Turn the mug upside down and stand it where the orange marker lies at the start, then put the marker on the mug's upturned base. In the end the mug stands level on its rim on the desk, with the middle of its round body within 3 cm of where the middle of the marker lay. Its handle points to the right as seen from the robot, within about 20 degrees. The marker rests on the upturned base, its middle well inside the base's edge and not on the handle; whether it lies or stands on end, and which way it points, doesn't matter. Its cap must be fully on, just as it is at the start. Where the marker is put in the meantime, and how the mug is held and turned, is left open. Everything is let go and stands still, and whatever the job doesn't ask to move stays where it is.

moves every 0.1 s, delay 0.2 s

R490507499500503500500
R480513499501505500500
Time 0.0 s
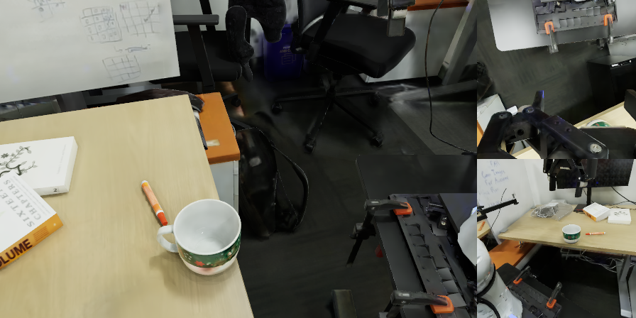C544 R556560381516598487487490401088e657493351

R468521498501508500500
R460526496501510500500
R456528495501512500500
R465522496500510500500
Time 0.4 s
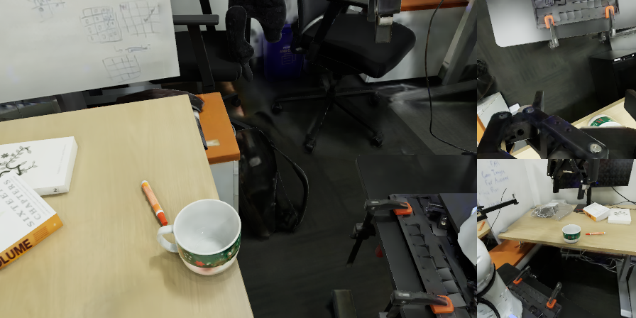C544 R550564381514598488482491402088e653492351

R465522496500510500500
R463521497501511500500
R458523497501512501500
R465518496501510500500
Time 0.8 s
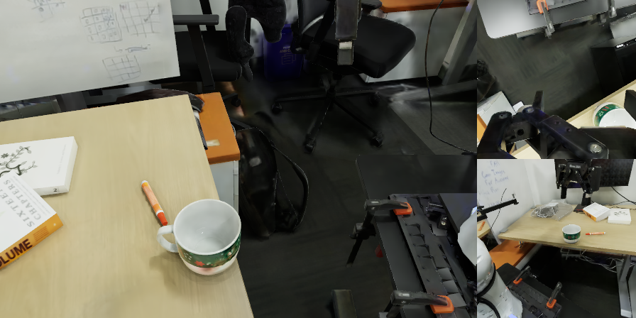C544 R540572381513598488473492404088e645489352

R464519497501510500500
R460519497501511500500
R455521497501512500500
R463516498500510500500
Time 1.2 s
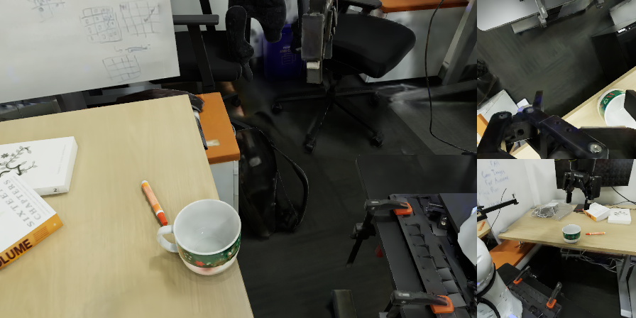C544 R531579379510599489465493407088e636487353

R461518498500510500500
R459519499501510500500
R454521498501512500500
R462517498501510500500
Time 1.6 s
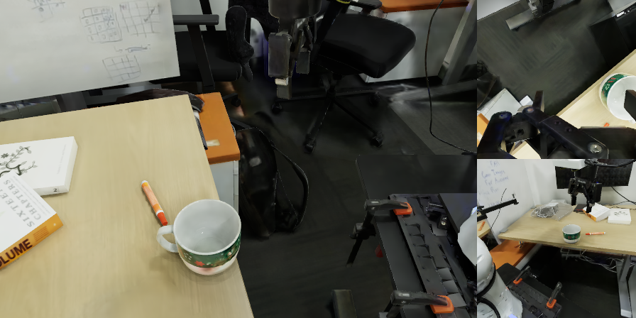C544 R521585379509599489457494410088e626486353

R460519498501510500500
R458520498501510500500
R454523498501512500500
R461518498501510500500
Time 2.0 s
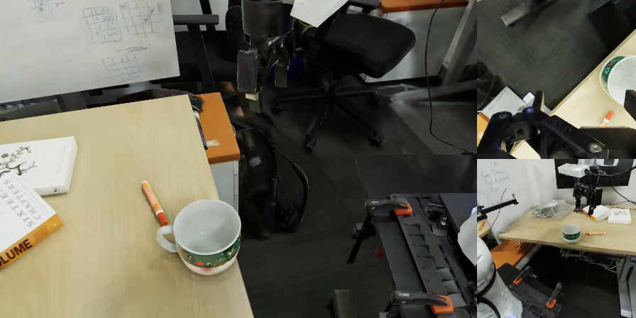C544 R511592378507599490449495414088e616487354

R460520498501510500500
R457521498501511500500
R453523498501512501500
R461519498501510501500
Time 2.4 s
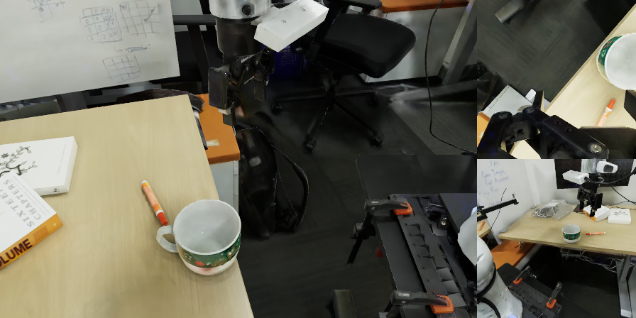C544 R500599377505600492440497420088e605488354

R460521498501510500500
R458522498501510500500
R453523497501512501500
R460519497501510501500
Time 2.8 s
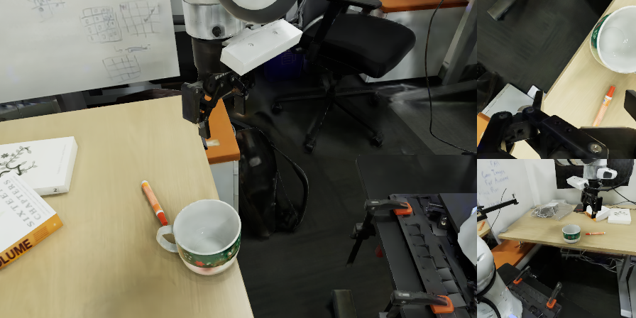C544 R492604377504600493435498424088e596491354

R458521497501510501500
R457522498501510501500
R452524498501512501500
R460520498501510500500
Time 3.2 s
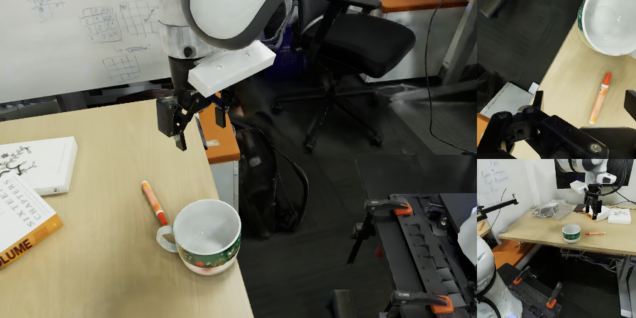C544 R482611376503600495428499430088e586495354

R458522498501510500500
R457522498501510501500
R457522498501510501500
R459521498501510501500
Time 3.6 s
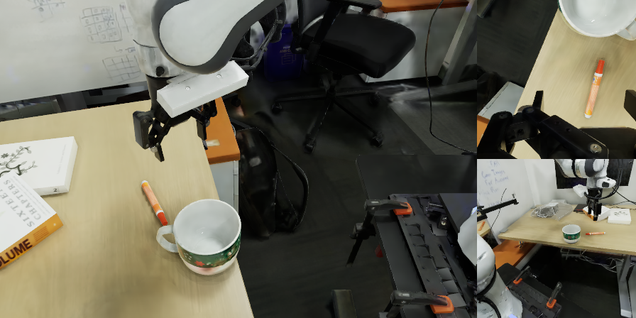C544 R472617375502600497422500437088e577501353

R469515498501507501500
R473512499501506501500
R476509499500506501500
R477507500500506501500
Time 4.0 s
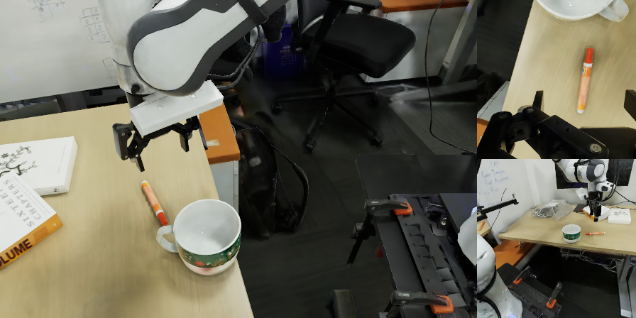C544 R464623374501600499419500442088e570506353

R479507500500505501500
R481507499500505501500
R483506499500505500500
R483506499500505500500
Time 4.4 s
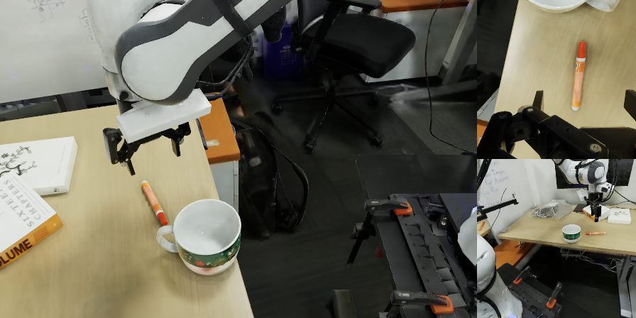C544 R460625374501600500416501445088e566509353

R484505499500504500500
R486505500500504500500
R489503500500503500500
R491501500
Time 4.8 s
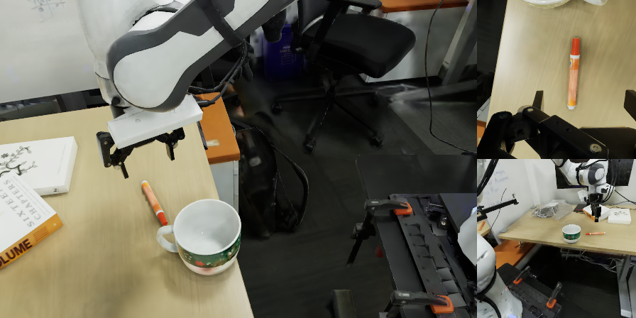C544 R457627374500600501415501447088e564511352

R493500500
R494499500
R495499500
R495499500
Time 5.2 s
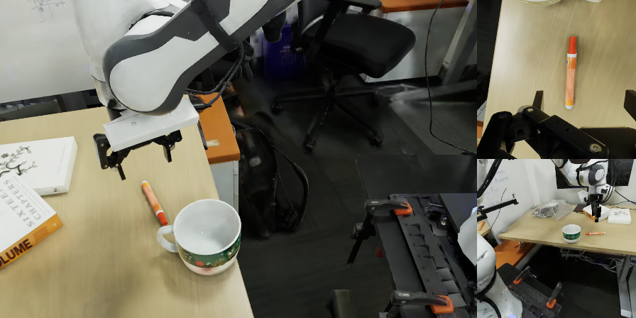C544 R456627374500600501415500447088e563512352

R496500500
hold
hold
hold
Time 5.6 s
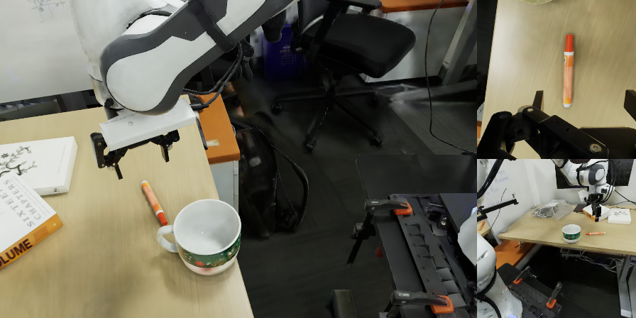C544 R455627374500600501414500449088e563513352

hold
hold
hold
hold
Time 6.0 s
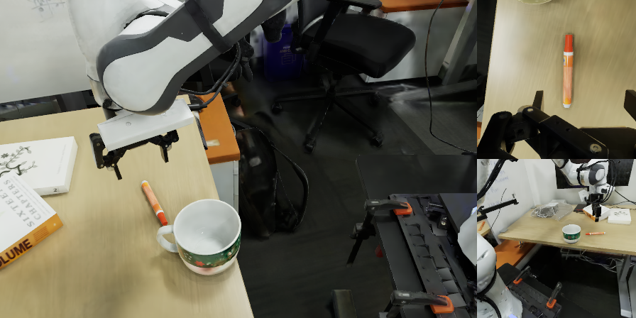C544 R455627374500600500414500449088e562513352

R502509502499500500460
R502518505499500500460
R503533507500499500460
R502543509500499501467
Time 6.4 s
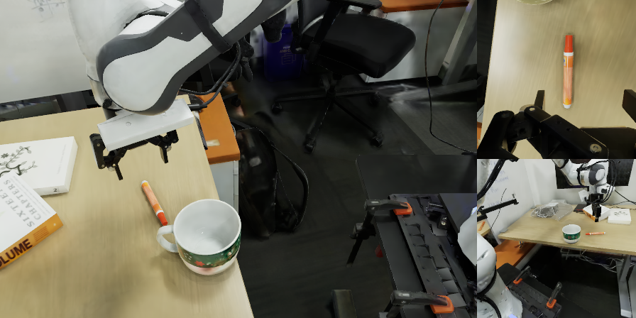C544 R455629374501600500414501450070e561515352

R500538508500498502478
R499537506500498502488
R499531504499498502500
R498527502499498503500
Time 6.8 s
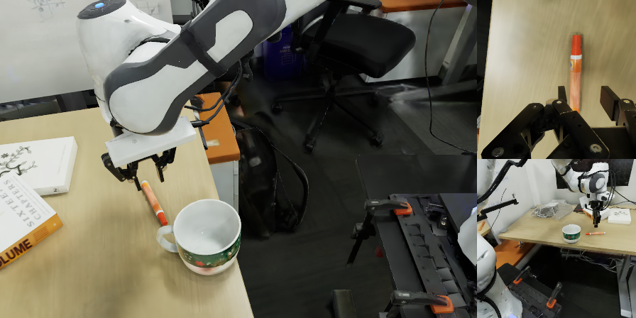C544 R456640376502600501413502450042e558518352

R497520502499497503500
R497517502499497503500
R497515501499497503500
R497514501499497503500
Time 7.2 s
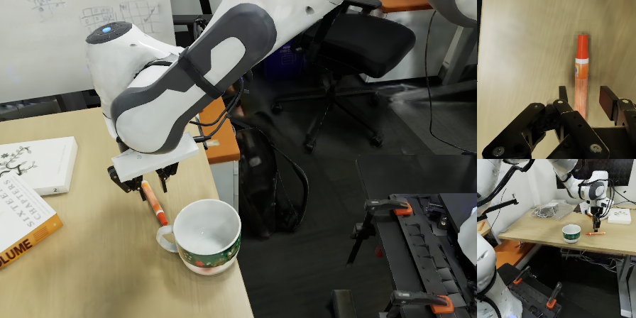C544 R456647376503600501413503451042e556522352

R497513501499497503500
R497512500499497503500
R497511500498497503500
R497511499498497502500
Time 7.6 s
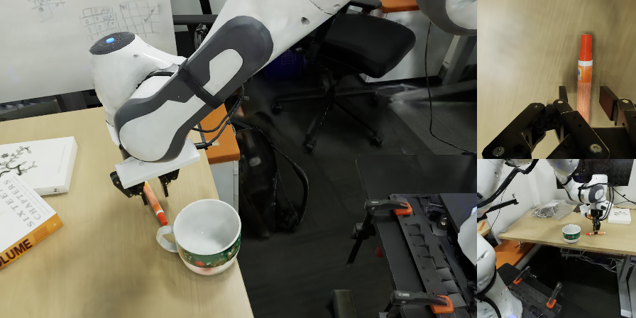C544 R456651376502600501413503451042e555523352

R496510499498497502500
R495508500499497503500
R495505500499497503500
R495503500498498503500
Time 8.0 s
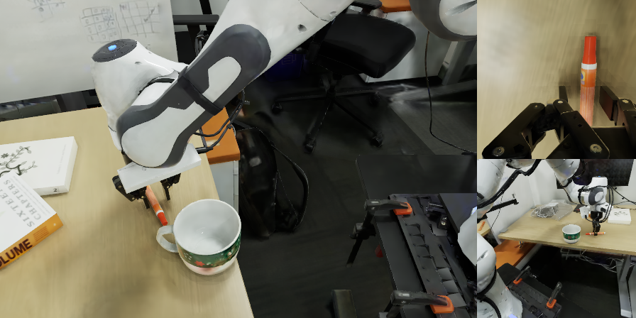C544 R457653376503600501413503450042e554524352

R495502499498498503500
R495501499498498503500
R495501499499497503500
R497501500499498502500
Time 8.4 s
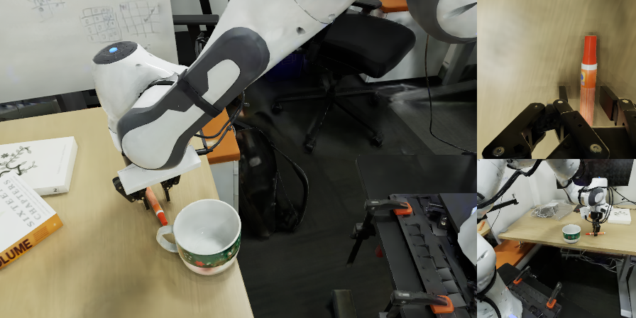C544 R456653376502600501413502450042e554525353

hold
hold
hold
hold
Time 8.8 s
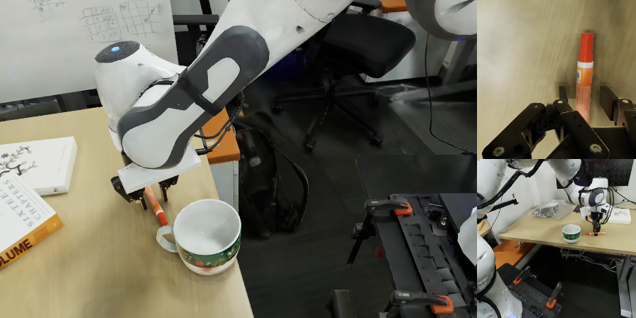C544 R455654376500600500414500449042e554525354

hold
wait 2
R502500500500500500460
R502500500500500500460
R502500500500500500461
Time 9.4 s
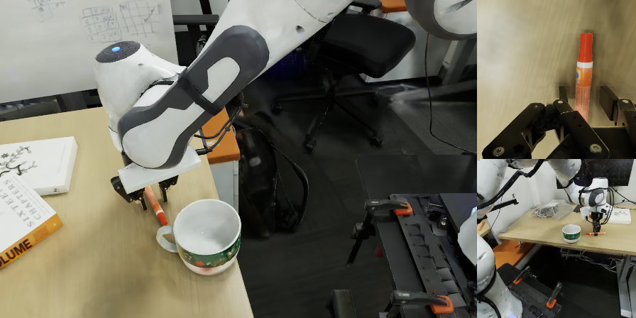C544 R455654376500600500414500449034e554525354

R501500500500500500472
R501499500500500500482
R501499500500500500485
R501499500500500500485
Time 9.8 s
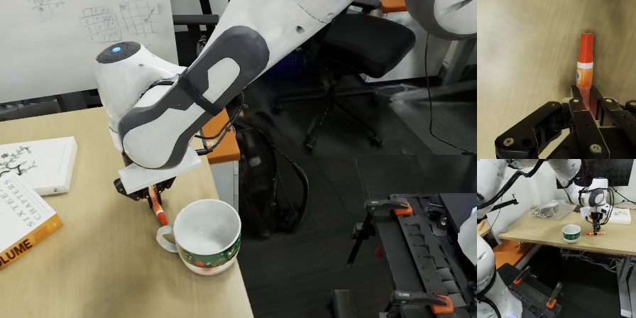C544 R455654376500600500414500449015e554525354

R501499500500500500485
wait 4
R501488500
R501477500
R501456498
R502437497500499499490
R502431482500495498490
R502432469501491498490
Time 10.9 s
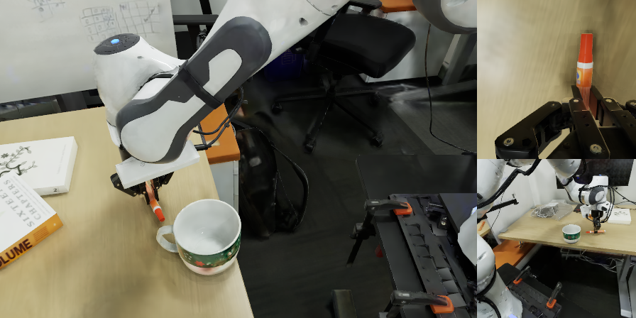C544 R453644375498600499414498448015e557520353

R501452459502488498490
R500473454503486497490
R500489454503486497490
R499497456503486497490
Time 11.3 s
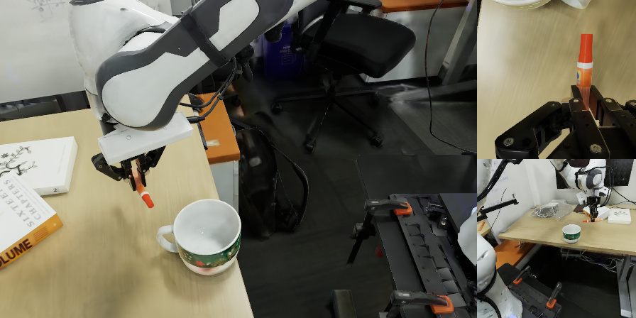C544 R452629365497600497419496441015e561515350

R497499458503486497490
R495498459503486497490
R493498459503486497490
R491498459503486498490
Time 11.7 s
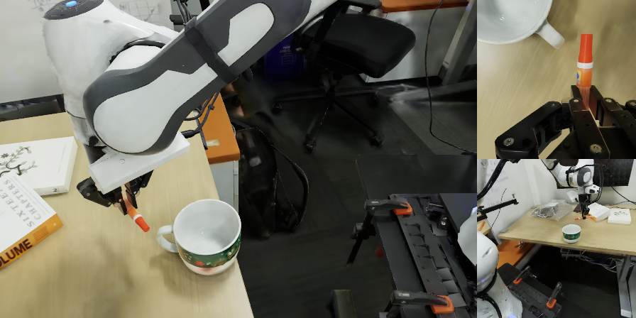C544 R452629347498600497430497429015e562514346

R488498459503486498490
R486503460503486498490
R485507460503486498490
R484511461504486498490
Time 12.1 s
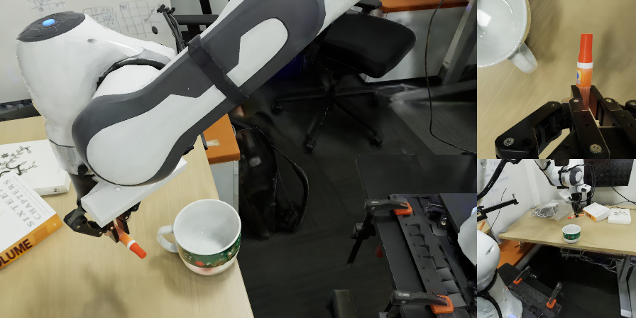C544 R451628335499600497439497421015e562515342

R484523468504488498490
R485533474504490499490
R487530486503494499490
R487534496503496499490
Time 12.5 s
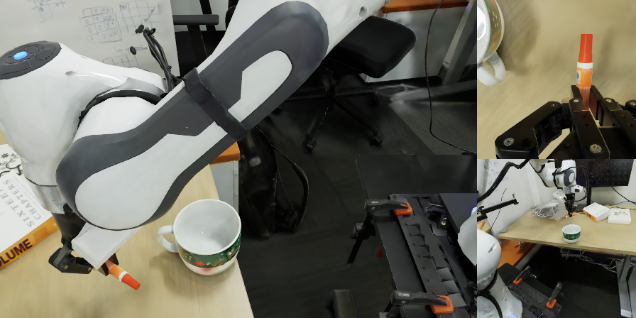C544 R450632322500600497449497414015e559518339

R487533502503498500490
R486532503503499501490
R487525503503499501490
R487522503503499501490
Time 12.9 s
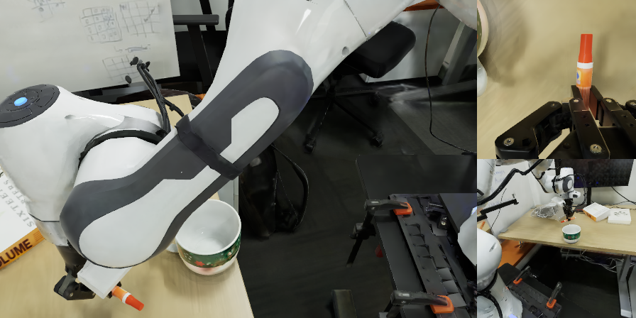C544 R450642320501600497451498413015e556523337

R488518503
R488517503
R488515503
R489514503
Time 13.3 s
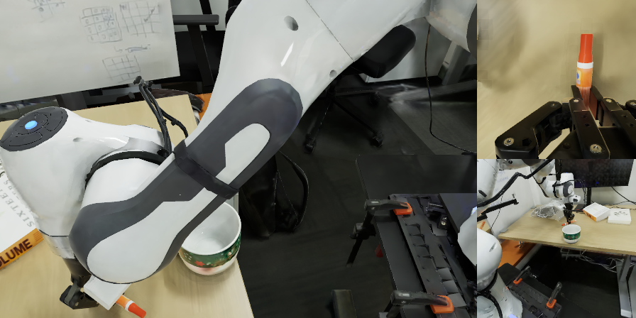C544 R450648320501600498451498413015e554526337

R489512503
R489512503
R489512502
R489511502
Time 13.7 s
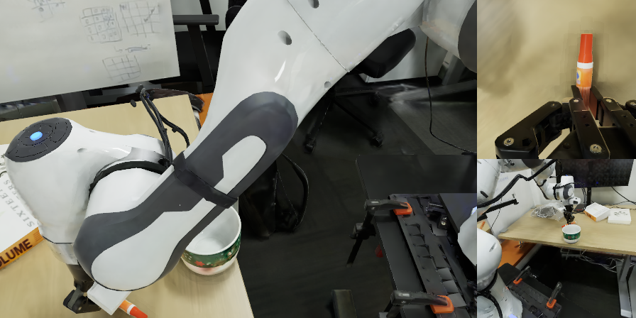C544 R450651320501600498451499413015e553528337

R489509502
R489506502
R489504502
R489503502
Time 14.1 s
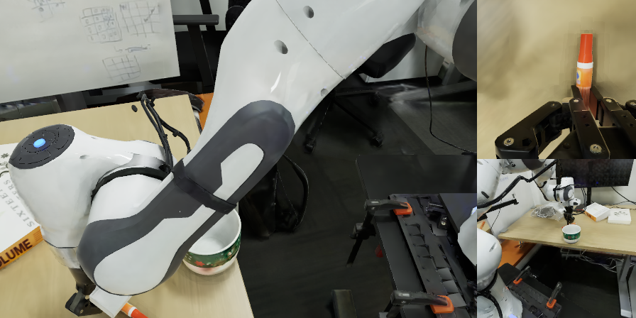C544 R450653320501600498451499413015e553529336

R491503502
R494503502
R497502501
hold
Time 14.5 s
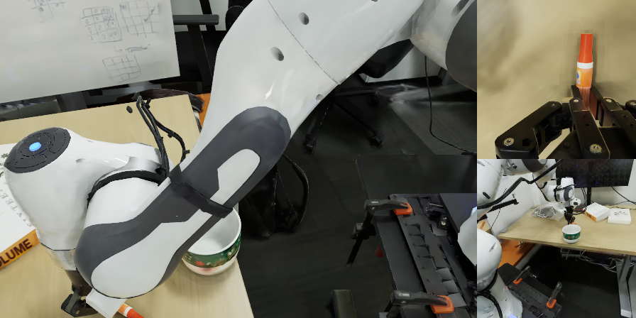C544 R447654321499600500453499412015e552531336

hold
R503499501
R503499501
R502499500
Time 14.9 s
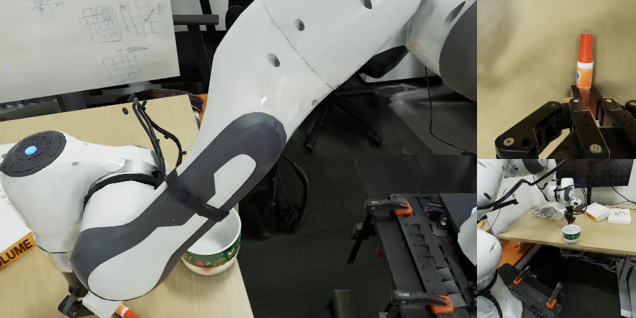C544 R446654321500600500452500412015e551532336

R502499500
hold
hold
hold
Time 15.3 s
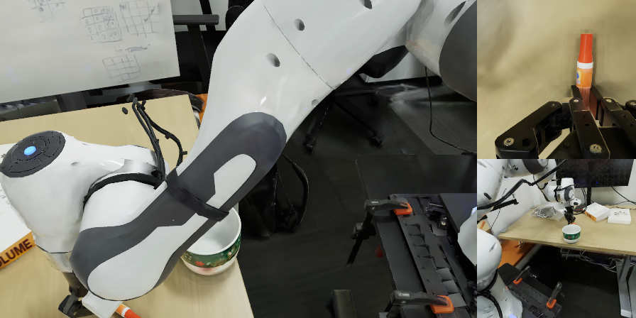C544 R447654321500600500452500412015e551532336

hold
R502499500500500500527
R502499500500500500527
R502499500500500500527
R501499500500500500517
R501499500500500500507
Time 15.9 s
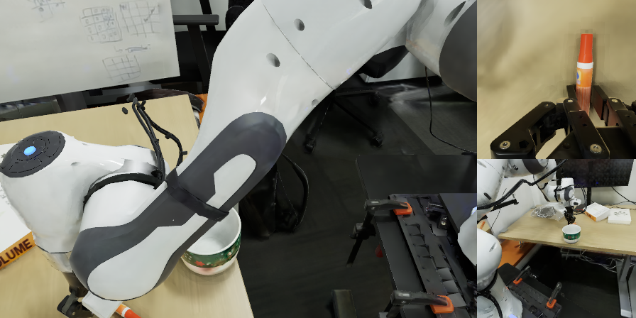C544 R447654321500600500452500412035e551532336

hold
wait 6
R501488500
R502478500
R505458503499498498508
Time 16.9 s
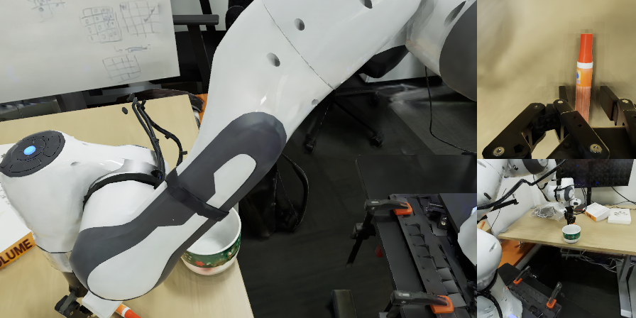C544 R446653321500600500452500412042e552531336

R508442507498496497508
R515441517496491493506
R522446526494485490500
R527461531492482487500
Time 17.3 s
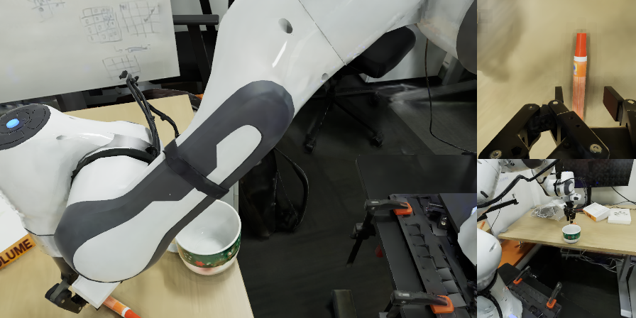C544 R448640322503600500453501412050e554526338

R527474532491480485500
R525486530491479485500
R521492525491480485500
R511497514492485490500
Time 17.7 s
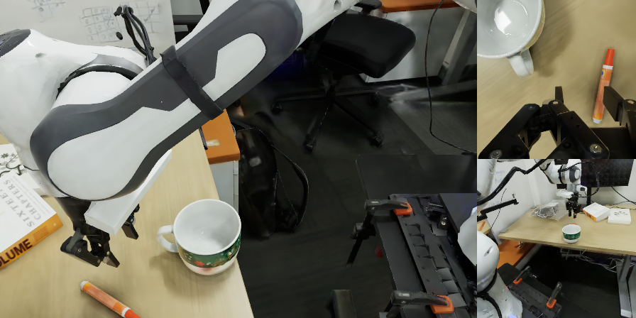C544 R459628336521598498471504404050e557520344

R506501511493486491500
R503504510494487492500
R502506510495487492500
R499507511495488494500
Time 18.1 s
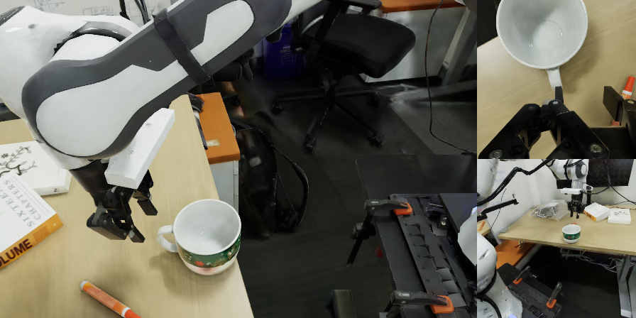C544 R465625341532595497483503401050e557521347

R496508510496490495500
R495508508496491496500
R494508507497492496500
R494507505497492497500
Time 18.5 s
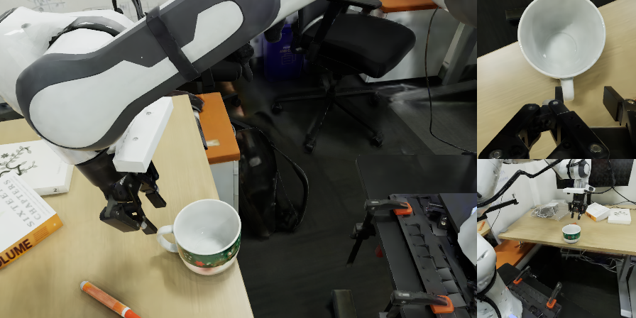C544 R468625345538592499490503401050e555523348

R494507505497492497500
R494507505496493497500
R492507503496494498500
R490508501497496500500
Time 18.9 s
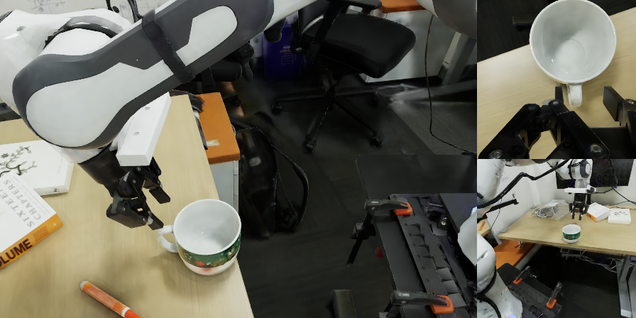C544 R469625347542591501495503400050e554524349

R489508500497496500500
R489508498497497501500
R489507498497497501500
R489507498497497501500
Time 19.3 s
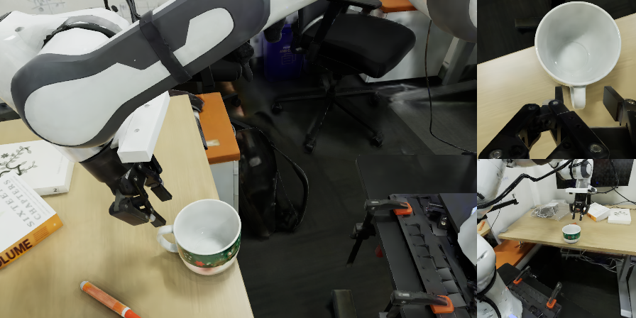C544 R470625348543590501496503400050e553525349

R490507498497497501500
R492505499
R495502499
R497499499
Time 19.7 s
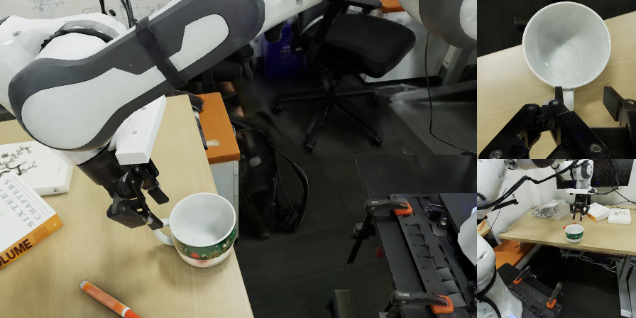C544 R467627348543590500499500400050e552528349

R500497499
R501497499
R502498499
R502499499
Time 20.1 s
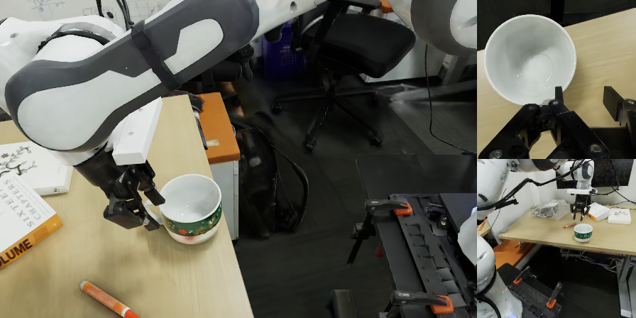C544 R466627348542591500500500400050e552529349

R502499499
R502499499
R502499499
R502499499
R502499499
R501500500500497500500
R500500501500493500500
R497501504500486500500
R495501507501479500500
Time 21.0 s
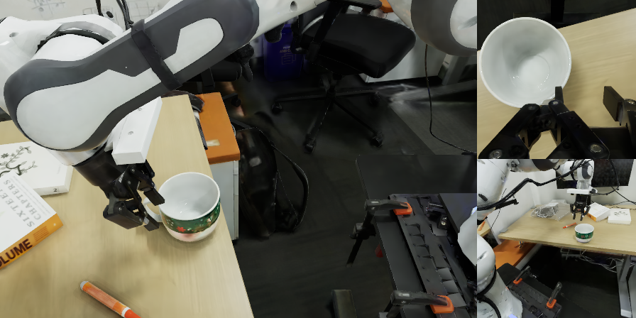C544 R466627347542591500501499400050e552529349

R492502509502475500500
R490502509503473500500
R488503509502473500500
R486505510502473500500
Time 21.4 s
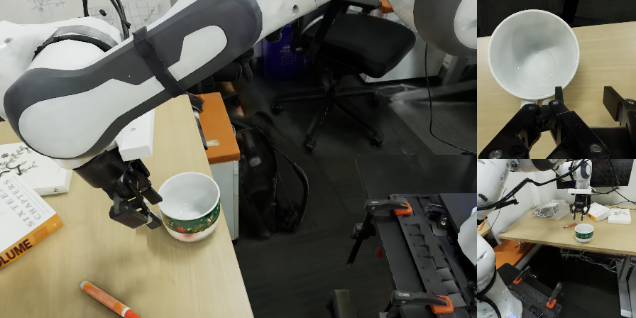C544 R466627349542591508522498403050e552529348

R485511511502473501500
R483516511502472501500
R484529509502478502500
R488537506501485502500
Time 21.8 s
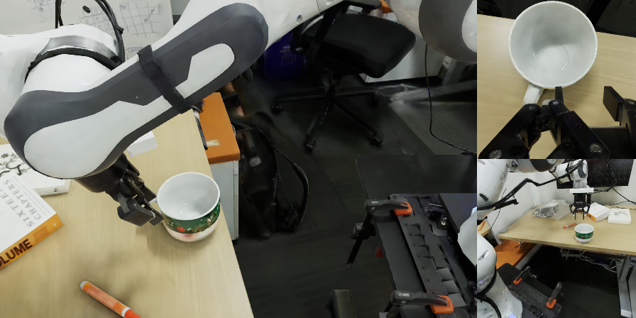C544 R464627351539590519547498412050e551530346

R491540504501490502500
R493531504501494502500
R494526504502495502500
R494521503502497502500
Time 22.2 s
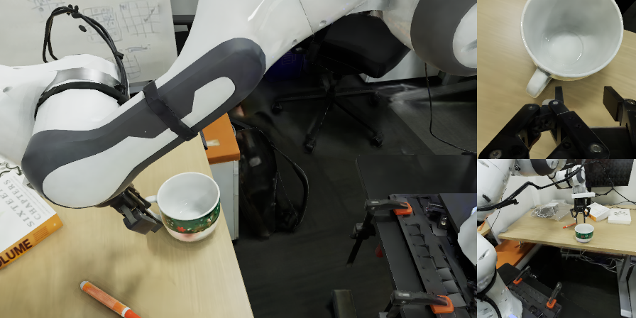C544 R462636352537590523556498417050e550532346

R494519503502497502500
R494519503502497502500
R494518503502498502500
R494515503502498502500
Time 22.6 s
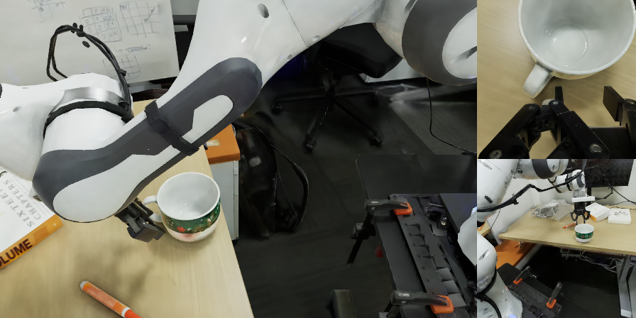C544 R462641352537590523557498418050e549535346

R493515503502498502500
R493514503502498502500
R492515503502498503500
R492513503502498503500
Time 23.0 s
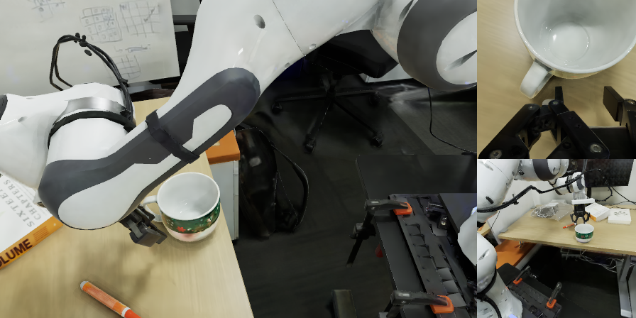C544 R463644352537590523557497418050e548536346

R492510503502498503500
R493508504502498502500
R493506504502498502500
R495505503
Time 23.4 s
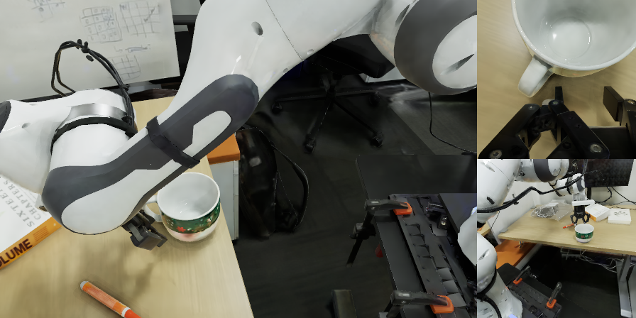C544 R462646352536590523558498419050e548537346

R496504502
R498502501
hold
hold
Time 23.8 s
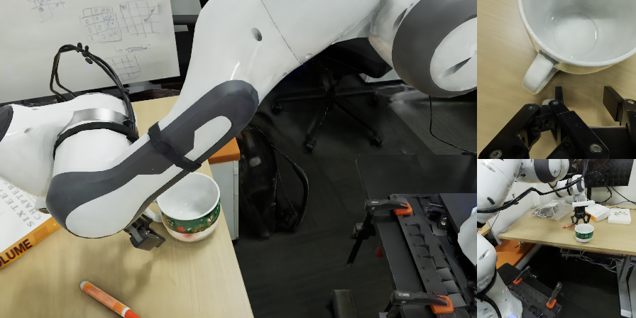C544 R461647352535591525559499419050e548538346

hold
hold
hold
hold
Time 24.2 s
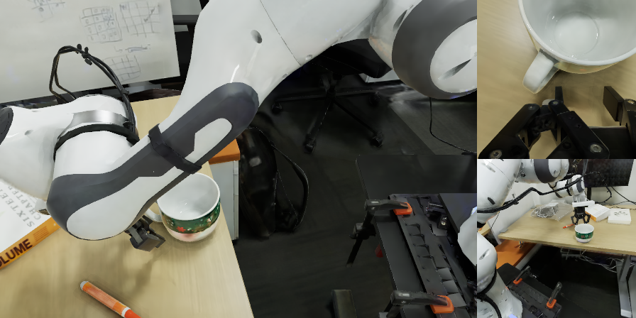C544 R461647353534590525559500419050e548537345

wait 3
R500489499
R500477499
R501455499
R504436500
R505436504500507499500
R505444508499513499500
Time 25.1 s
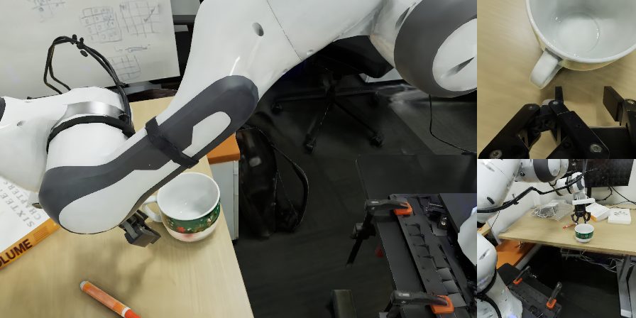C544 R459640353533591526559501419050e548536345

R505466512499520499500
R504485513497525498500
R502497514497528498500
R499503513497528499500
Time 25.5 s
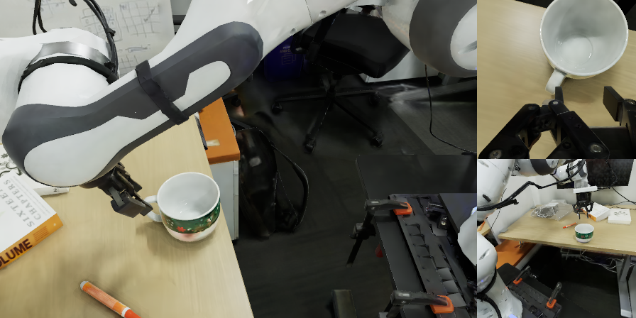C544 R459625357536590523548503412050e550533347

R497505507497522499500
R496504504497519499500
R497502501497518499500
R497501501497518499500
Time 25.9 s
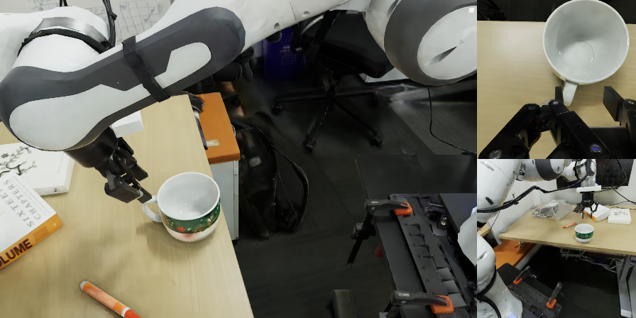C544 R458626362540590514526503403050e547538350

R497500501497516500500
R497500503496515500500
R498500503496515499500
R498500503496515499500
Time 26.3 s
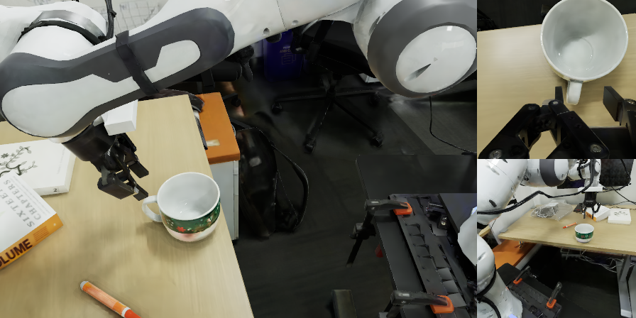C544 R457626364541591508513503401050e546542353

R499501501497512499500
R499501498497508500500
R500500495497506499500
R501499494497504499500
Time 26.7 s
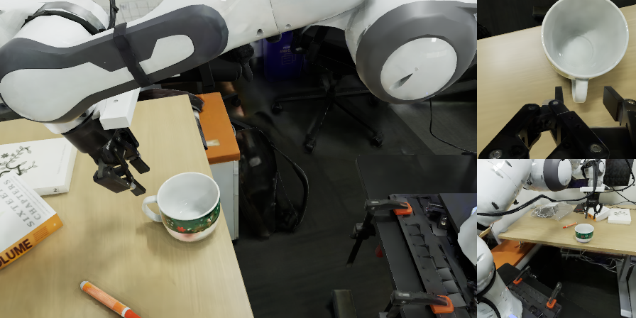C544 R457626366542591505505503400050e545545354

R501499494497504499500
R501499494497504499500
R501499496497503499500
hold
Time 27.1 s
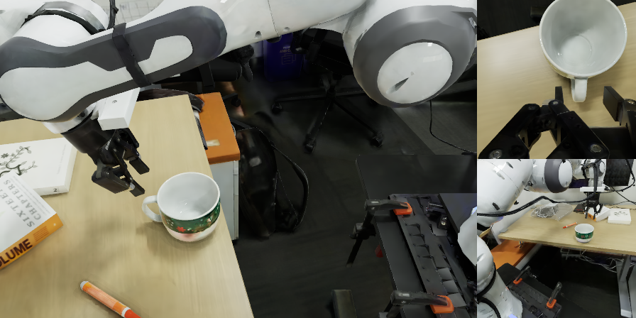C544 R457626365542591502502502400050e545546355

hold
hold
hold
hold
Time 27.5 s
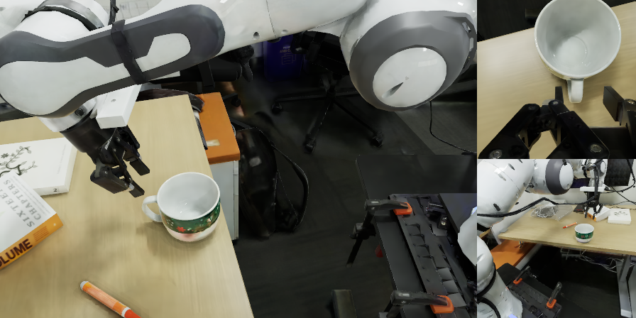C544 R457626365543590500501500400050e544548355

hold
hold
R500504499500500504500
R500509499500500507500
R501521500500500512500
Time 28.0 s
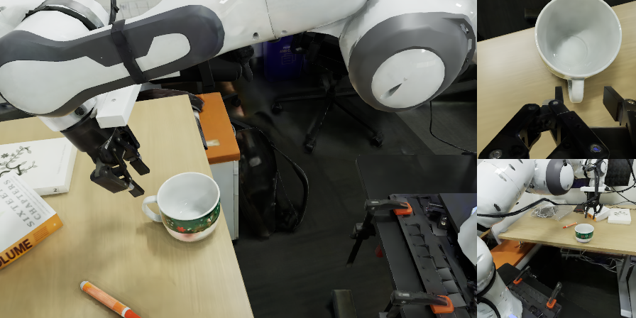C544 R456626365542591500501500400050e545546355

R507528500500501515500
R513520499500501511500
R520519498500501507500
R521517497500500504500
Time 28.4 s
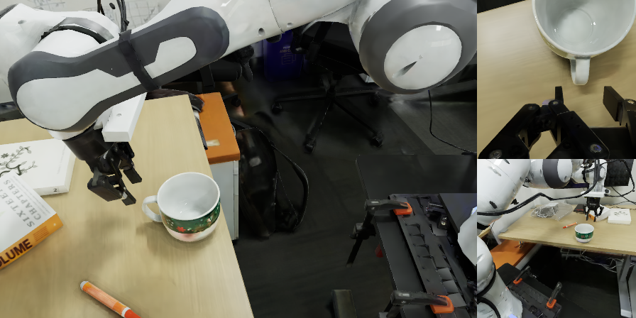C544 R452636366529596500500500400050e547540355

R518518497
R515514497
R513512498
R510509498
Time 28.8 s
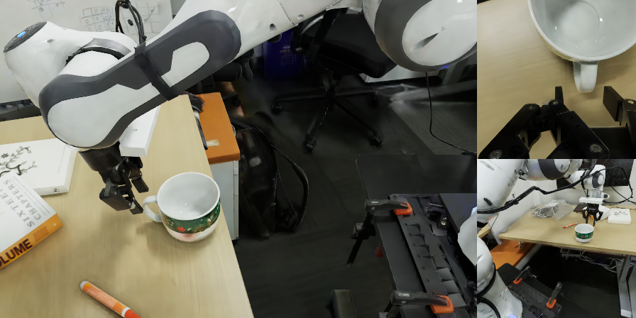C544 R454641365527596500500500400050e549535355

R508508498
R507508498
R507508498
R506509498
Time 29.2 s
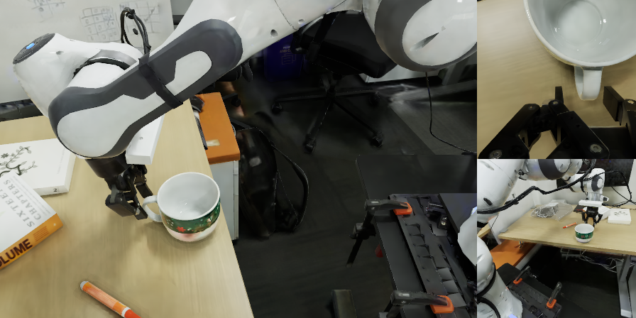C544 R455644365527596500500500400050e549535355

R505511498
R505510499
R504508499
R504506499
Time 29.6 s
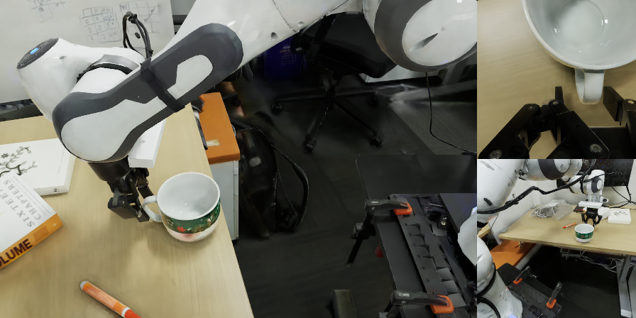C544 R455646365527596500500500400050e548536355

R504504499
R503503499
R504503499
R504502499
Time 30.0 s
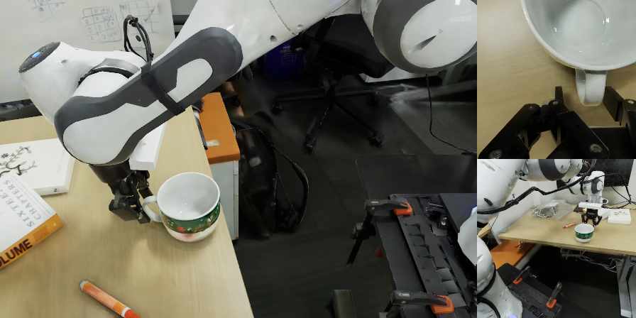C544 R455647365527596500500500400050e548536355

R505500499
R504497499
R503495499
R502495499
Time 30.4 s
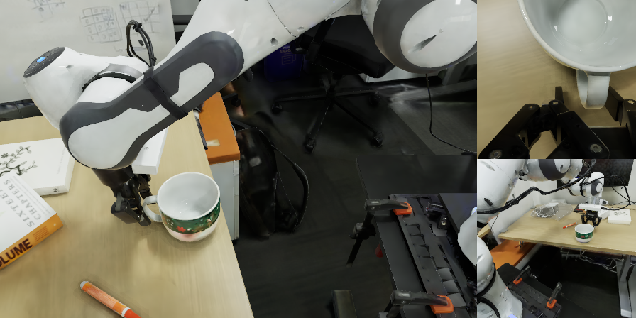C544 R456649365526597500500500400050e549536355

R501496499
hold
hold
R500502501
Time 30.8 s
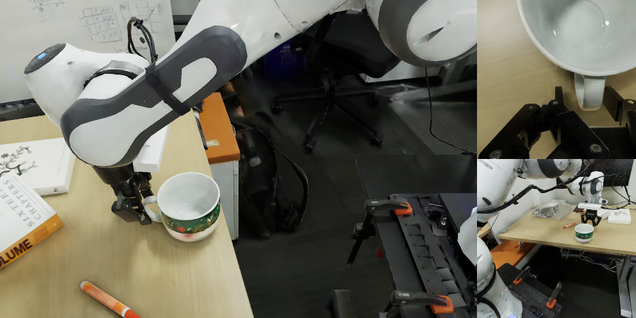C544 R456647365526597500500500400050e549534355

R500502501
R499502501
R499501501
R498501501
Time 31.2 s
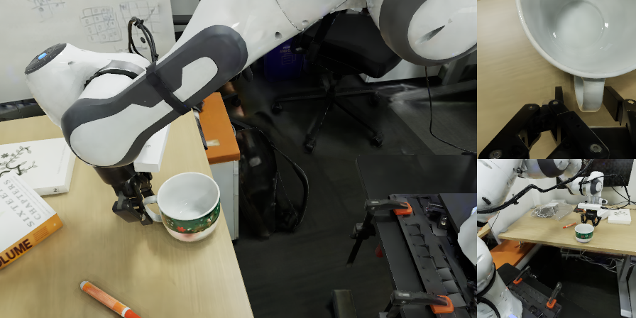C544 R457647365526597500500500400050e549534355

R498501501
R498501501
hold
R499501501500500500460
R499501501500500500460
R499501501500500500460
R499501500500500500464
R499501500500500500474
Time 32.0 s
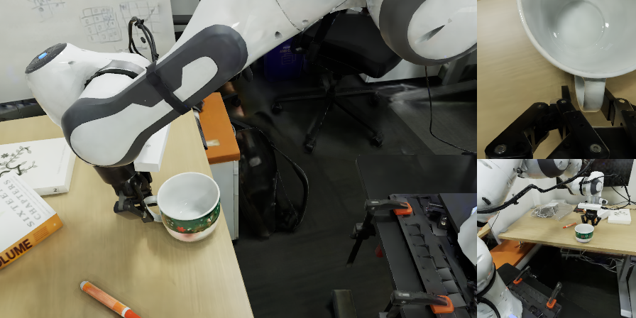C544 R457647365526597500500500400022e549534355

R499501500500500500483
R499501500500500500483
R499501500500500500483
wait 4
R500494500
R501486500
R504471500
R508456500
R515439500500498501490
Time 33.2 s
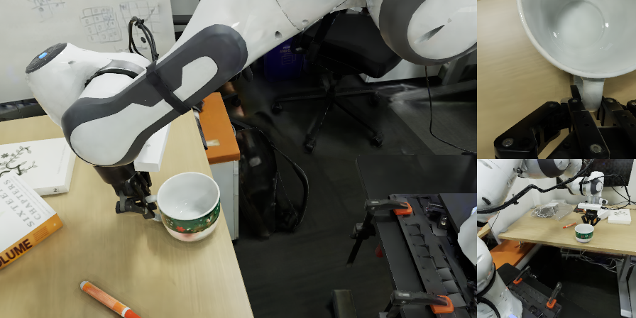C544 R456646365525597500500500400017e550532355

R524426499500496502490
R526432498499490506490
R526443498499485510490
R522458498499482514490
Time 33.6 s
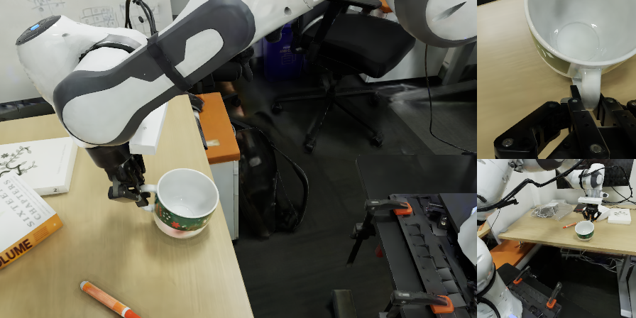C544 R455633365521598500503500400018e554526355

R520469499499480515490
R520474499498479516490
R518475500498479516490
R517473499497479516490
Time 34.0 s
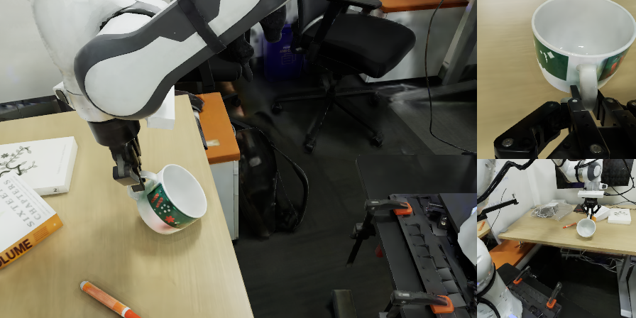C544 R455625364506600500521499402017e562514356

R516472498495479517490
R514471496493479517490
R514471496492479517490
R513473497492481515490
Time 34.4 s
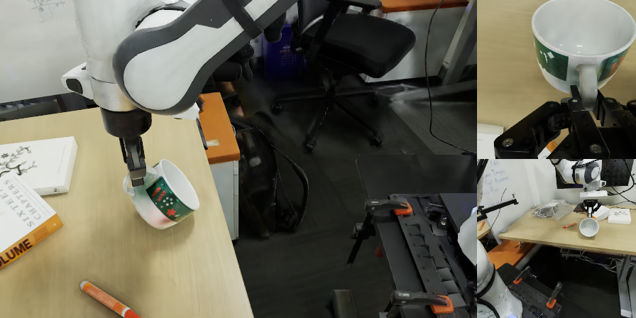C544 R454621364488599493544499410017e570507358

R513475497493483513490
R513479498495489509490
R512483498497494506490
R512485497499498503490
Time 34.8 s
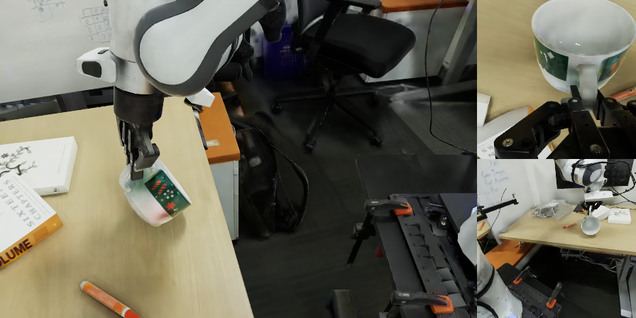C544 R454618364479596484557499418017e574504361

R511486496
R510486496
R510486498
R509487499
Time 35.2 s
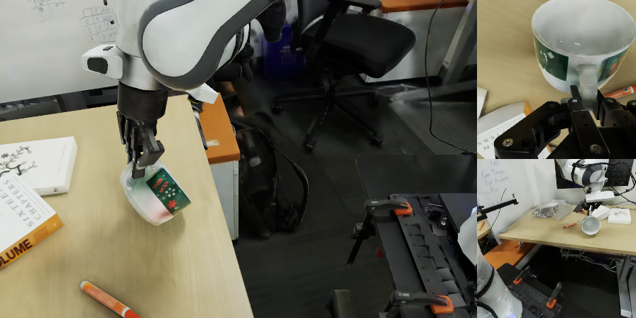C544 R455617363478596482559499419017e576503361

R507490500
R505494501
R502499502
R500502502
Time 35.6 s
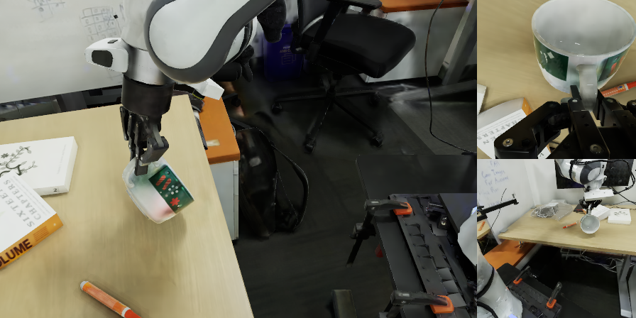C544 R457614363477596482559499419017e578501360

R498503502
R497502501
R496502501
R496502500
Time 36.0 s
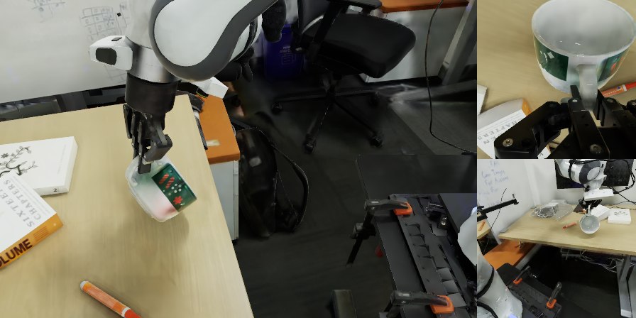C544 R458614363477596483559499419017e579500360

R496502500
R496502500
R496502500
R496501500
R496501500
R496500500
R497500500
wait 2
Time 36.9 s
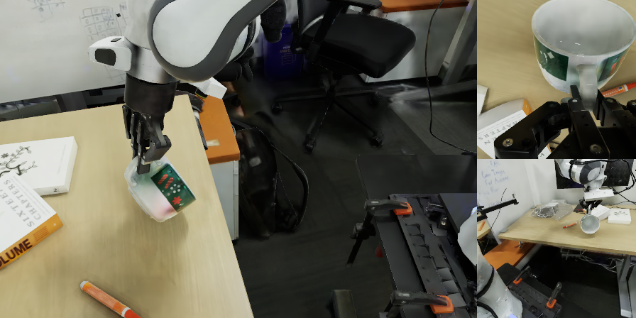C544 R457614363477596482559499419017e578500360

hold
R500500497500496501490
R499500495499492501490
R496501490498486502490
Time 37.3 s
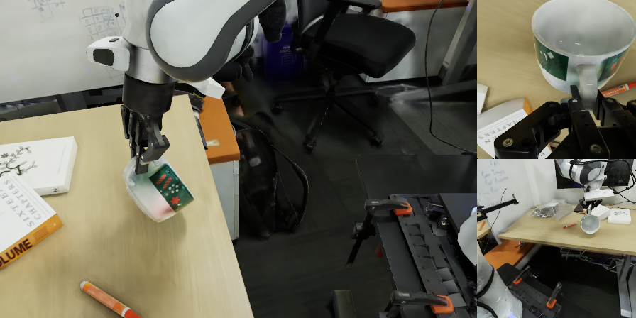C544 R457614363477596482559500420017e578501360

R494501486497481502490
R492501483497478502490
R492501483496476501490
R491501483496475501490
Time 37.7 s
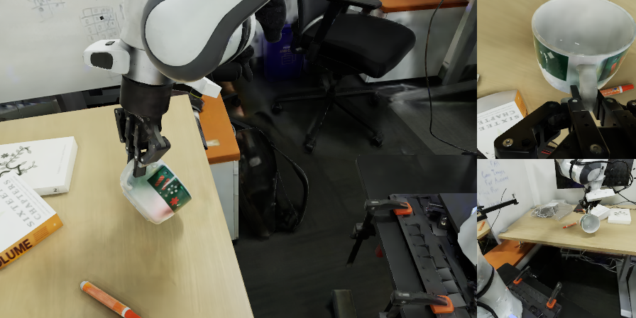C544 R456615360477595478572501430017e576502361

R491501484495475501490
R491502484494475501490
R491503484494475501490
R491507484494475501490
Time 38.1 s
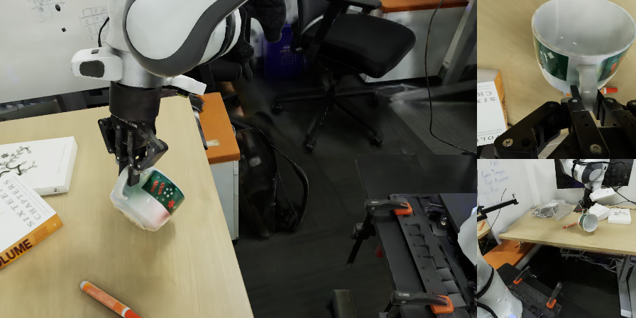C544 R453616355483594470589501454017e572506363

R492509485494477501490
R494508489495483500490
R495508492496487499490
R497507495497490499490
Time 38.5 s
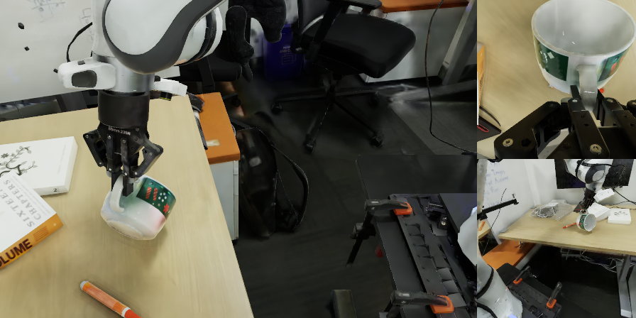C544 R451618352488593464596501472017e569509366

R499506496497491499490
R500506497498492499490
R501506498499495499490
R502507499499496499490
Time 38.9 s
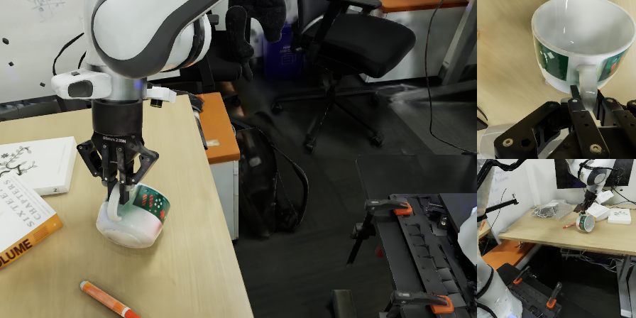C544 R450621350491592461598501480017e566513367

R503505499
R503502500
R503500500
R504500500
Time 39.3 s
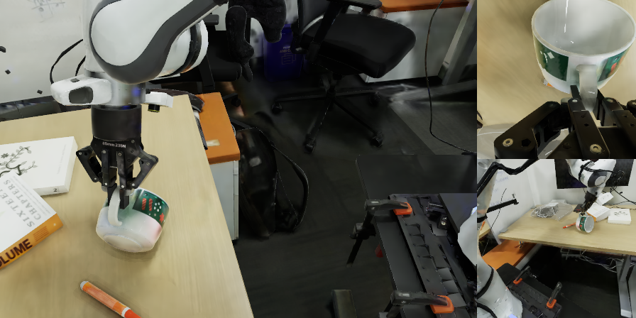C544 R450623350492591460598501482017e564514368

R504500500
R504500500
R504500501
R503500501
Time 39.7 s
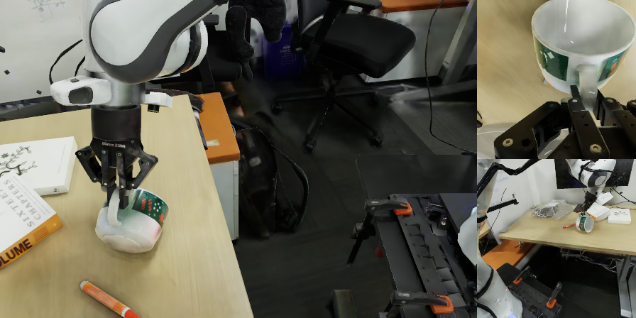C544 R450623350492591460599501483017e564514368

R502500501
hold
hold
hold
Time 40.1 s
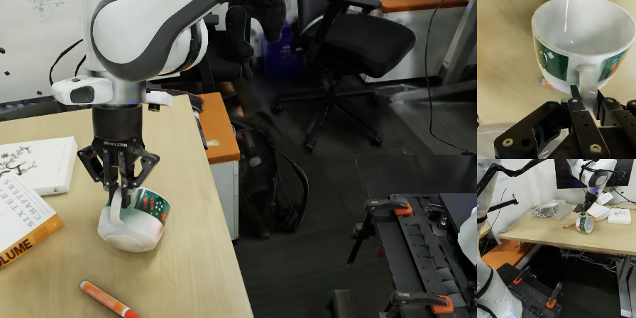C544 R450623350493591460599501484017e565515369

hold
R500500499500501499514
R500500499500501499508
R500500499500501500508
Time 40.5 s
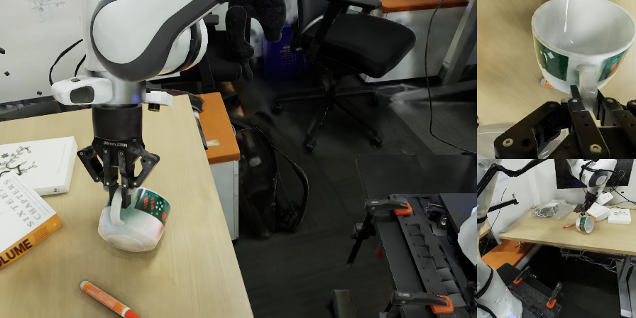C544 R450623350493591460599500484021e565515369

R501502500
R502504500
R503505500
R503505500
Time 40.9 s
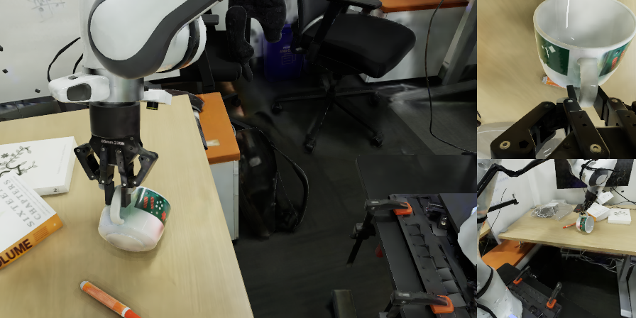C544 R450622350493591460599500483025e564515369

R503504500
R502503501
R501502501
R500501502505500499500
R500500502509500499500
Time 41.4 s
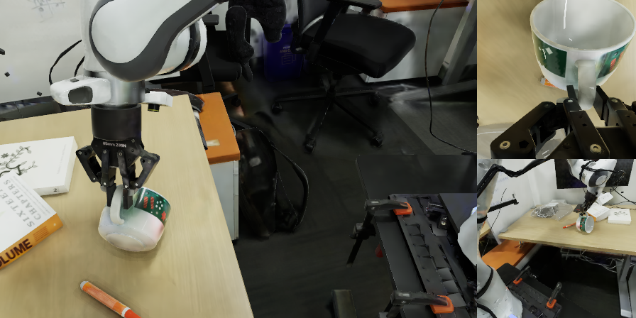C544 R451623349494591460599499483025e564515368

R499499502516500497500
R499495500521500497500
R498492500525500496500
R497489501527501496500
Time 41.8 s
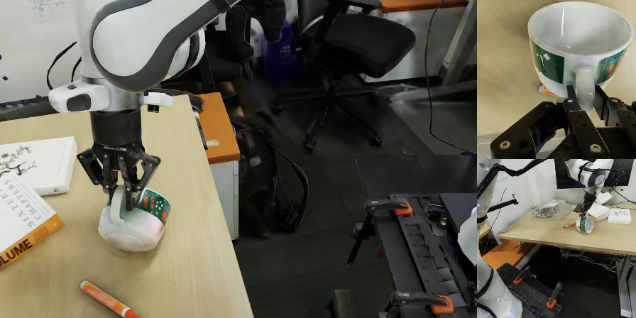C544 R451625350497595470599498484025e564515365

R498489503527501496500
R500490506527501495500
R501491508527501495500
R500492509527501495500
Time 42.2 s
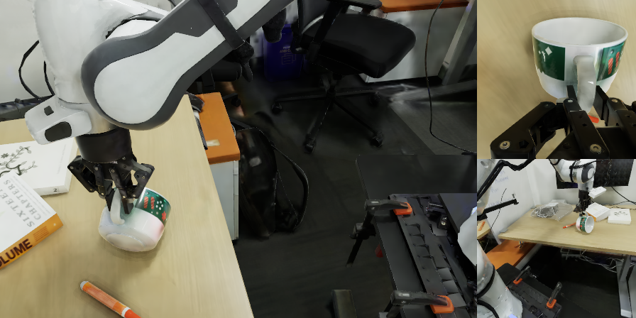C544 R451624349500600497599500484025e563514356

R499492508527501495500
R497494508527501495500
R495496507527501495500
R494498507527501495500
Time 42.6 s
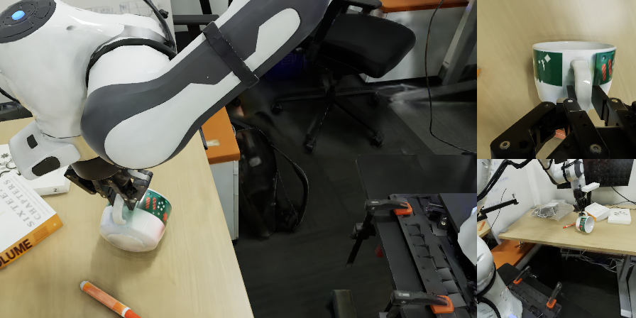C544 R453622351504597524599500484025e561515348

R493498506527501495500
R492498506527501495500
R491497505527501495500
R491497505527501495500
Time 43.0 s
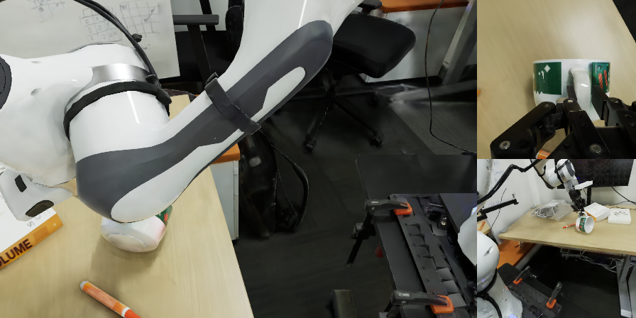C544 R454622352508587549599500484025e558520340

R491497504525501496500
R491497503523501496500
R491497502516501498500
R491497502510501499500
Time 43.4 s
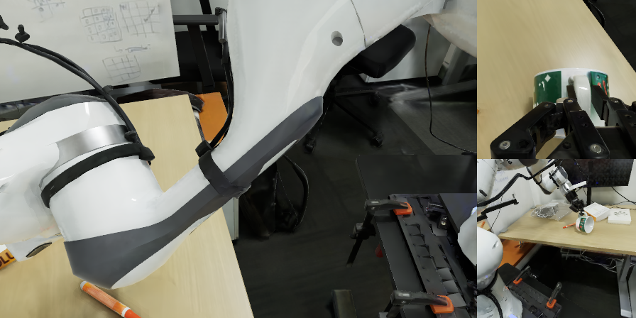C544 R454621353512571569599499484025e554527332

R492496502505501500500
R493495503
R495495502
R496496501
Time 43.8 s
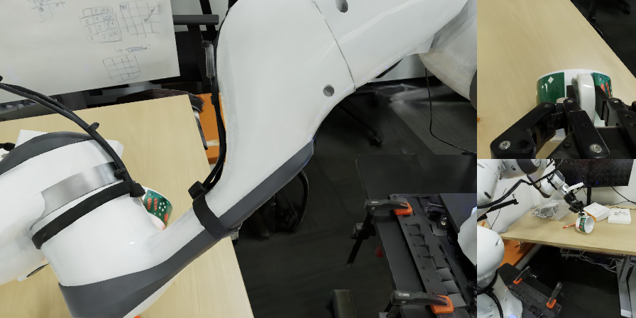C544 R452622354512566574599500484025e553532329

R497498500
R498500499
hold
hold
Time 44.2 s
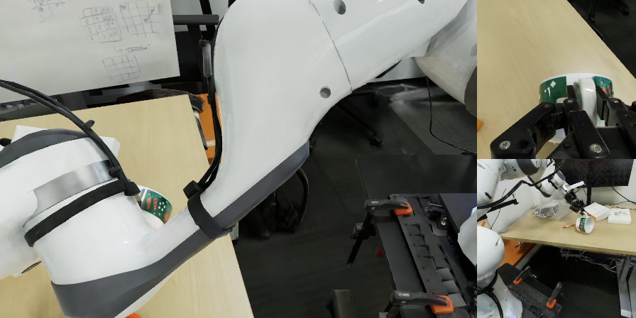C544 R452621354513565575599500483025e552533329

hold
hold
hold
hold
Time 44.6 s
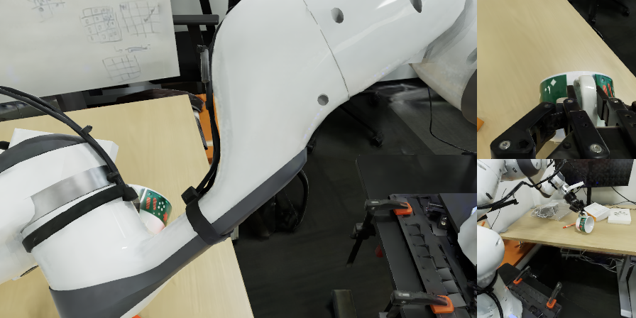C544 R451621354513565575599500483025e552534328

R500499501500500500475
R500499500500500500475
R500499500500500500478
R500499500499500500482
R500499500499500500482
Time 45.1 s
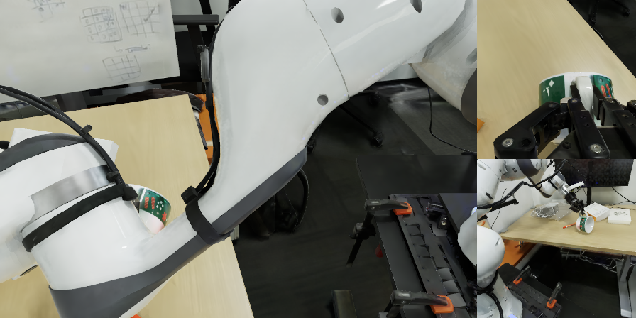C544 R451621354513565575599500483018e552534329

R500499500500500500482
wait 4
R501496501496500500490
R501494501492500501490
R501490502484500503490
R503487503477500504490
R506487503472500505490
R510487502471501505490
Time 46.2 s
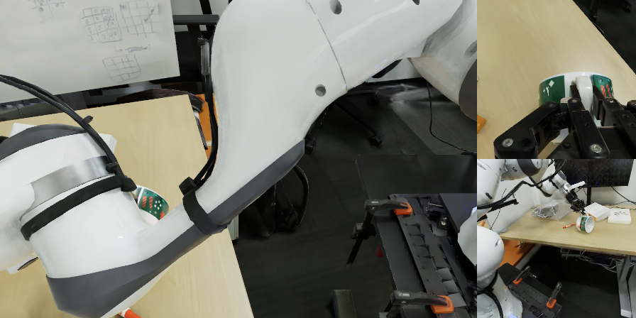C544 R449621355511571570599500484018e553531332

R513490499470501506490
R514493496471500506490
R514496494471500506490
R514498493471500506490
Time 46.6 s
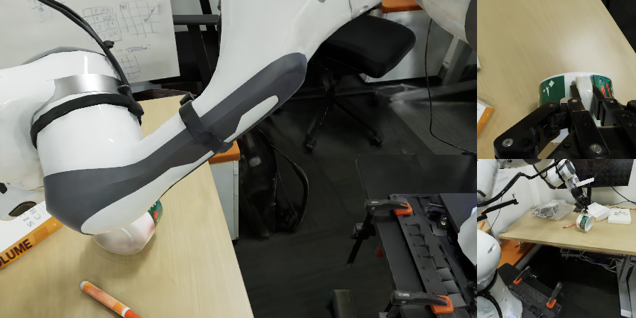C544 R448619358509587548599500483018e556523341

R514501497471500506490
R514502501471501507490
R516502512471501507490
R517503521472501507490
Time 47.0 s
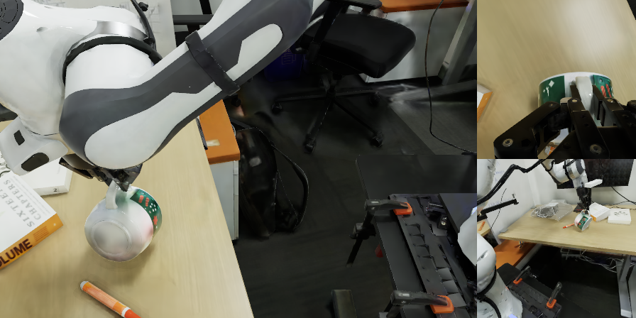C544 R449620359505597523599499484018e560517350

R518504528473501507490
R517504531475501507490
R516505530476502506490
R515506529476502506490
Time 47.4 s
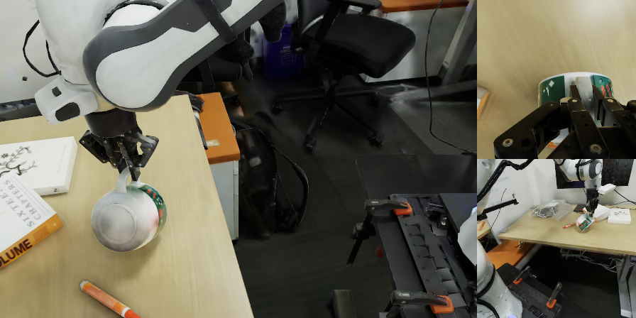C544 R453624372501600495599498485018e563514363

R512509526475502507490
R508513525473502507490
R506518521472502507490
R504520519471502507490
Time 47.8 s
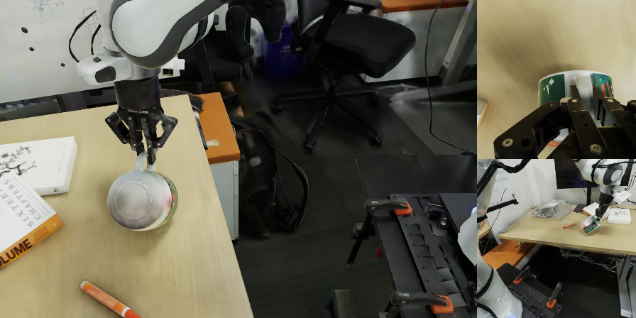C544 R457627382497597475599499485018e565516373

R500522515471501507490
R498523513470501506490
R494516506478501505490
R492516503479502505490
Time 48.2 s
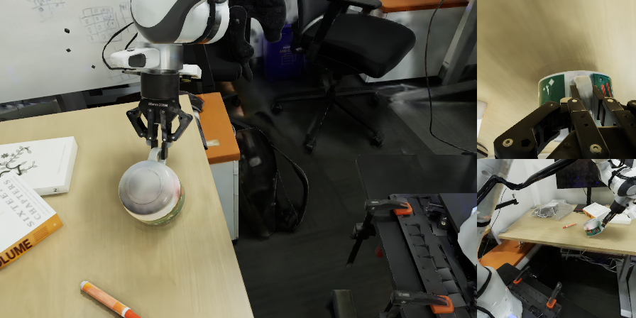C544 R460633390493587452599499485018e566522384

R491514500480502504490
R491512499480502504490
R491508498484502504490
R491507498487502503490
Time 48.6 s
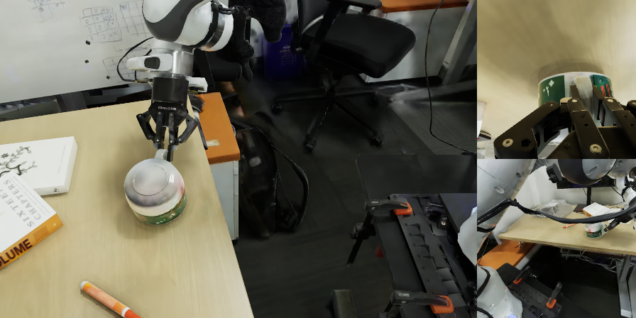C544 R461639394491578438599499485018e565532393

R491505498489502503490
R491504497490502502490
R491503497491503502490
R492504497492503502490
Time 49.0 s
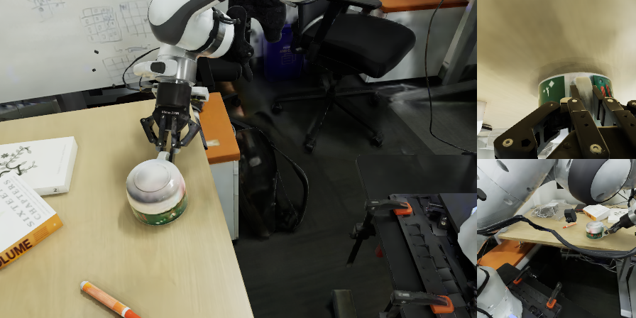C544 R461643395491572432599499486018e564538397

R492504498492503502490
R493504498492503502490
R493502497493503502490
R493500496494503502490
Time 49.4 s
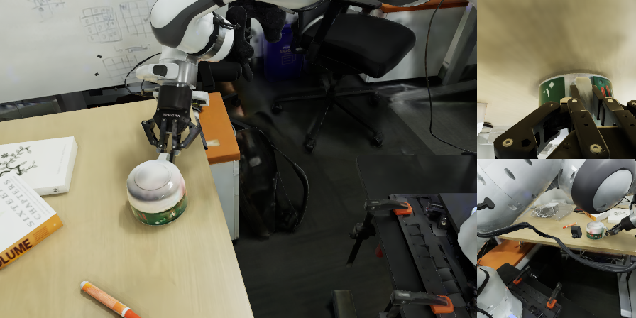C544 R460645396490570429599499486018e563542398

R493497496495503502490
R493496495495502501490
R493495495496502501490
R493495495496502501490
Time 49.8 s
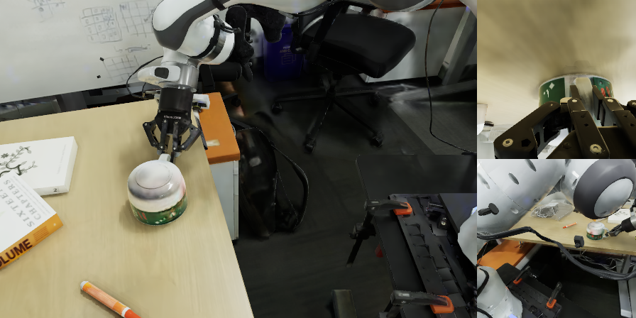C544 R460646396490568428599500485018e563544399

R494495495496503501490
R496495496496502501490
R498496498498502500490
R499496499
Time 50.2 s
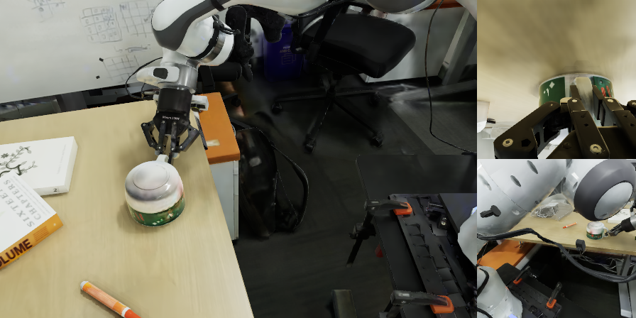C544 R459646395488566426599500484018e563545399

R500497500
R500497499
R500498499
hold
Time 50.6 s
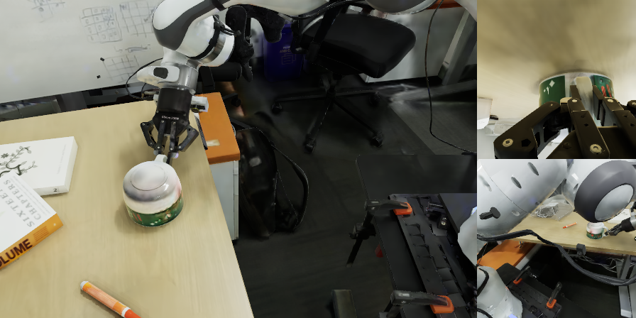C544 R458645395487565426599501483018e563545400

hold
hold
hold
hold
hold
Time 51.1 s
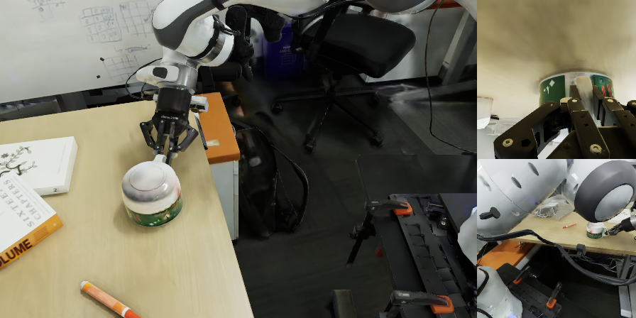C544 R458645395487565425599500483018e563545400

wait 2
R502499500500499500524
R502500500500499500524
R502500500500499500524
R502502501500500500515
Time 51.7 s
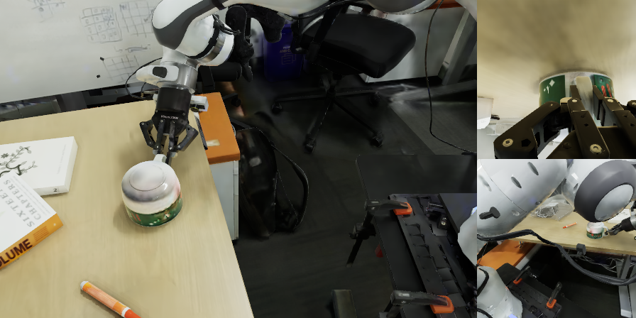C544 R458644394487565425599500483032e563545400

R502505501500500500505
R502506500
R502506500
R502506500
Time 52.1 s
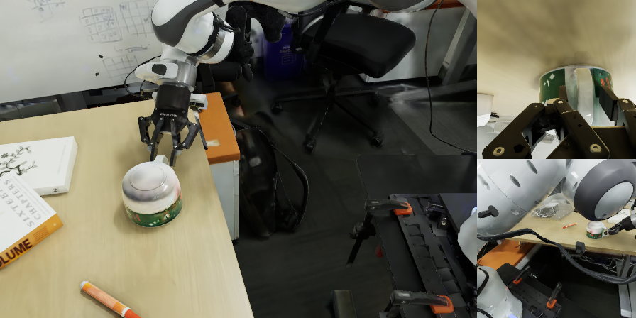C544 R458643394487565425599500483042e563545399

R502506501
R501505502
R500503502
R499502501
R499491508
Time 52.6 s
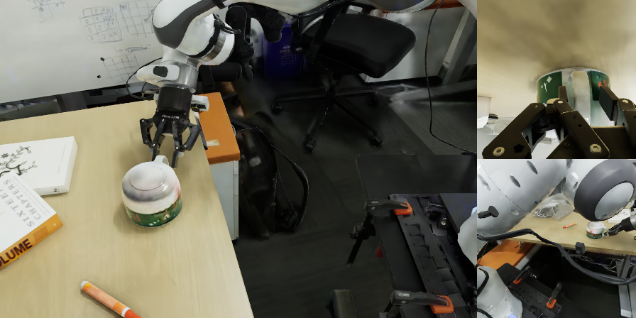C544 R459644394488565425599499483042e564545400

R501481514
R499470506504495500510
R499459495507489499510
R497465476510484499508
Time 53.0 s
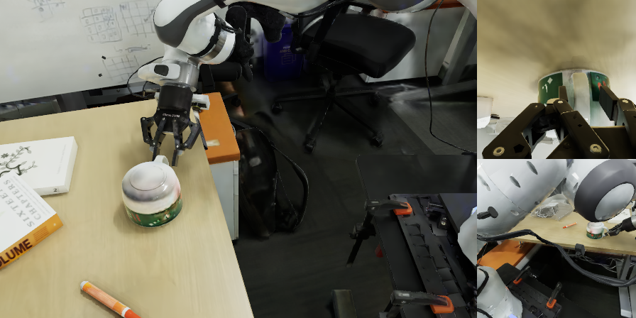C544 R459643397487565425598500483044e564544399

R495475463513482498500
R495487454513481498500
R496494452513482497500
R498496454514482498500
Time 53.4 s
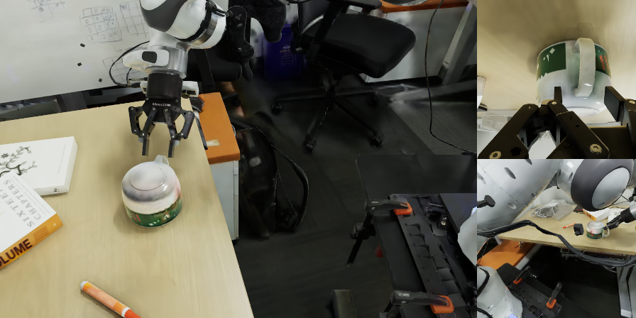C544 R456634388496570429600502497052e562540394

R499497458514483498500
R499497458514483499500
R499498458515482500500
R499500462514484500500
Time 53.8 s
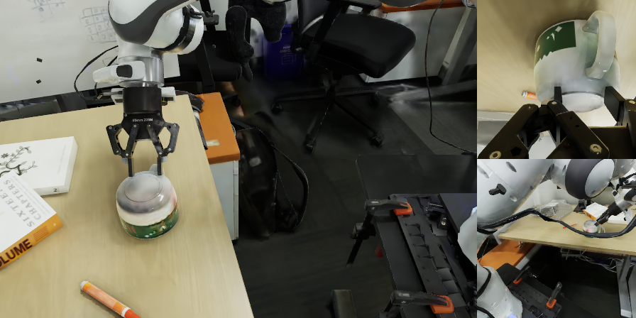C544 R454632371509578438599502516052e557537385

R498501462515483501500
R497503462516482502500
R497503470514484502500
R496505468515483504500
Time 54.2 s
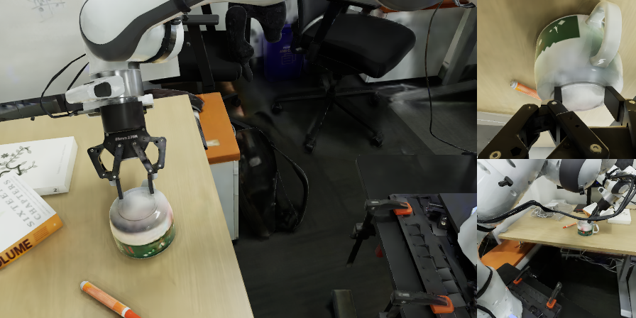C544 R453632359516583447595501531052e554535378

R494506468517481506500
R496505480514485505500
R496507477514483507500
R496509476515481508500
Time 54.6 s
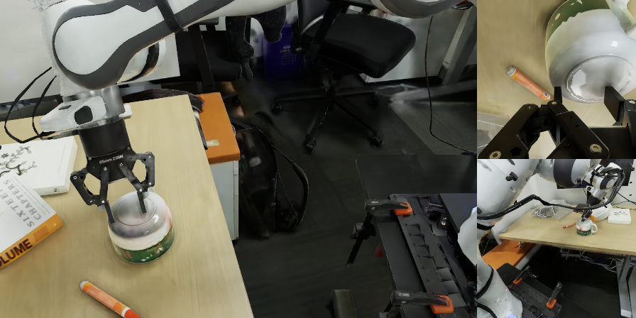C544 R451632346520590461588501547052e552534369

R495511474516478510500
R495513469517476511500
R495515467517475512500
R500500500500500500500
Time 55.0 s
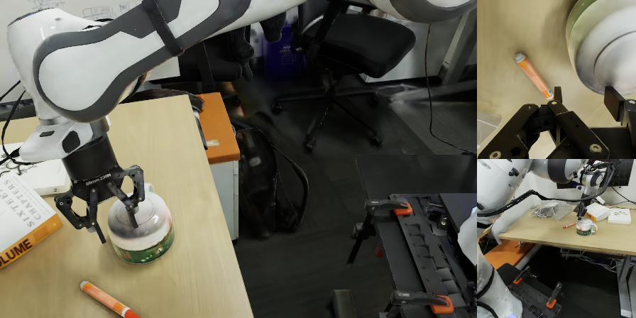C544 R450632339520593470582501557052e551532365

R500500500500500500500
R499501499
R499501497502498501500
R498501498502498501500
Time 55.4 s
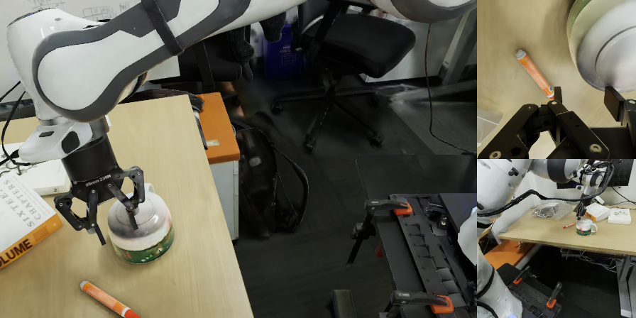C544 R451632340520593468583501556052e551532365

R498501499
R498501500
R498501501
R498501502
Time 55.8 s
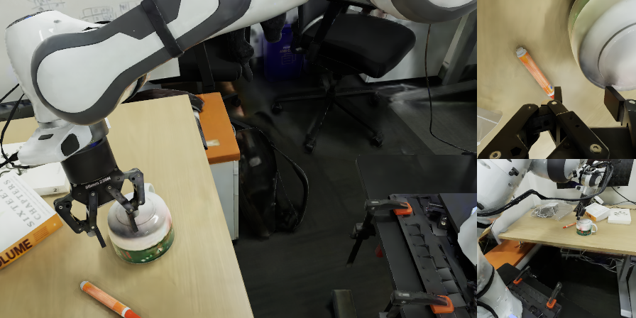C544 R451632339520593469582501557052e551532364

R498500502
R499500502
hold
hold
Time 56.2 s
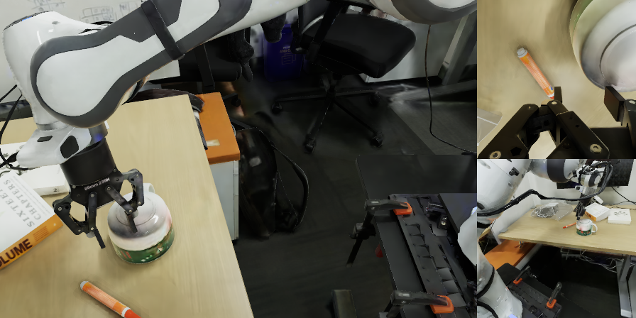C544 R450632339520593470582501557052e551532364

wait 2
R500489499
R500479498
R501466504503505500500
R504456510505511501500
R508463518507517501500
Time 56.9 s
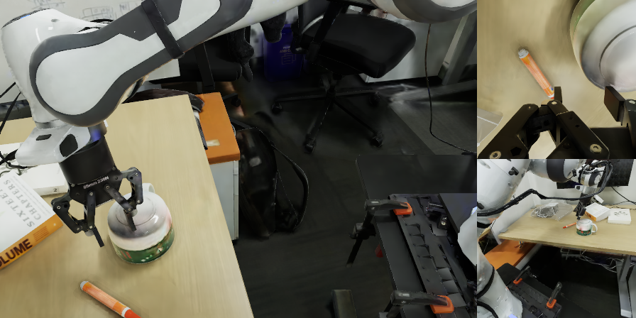C544 R449630340518594471582502557052e552530364

R513474524508521501500
R516487527509523501500
R518494528508524501500
R519497528508525501500
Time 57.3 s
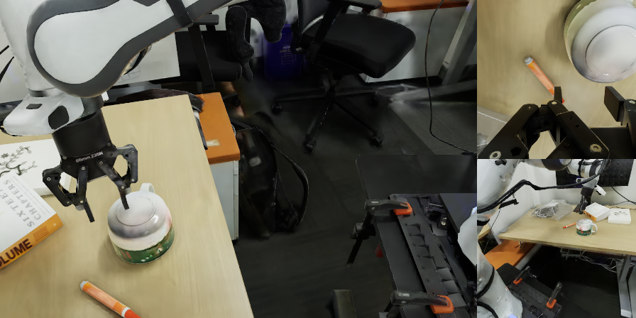C544 R448621346510597476590501544052e556523363

R519496526508524501500
R517496518506519500500
R516495515506517500500
R514495513506515500500
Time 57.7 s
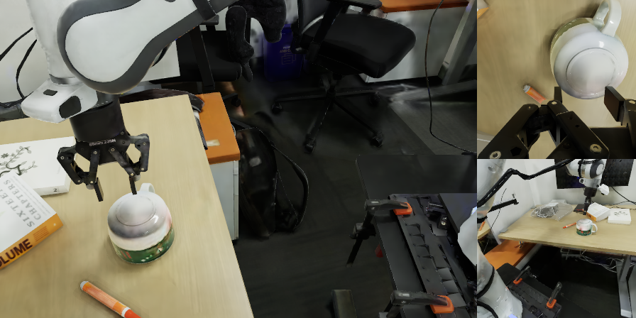C544 R450621355504598483597500525052e561517363

R512496513506514500500
R512497511506513499500
R511497510505512499500
R510497509505511499500
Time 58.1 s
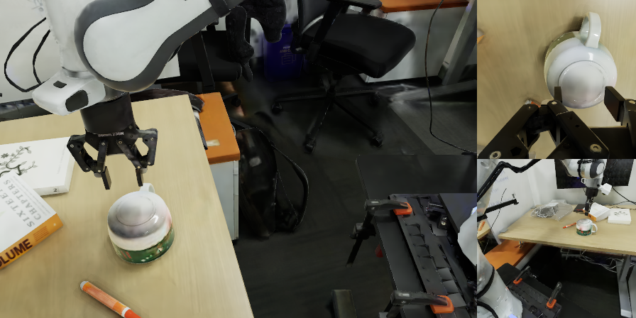C544 R451620360501599487599500513052e563514362

R509497508504510499500
R508497508504510500500
R508498506503509500500
R508498503503507499500
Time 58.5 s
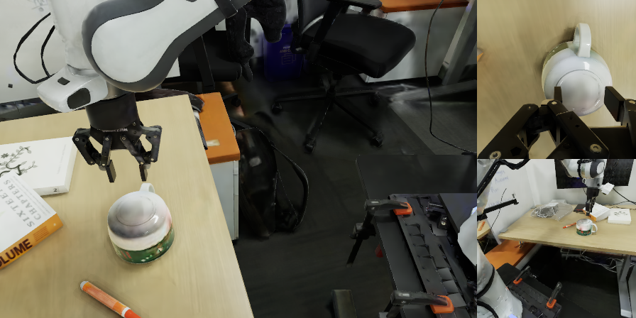C544 R452620363501600491600500506052e564513362

R507498501502505499500
R506498499502504499500
R506498499501503499500
R506498499501503499500
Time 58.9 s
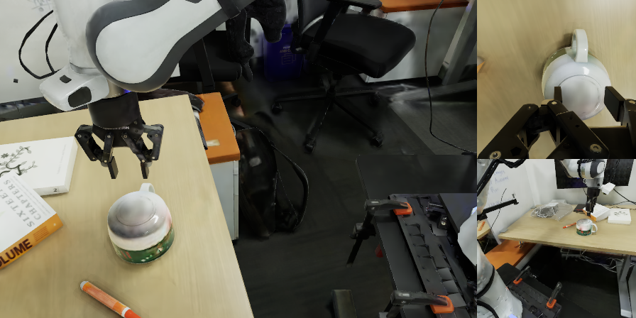C544 R452620364500600492600500503052e565512362

R506498499
R505498499
R503499499
hold
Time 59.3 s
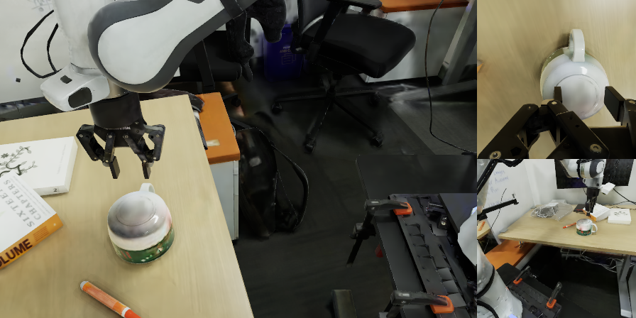C544 R454619364501600493600499500052e566511361

hold
hold
hold
hold
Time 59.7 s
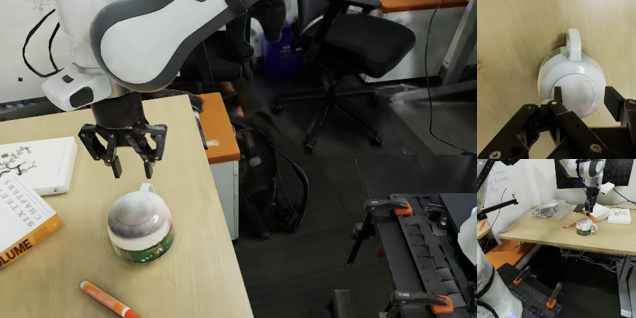C544 R454619364501600493600499500052e566511362

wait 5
R498505507496500501500
R499509513493500501500
R499518524486500501500
R498526530480500502500
R496524524481500502500
R492530520481500502500
R489533513482500503500
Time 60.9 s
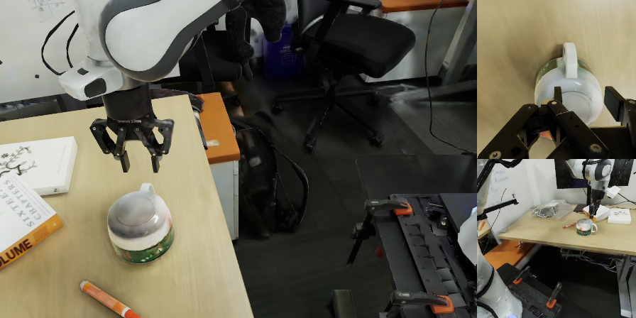C544 R457624373501599483600498498052e565513367

R487528504484499503500
R487530498487499503500
R486529494490499503500
R486527491492499503500
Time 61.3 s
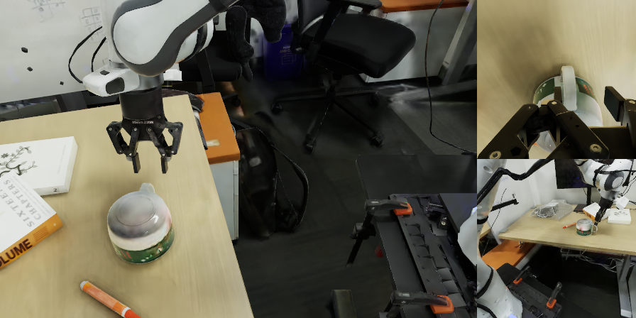C544 R457634379502596473600498498052e562519373

R487519490493499503500
R487516491494499503500
R488513493494500503500
R488512494495500503500
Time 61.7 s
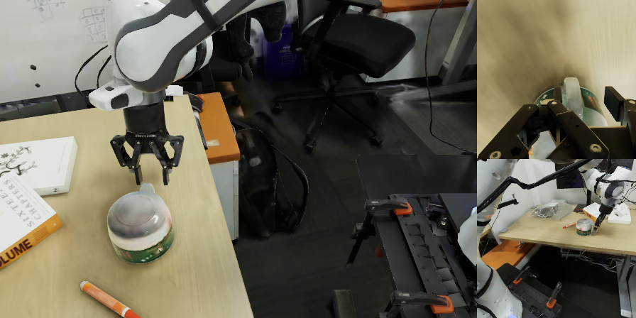C544 R457641378502596471600498498052e560523375

R489511494495500503500
R489511493495499503500
R490508493495499503500
R490508493495499502500
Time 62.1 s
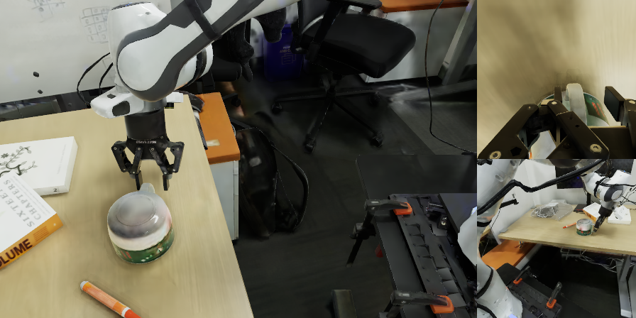C544 R456645378501596471600498498052e559525375

R490508494495499502500
R490508494495499502500
R489506495495499503500
R489504495495500503500
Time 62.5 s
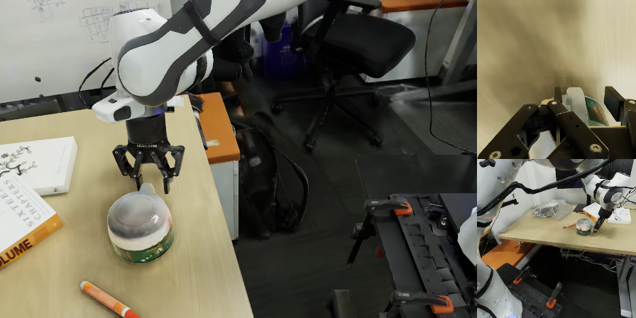C544 R456647377501596471600498498052e559526376

R489502495495500503500
R490501494495500502500
R490501494495500502500
R490501494495500502500
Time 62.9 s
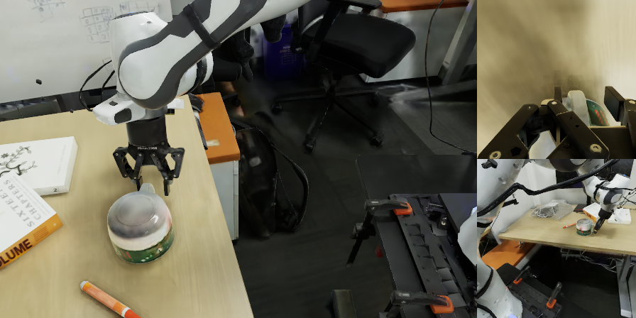C544 R456648377501595470600498498052e558527376

R492501495496499502500
R495501497497499501500
R498500499
hold
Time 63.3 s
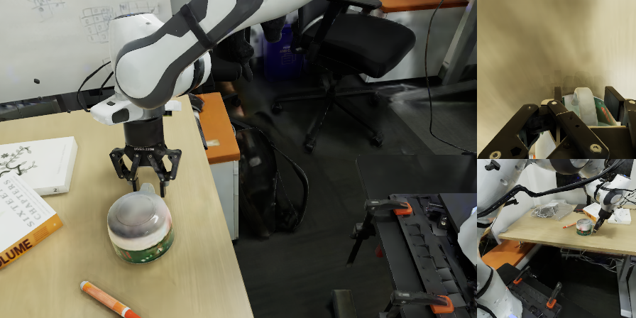C544 R454648376499595468600500498052e557528376

R502498500
R503498500
R503498499
R502499499
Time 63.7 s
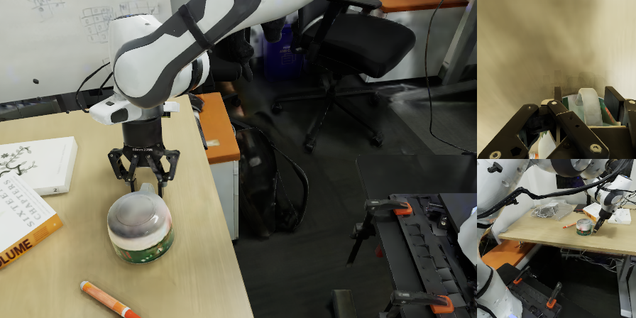C544 R453648376499594466600500499052e557529377

R502499499
hold
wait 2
R501499500500500500460
R501499500500500500460
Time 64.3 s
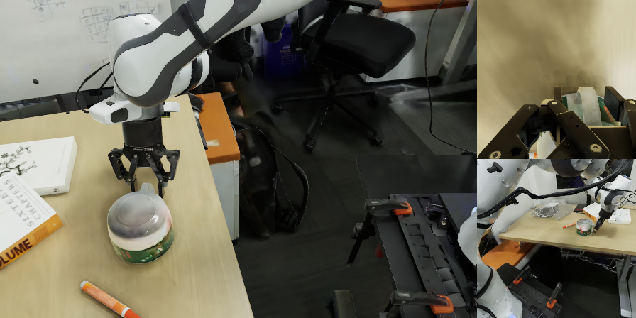C544 R453648376499594466600500499052e557529377

R501499500500500500460
R501499500500500500462
R501499500500500500472
R501499501500500500482
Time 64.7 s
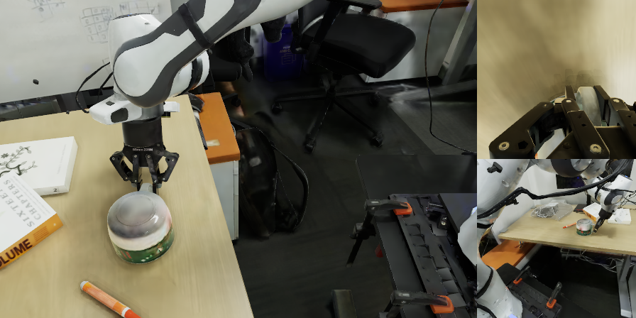C544 R454648376500594466600500499018e557529377

R501499501500500500483
R501499501500500500483
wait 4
R501495501
R501491502
R502490512
R504489521
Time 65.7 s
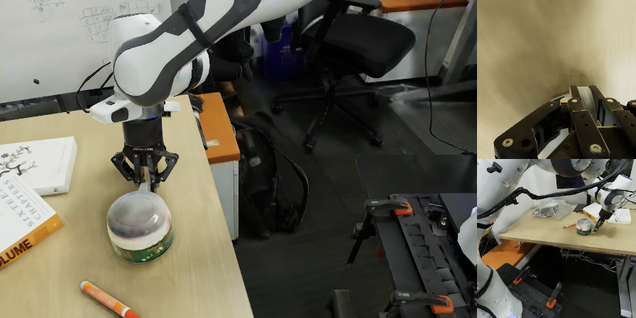C544 R454648376500594466600500499018e557529377

R504490530
R504492535
R502494535
R501497532
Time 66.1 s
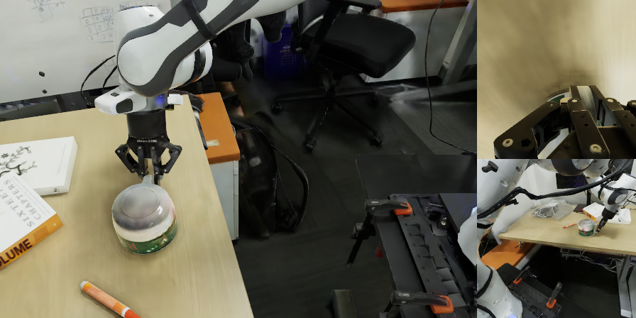C544 R455646383500594466600500499018e559528379

R499498526
R497501520
R495503516
R494505514
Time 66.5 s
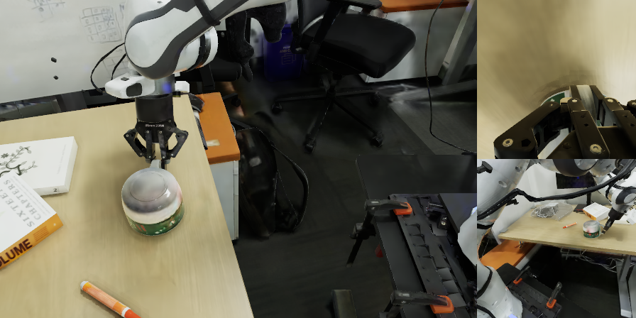C544 R457644392499594465600500498018e560528382

R494507513
R494508513
R494510511
R493513509
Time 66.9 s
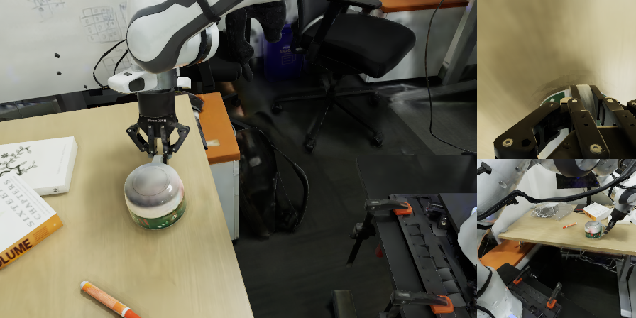C544 R458644394499594465600500499018e560529383

R493513507
R493512506
R493511505
R493510505
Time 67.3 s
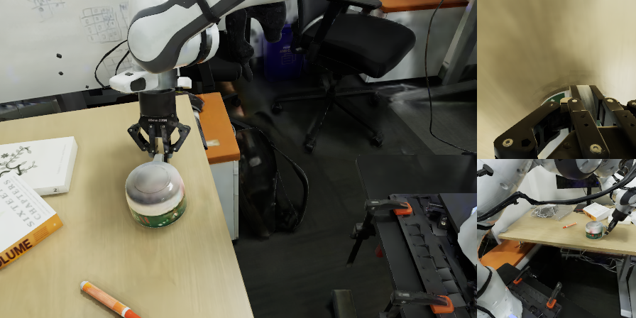C544 R458645395499594465600500499018e560530384

R493509504
R494508504
R495506503
R496504502
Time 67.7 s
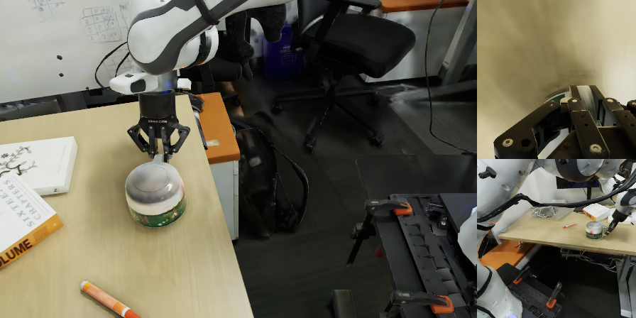C544 R457647396499594465600500499018e559531384

R498501501
hold
hold
hold
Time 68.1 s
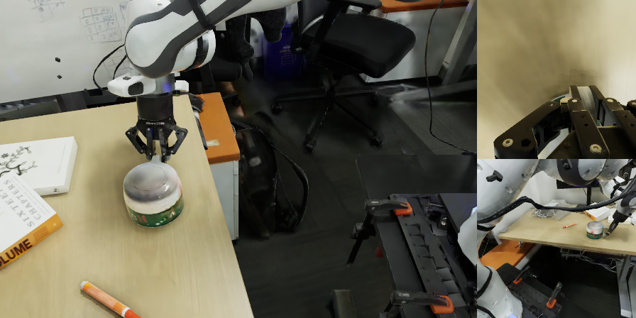C544 R456648396499594466600501499018e558533384

R502500500
R502500500
R502500500
R502500500
R502500500
R502500500
R502500500500501499525
R502499500500501500525
R502499500500501500525
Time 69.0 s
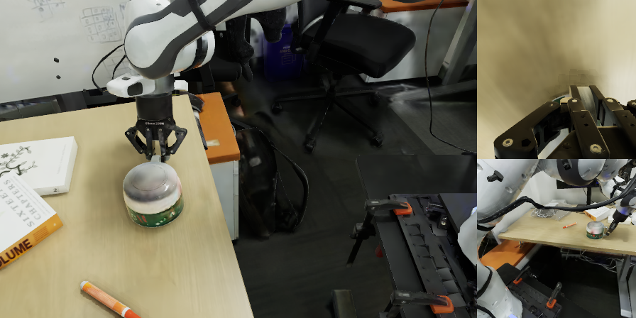C544 R456648396499594466600500499018e558533384

R501499499500500500515
R501499499500500500506
hold
hold
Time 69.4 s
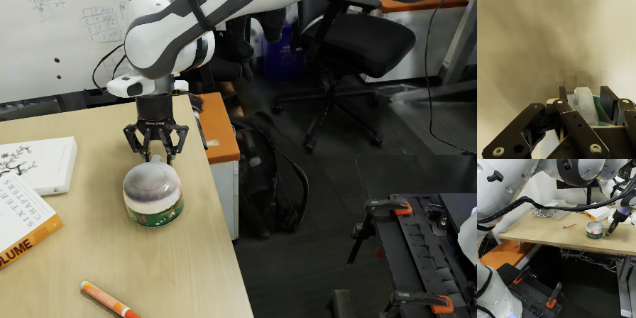C544 R456648397500594467600500499042e558533384

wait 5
R501488502
R501477505
R501457501501498500510
R501442497501497499510
R499439479503493499507
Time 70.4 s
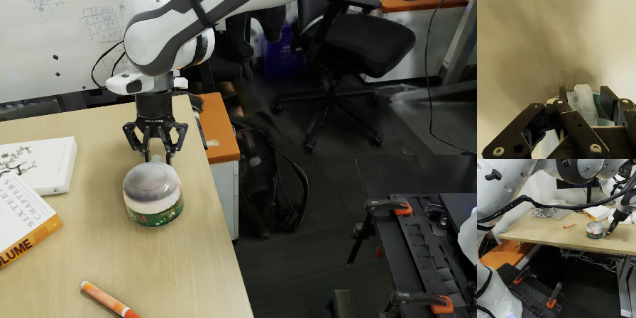C544 R455644397499594467600500499045e559530383

R496442461504490500500
R494457450505487500500
R495471447506486500500
R497480451506486499500
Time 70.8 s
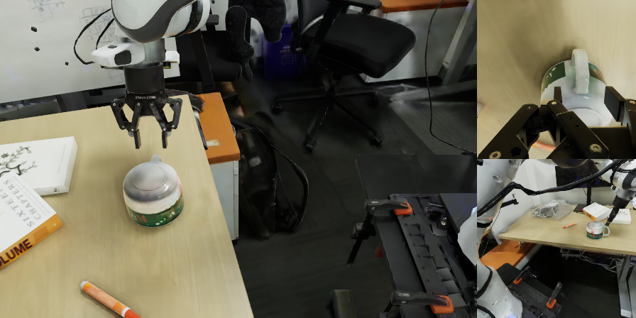C544 R454625387502596471600501509052e562522377

R498488454506484500500
R498493456505483500500
R498496461505484501500
R497500460505482501500
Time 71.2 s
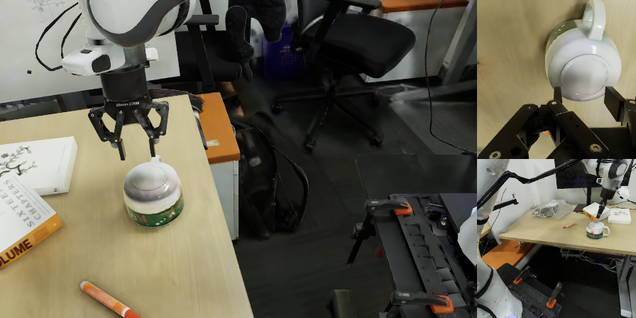C544 R453620372506597478597500524052e562519370

R496503459505480502500
R495504466504482502500
R494507464504480503500
R492509463504479504500
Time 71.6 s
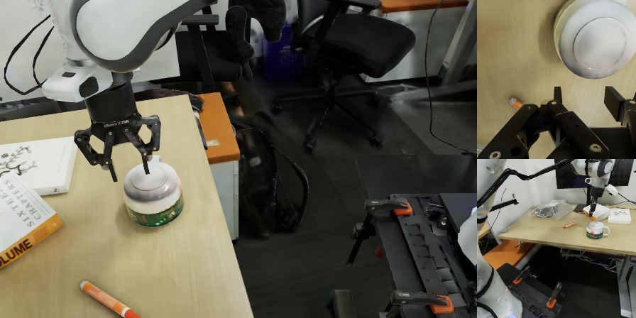C544 R453621361509598483593498537052e561518366

R491509469503482504500
R490511465503481505500
R489512462503479505500
R489512468502481505500
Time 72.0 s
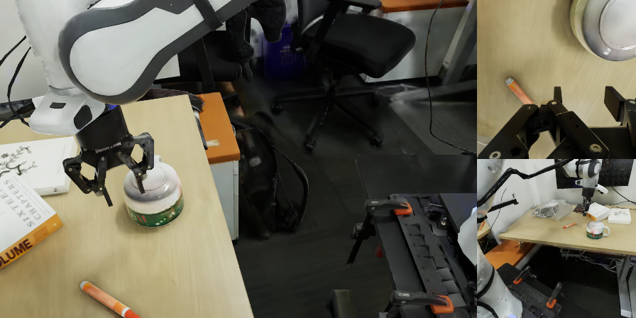C544 R452622351509599490585498553052e560518361

R488514464502480505500
R486515462502479505500
R487515467502482505500
R486517463502481505500
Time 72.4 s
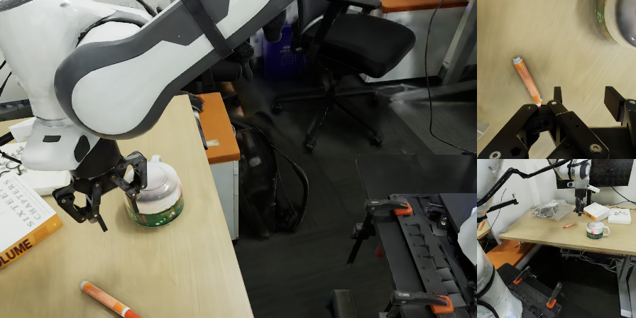C544 R452624340507600495574498567052e559518357

R485518460502480506500
R486517466501482505500
R487526468500483505500
R487534471500484504500
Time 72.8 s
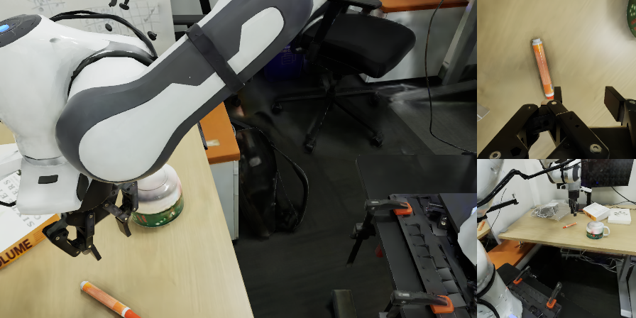C544 R450627329504600500561498579052e558519353

R488534477499487504500
R489540484499491503500
R489541490498494502500
R490539495498496502500
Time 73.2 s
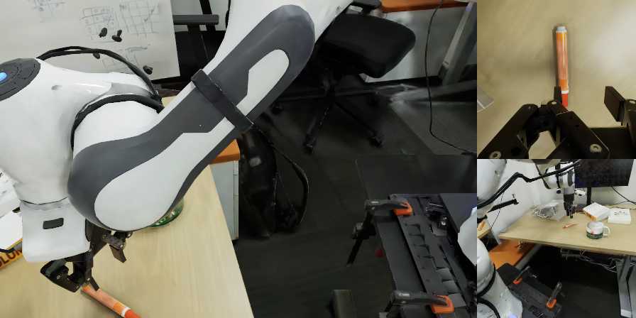C544 R450635322501600502552498585052e555523350

R490530497498497502500
R489526498499497502500
R489522499499497502500
R489521499499498502500
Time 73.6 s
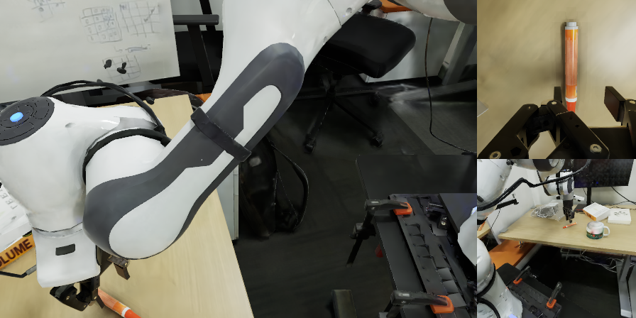C544 R450644322501600501550498586052e553527350

R489520499
R489519498
R489517498
R489516498
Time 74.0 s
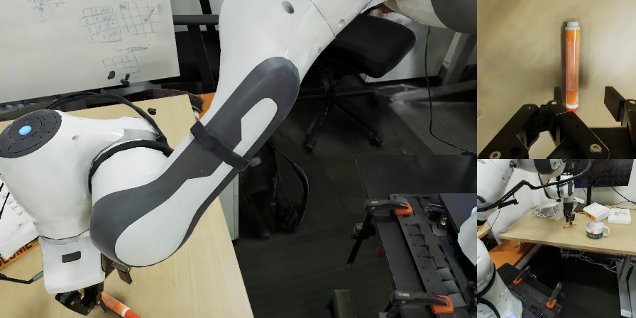C544 R450648322501600501550499586052e552528350

R488516498
R488516498
R488514498
R488512498
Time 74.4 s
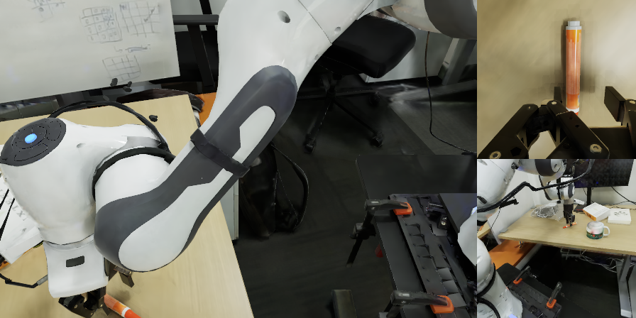C544 R450651322501600501550499587052e551529350

R488509498
R487508498
R487507498
R487507498
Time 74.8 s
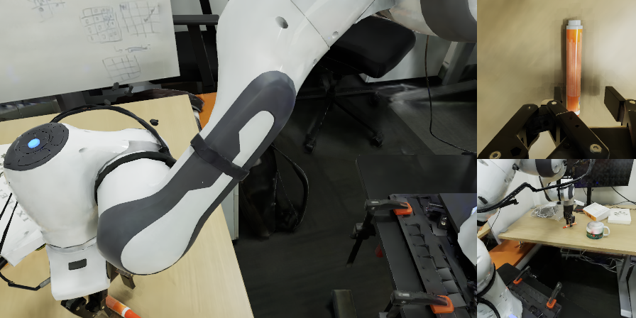C544 R450652322501600501550499587052e551530350

R489507498
R492506498
R495504499
R497501500
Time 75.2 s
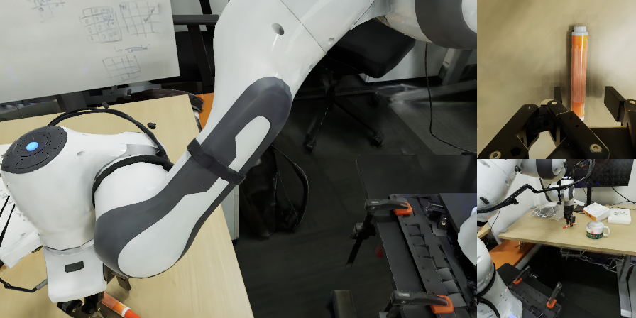C544 R448653321500600500549500587052e550532350

hold
R501498500
R502498500
R503499500
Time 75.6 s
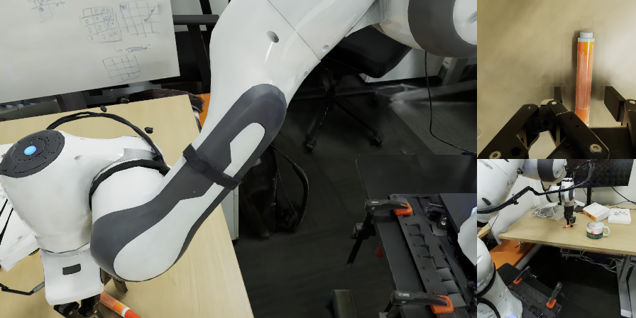C544 R446654321499600500549500587052e549533350

R503499500
R503499500
R503499500
R503499500
R503499500
R503499500500500499460
R503499500500500499460
R503499500500500499460
R503499500500500499461
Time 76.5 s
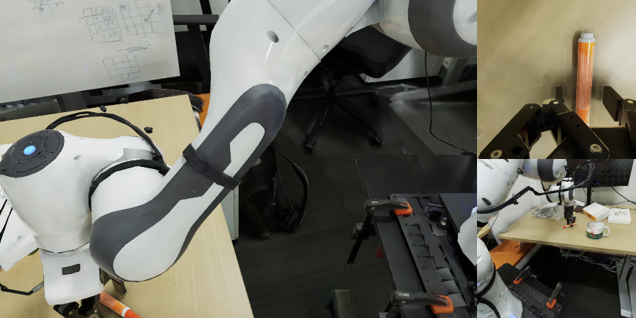C544 R446654321499600500549500587034e549533350

R503499500500500499472
R503499500500500499482
R502499500500500499485
R502499500500500500485
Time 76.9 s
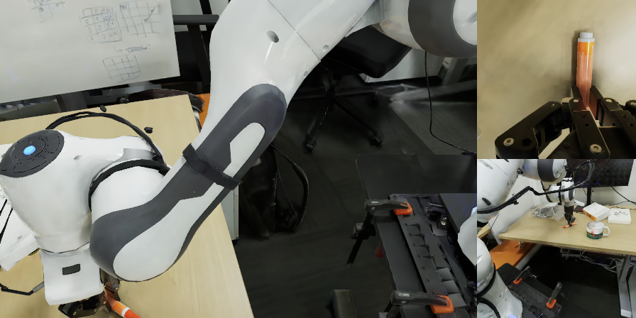C544 R447654321499600500549500587015e549533350

R501499500500500500485
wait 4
R501488501
R500476502
R502457510
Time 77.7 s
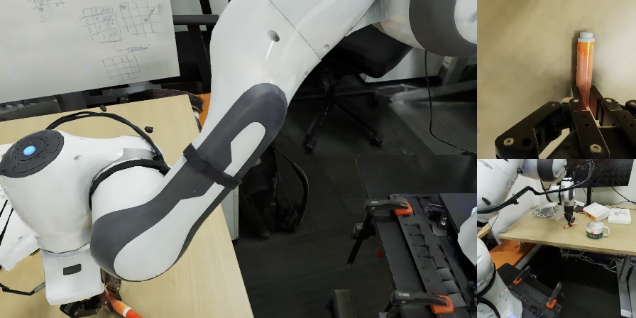C544 R447653321500600500549500587015e550532350

R504442518
R508434528
R511433535
R514447539
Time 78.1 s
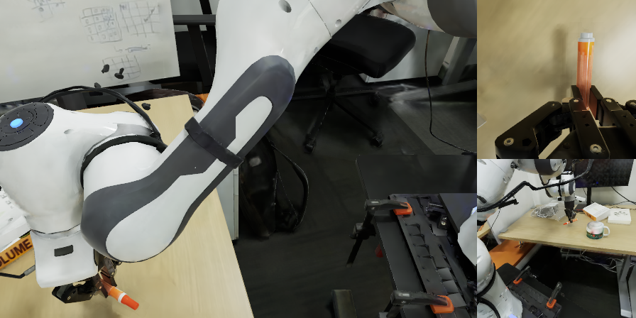C544 R446637327499600503549498587015e554525352

R515461539497500499490
R515473538497500499490
R514485538497500499490
R513492539496500499490
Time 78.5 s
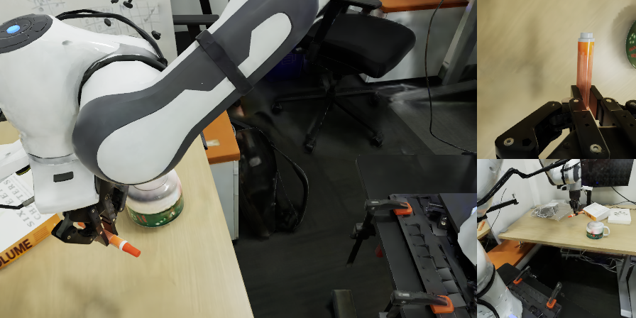C544 R449625339499600504549497587015e560517356

R512496541496500499490
R511498542496500500490
R510498542497500500490
R509498542497500501490
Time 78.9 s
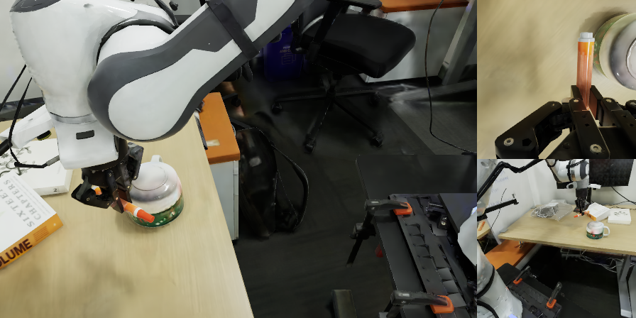C544 R452623353501600503548497587015e563513360

R505498528497501501490
R504501528497501502490
R503503528497500502490
R503504529497500502490e506500518
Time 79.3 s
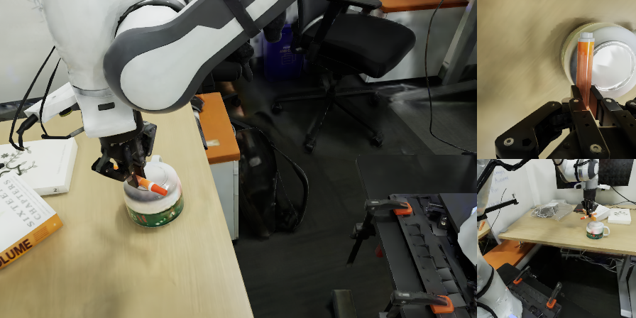C544 R456623366502600503548496587015e566512365

R502504529497500503490e506501519
R499503520497500503490
R496507512498500503490
R494511505499500503490
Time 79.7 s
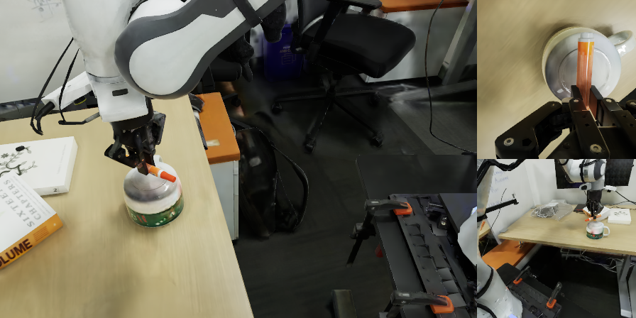C544 R458623374502600502549497587015e567512368

R492514501499499503490
R491515501499499503490
R490516503499500503490e495511514
R490514504499500503490e495512516
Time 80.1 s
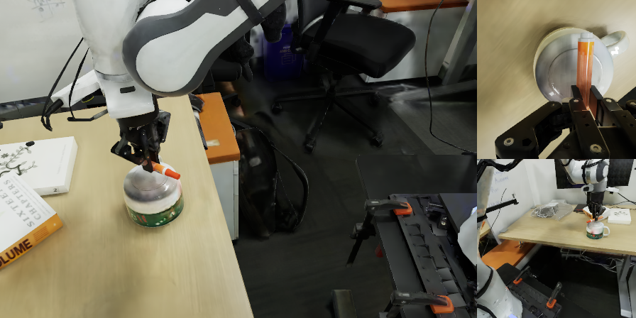C544 R459626375502600501549498587015e567512370

R489514504499500503490
R488514504499501503490
R488514502499502503490
R487511500499502503490
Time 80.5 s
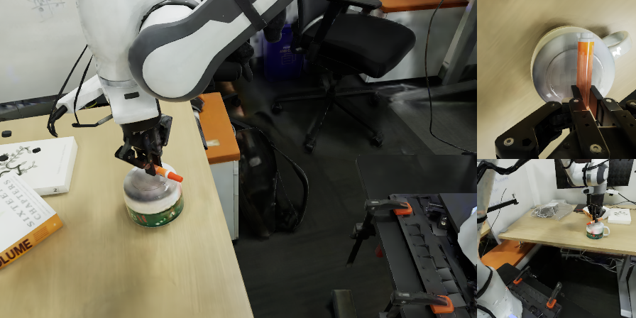C544 R460628376503600501547497588015e567513371

R487509500499502503490
R487507501499503504490
R487505501499503504490
R488505501499503503490
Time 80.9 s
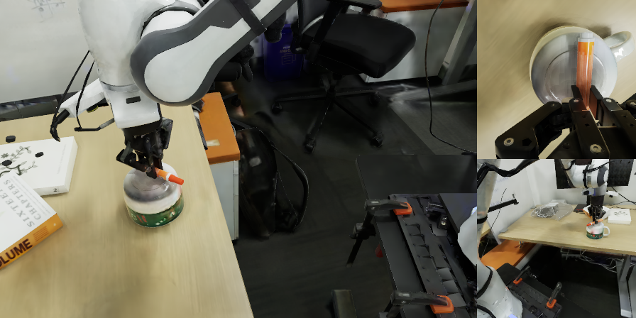C544 R459630376503600501547498588015e567514372

R489505501499502503490
R490505502499502502490
R491504502
R493502501
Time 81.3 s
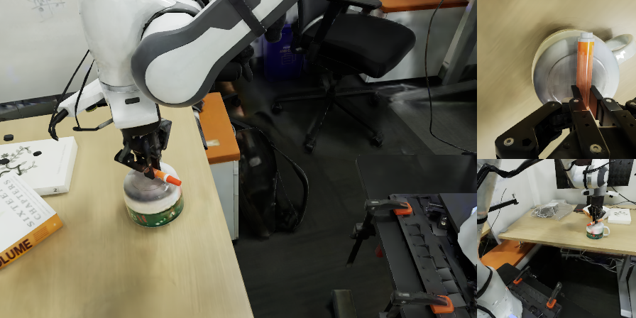C544 R458630376501600501548499588015e566514373

R495500501
R497499500
hold
hold
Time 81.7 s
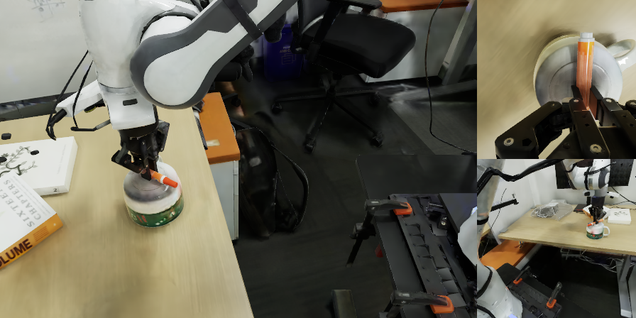C544 R456631376500600500549500587015e565516374

hold
hold
hold
hold
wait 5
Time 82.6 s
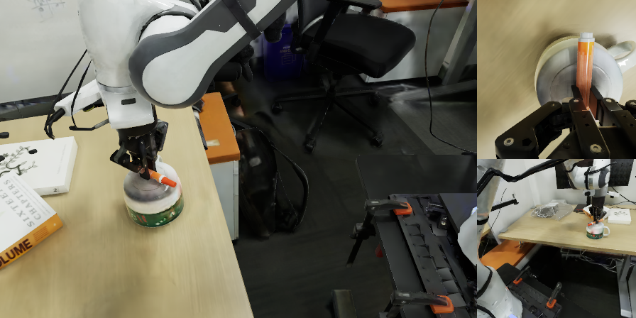C544 R456631376500600500549500587015e565516374

hold
hold
R500499500501500500530
R500499500501500500530
R500499500500500500530
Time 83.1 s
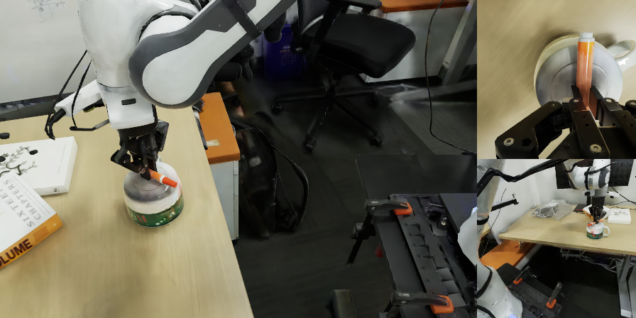C544 R456631376500600500549500587015e565516374

R500499500500500500520
R500499501500500500510
hold
hold
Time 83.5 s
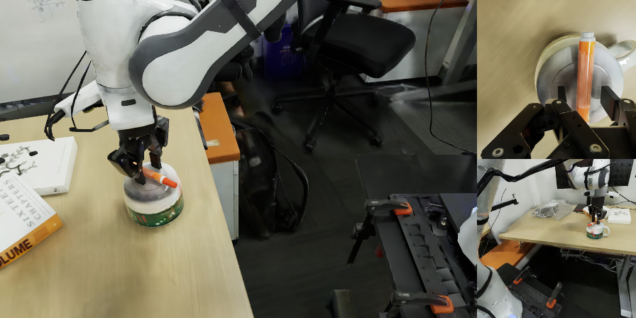C544 R456631376500600500549500587046e565516374

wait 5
R501491500
R501481500
R501463500
R501448499
R501438496
R502434493
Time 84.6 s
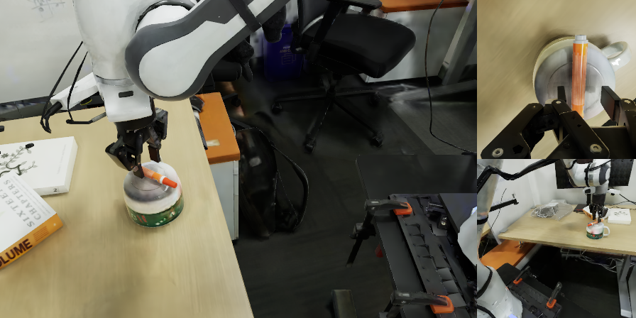C544 R456624378500600502549498587045e567513372

R503440493497499501500
R503448494497499501500e516487501
R503468494496499500500e511493505
R502485495496499500500
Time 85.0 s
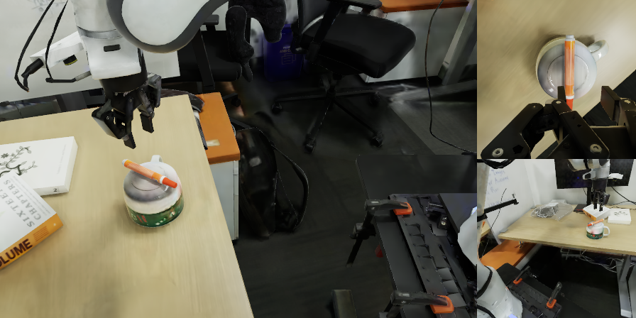C544 R456605377500600504550497587045e571508370

R501497498497499500500
R500503497497499500500
R500503496497498500500
R500503496497498500500
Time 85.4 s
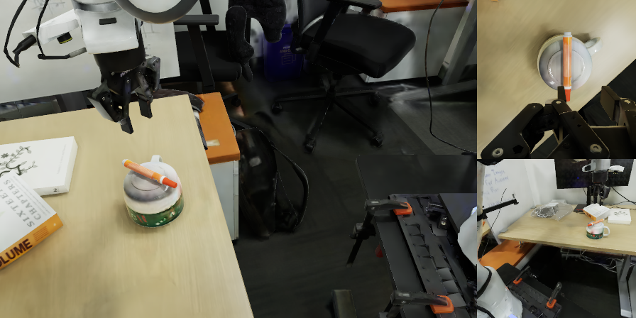C544 R456600377500600503550497587045e573507370

R499503497497498500500
R499504498
R499503498
R499502498
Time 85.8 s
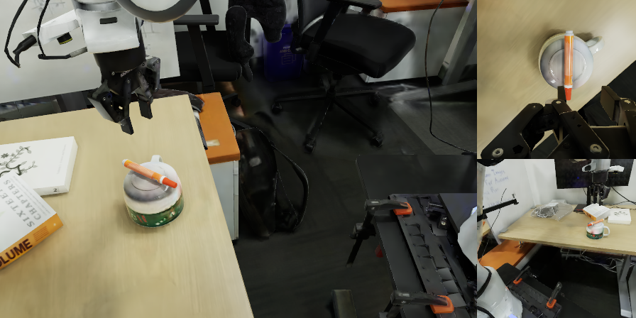C544 R457601377500600502549499587045e573507371

R499500498
R498499498
R498498499
R498498500
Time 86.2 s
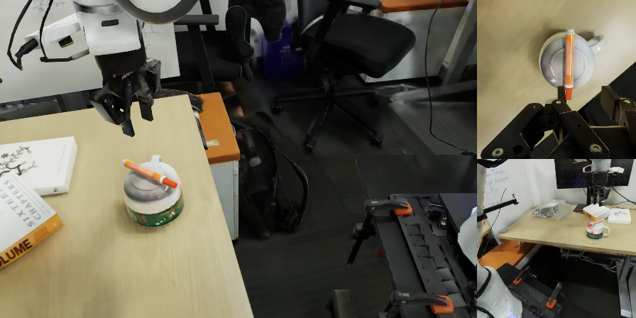C544 R457601376501600501548499588045e573507372

R499498500
hold
hold
hold
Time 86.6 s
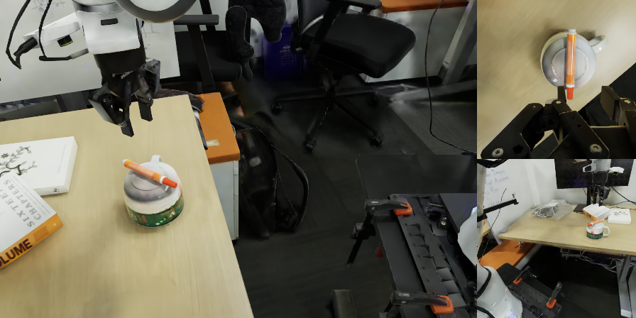C544 R456601376500600500548500588045e573507372

hold
hold
hold
hold
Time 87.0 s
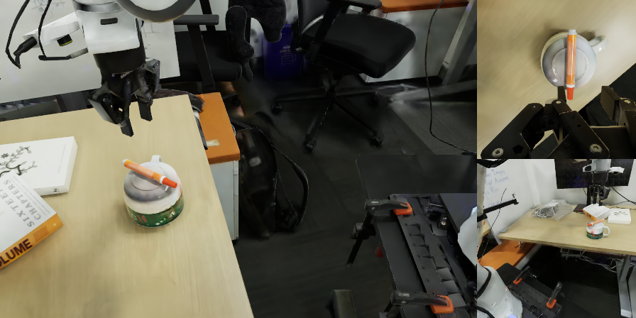C544 R456601376500600500548500588045e573507372

hold
hold
hold
hold
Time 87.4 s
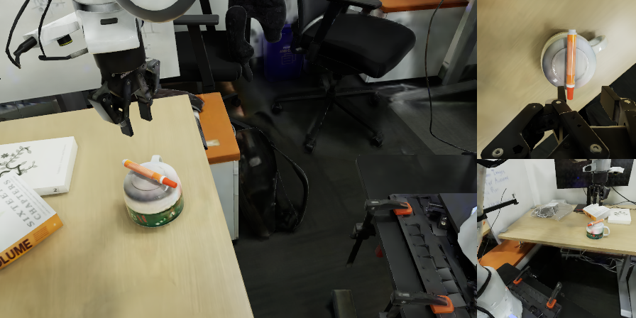C544 R456601376500600500548500588045e573507372

hold
hold
hold
hold
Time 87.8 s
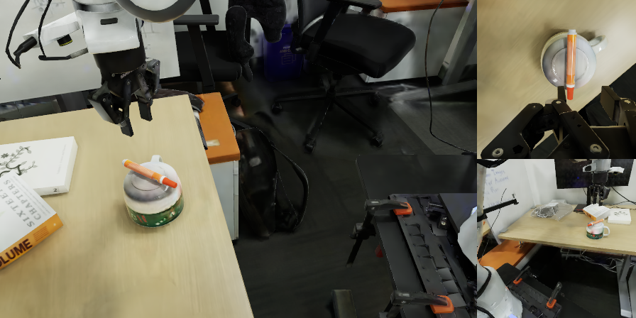C544 R456601376500600500548500588045e573507372

done
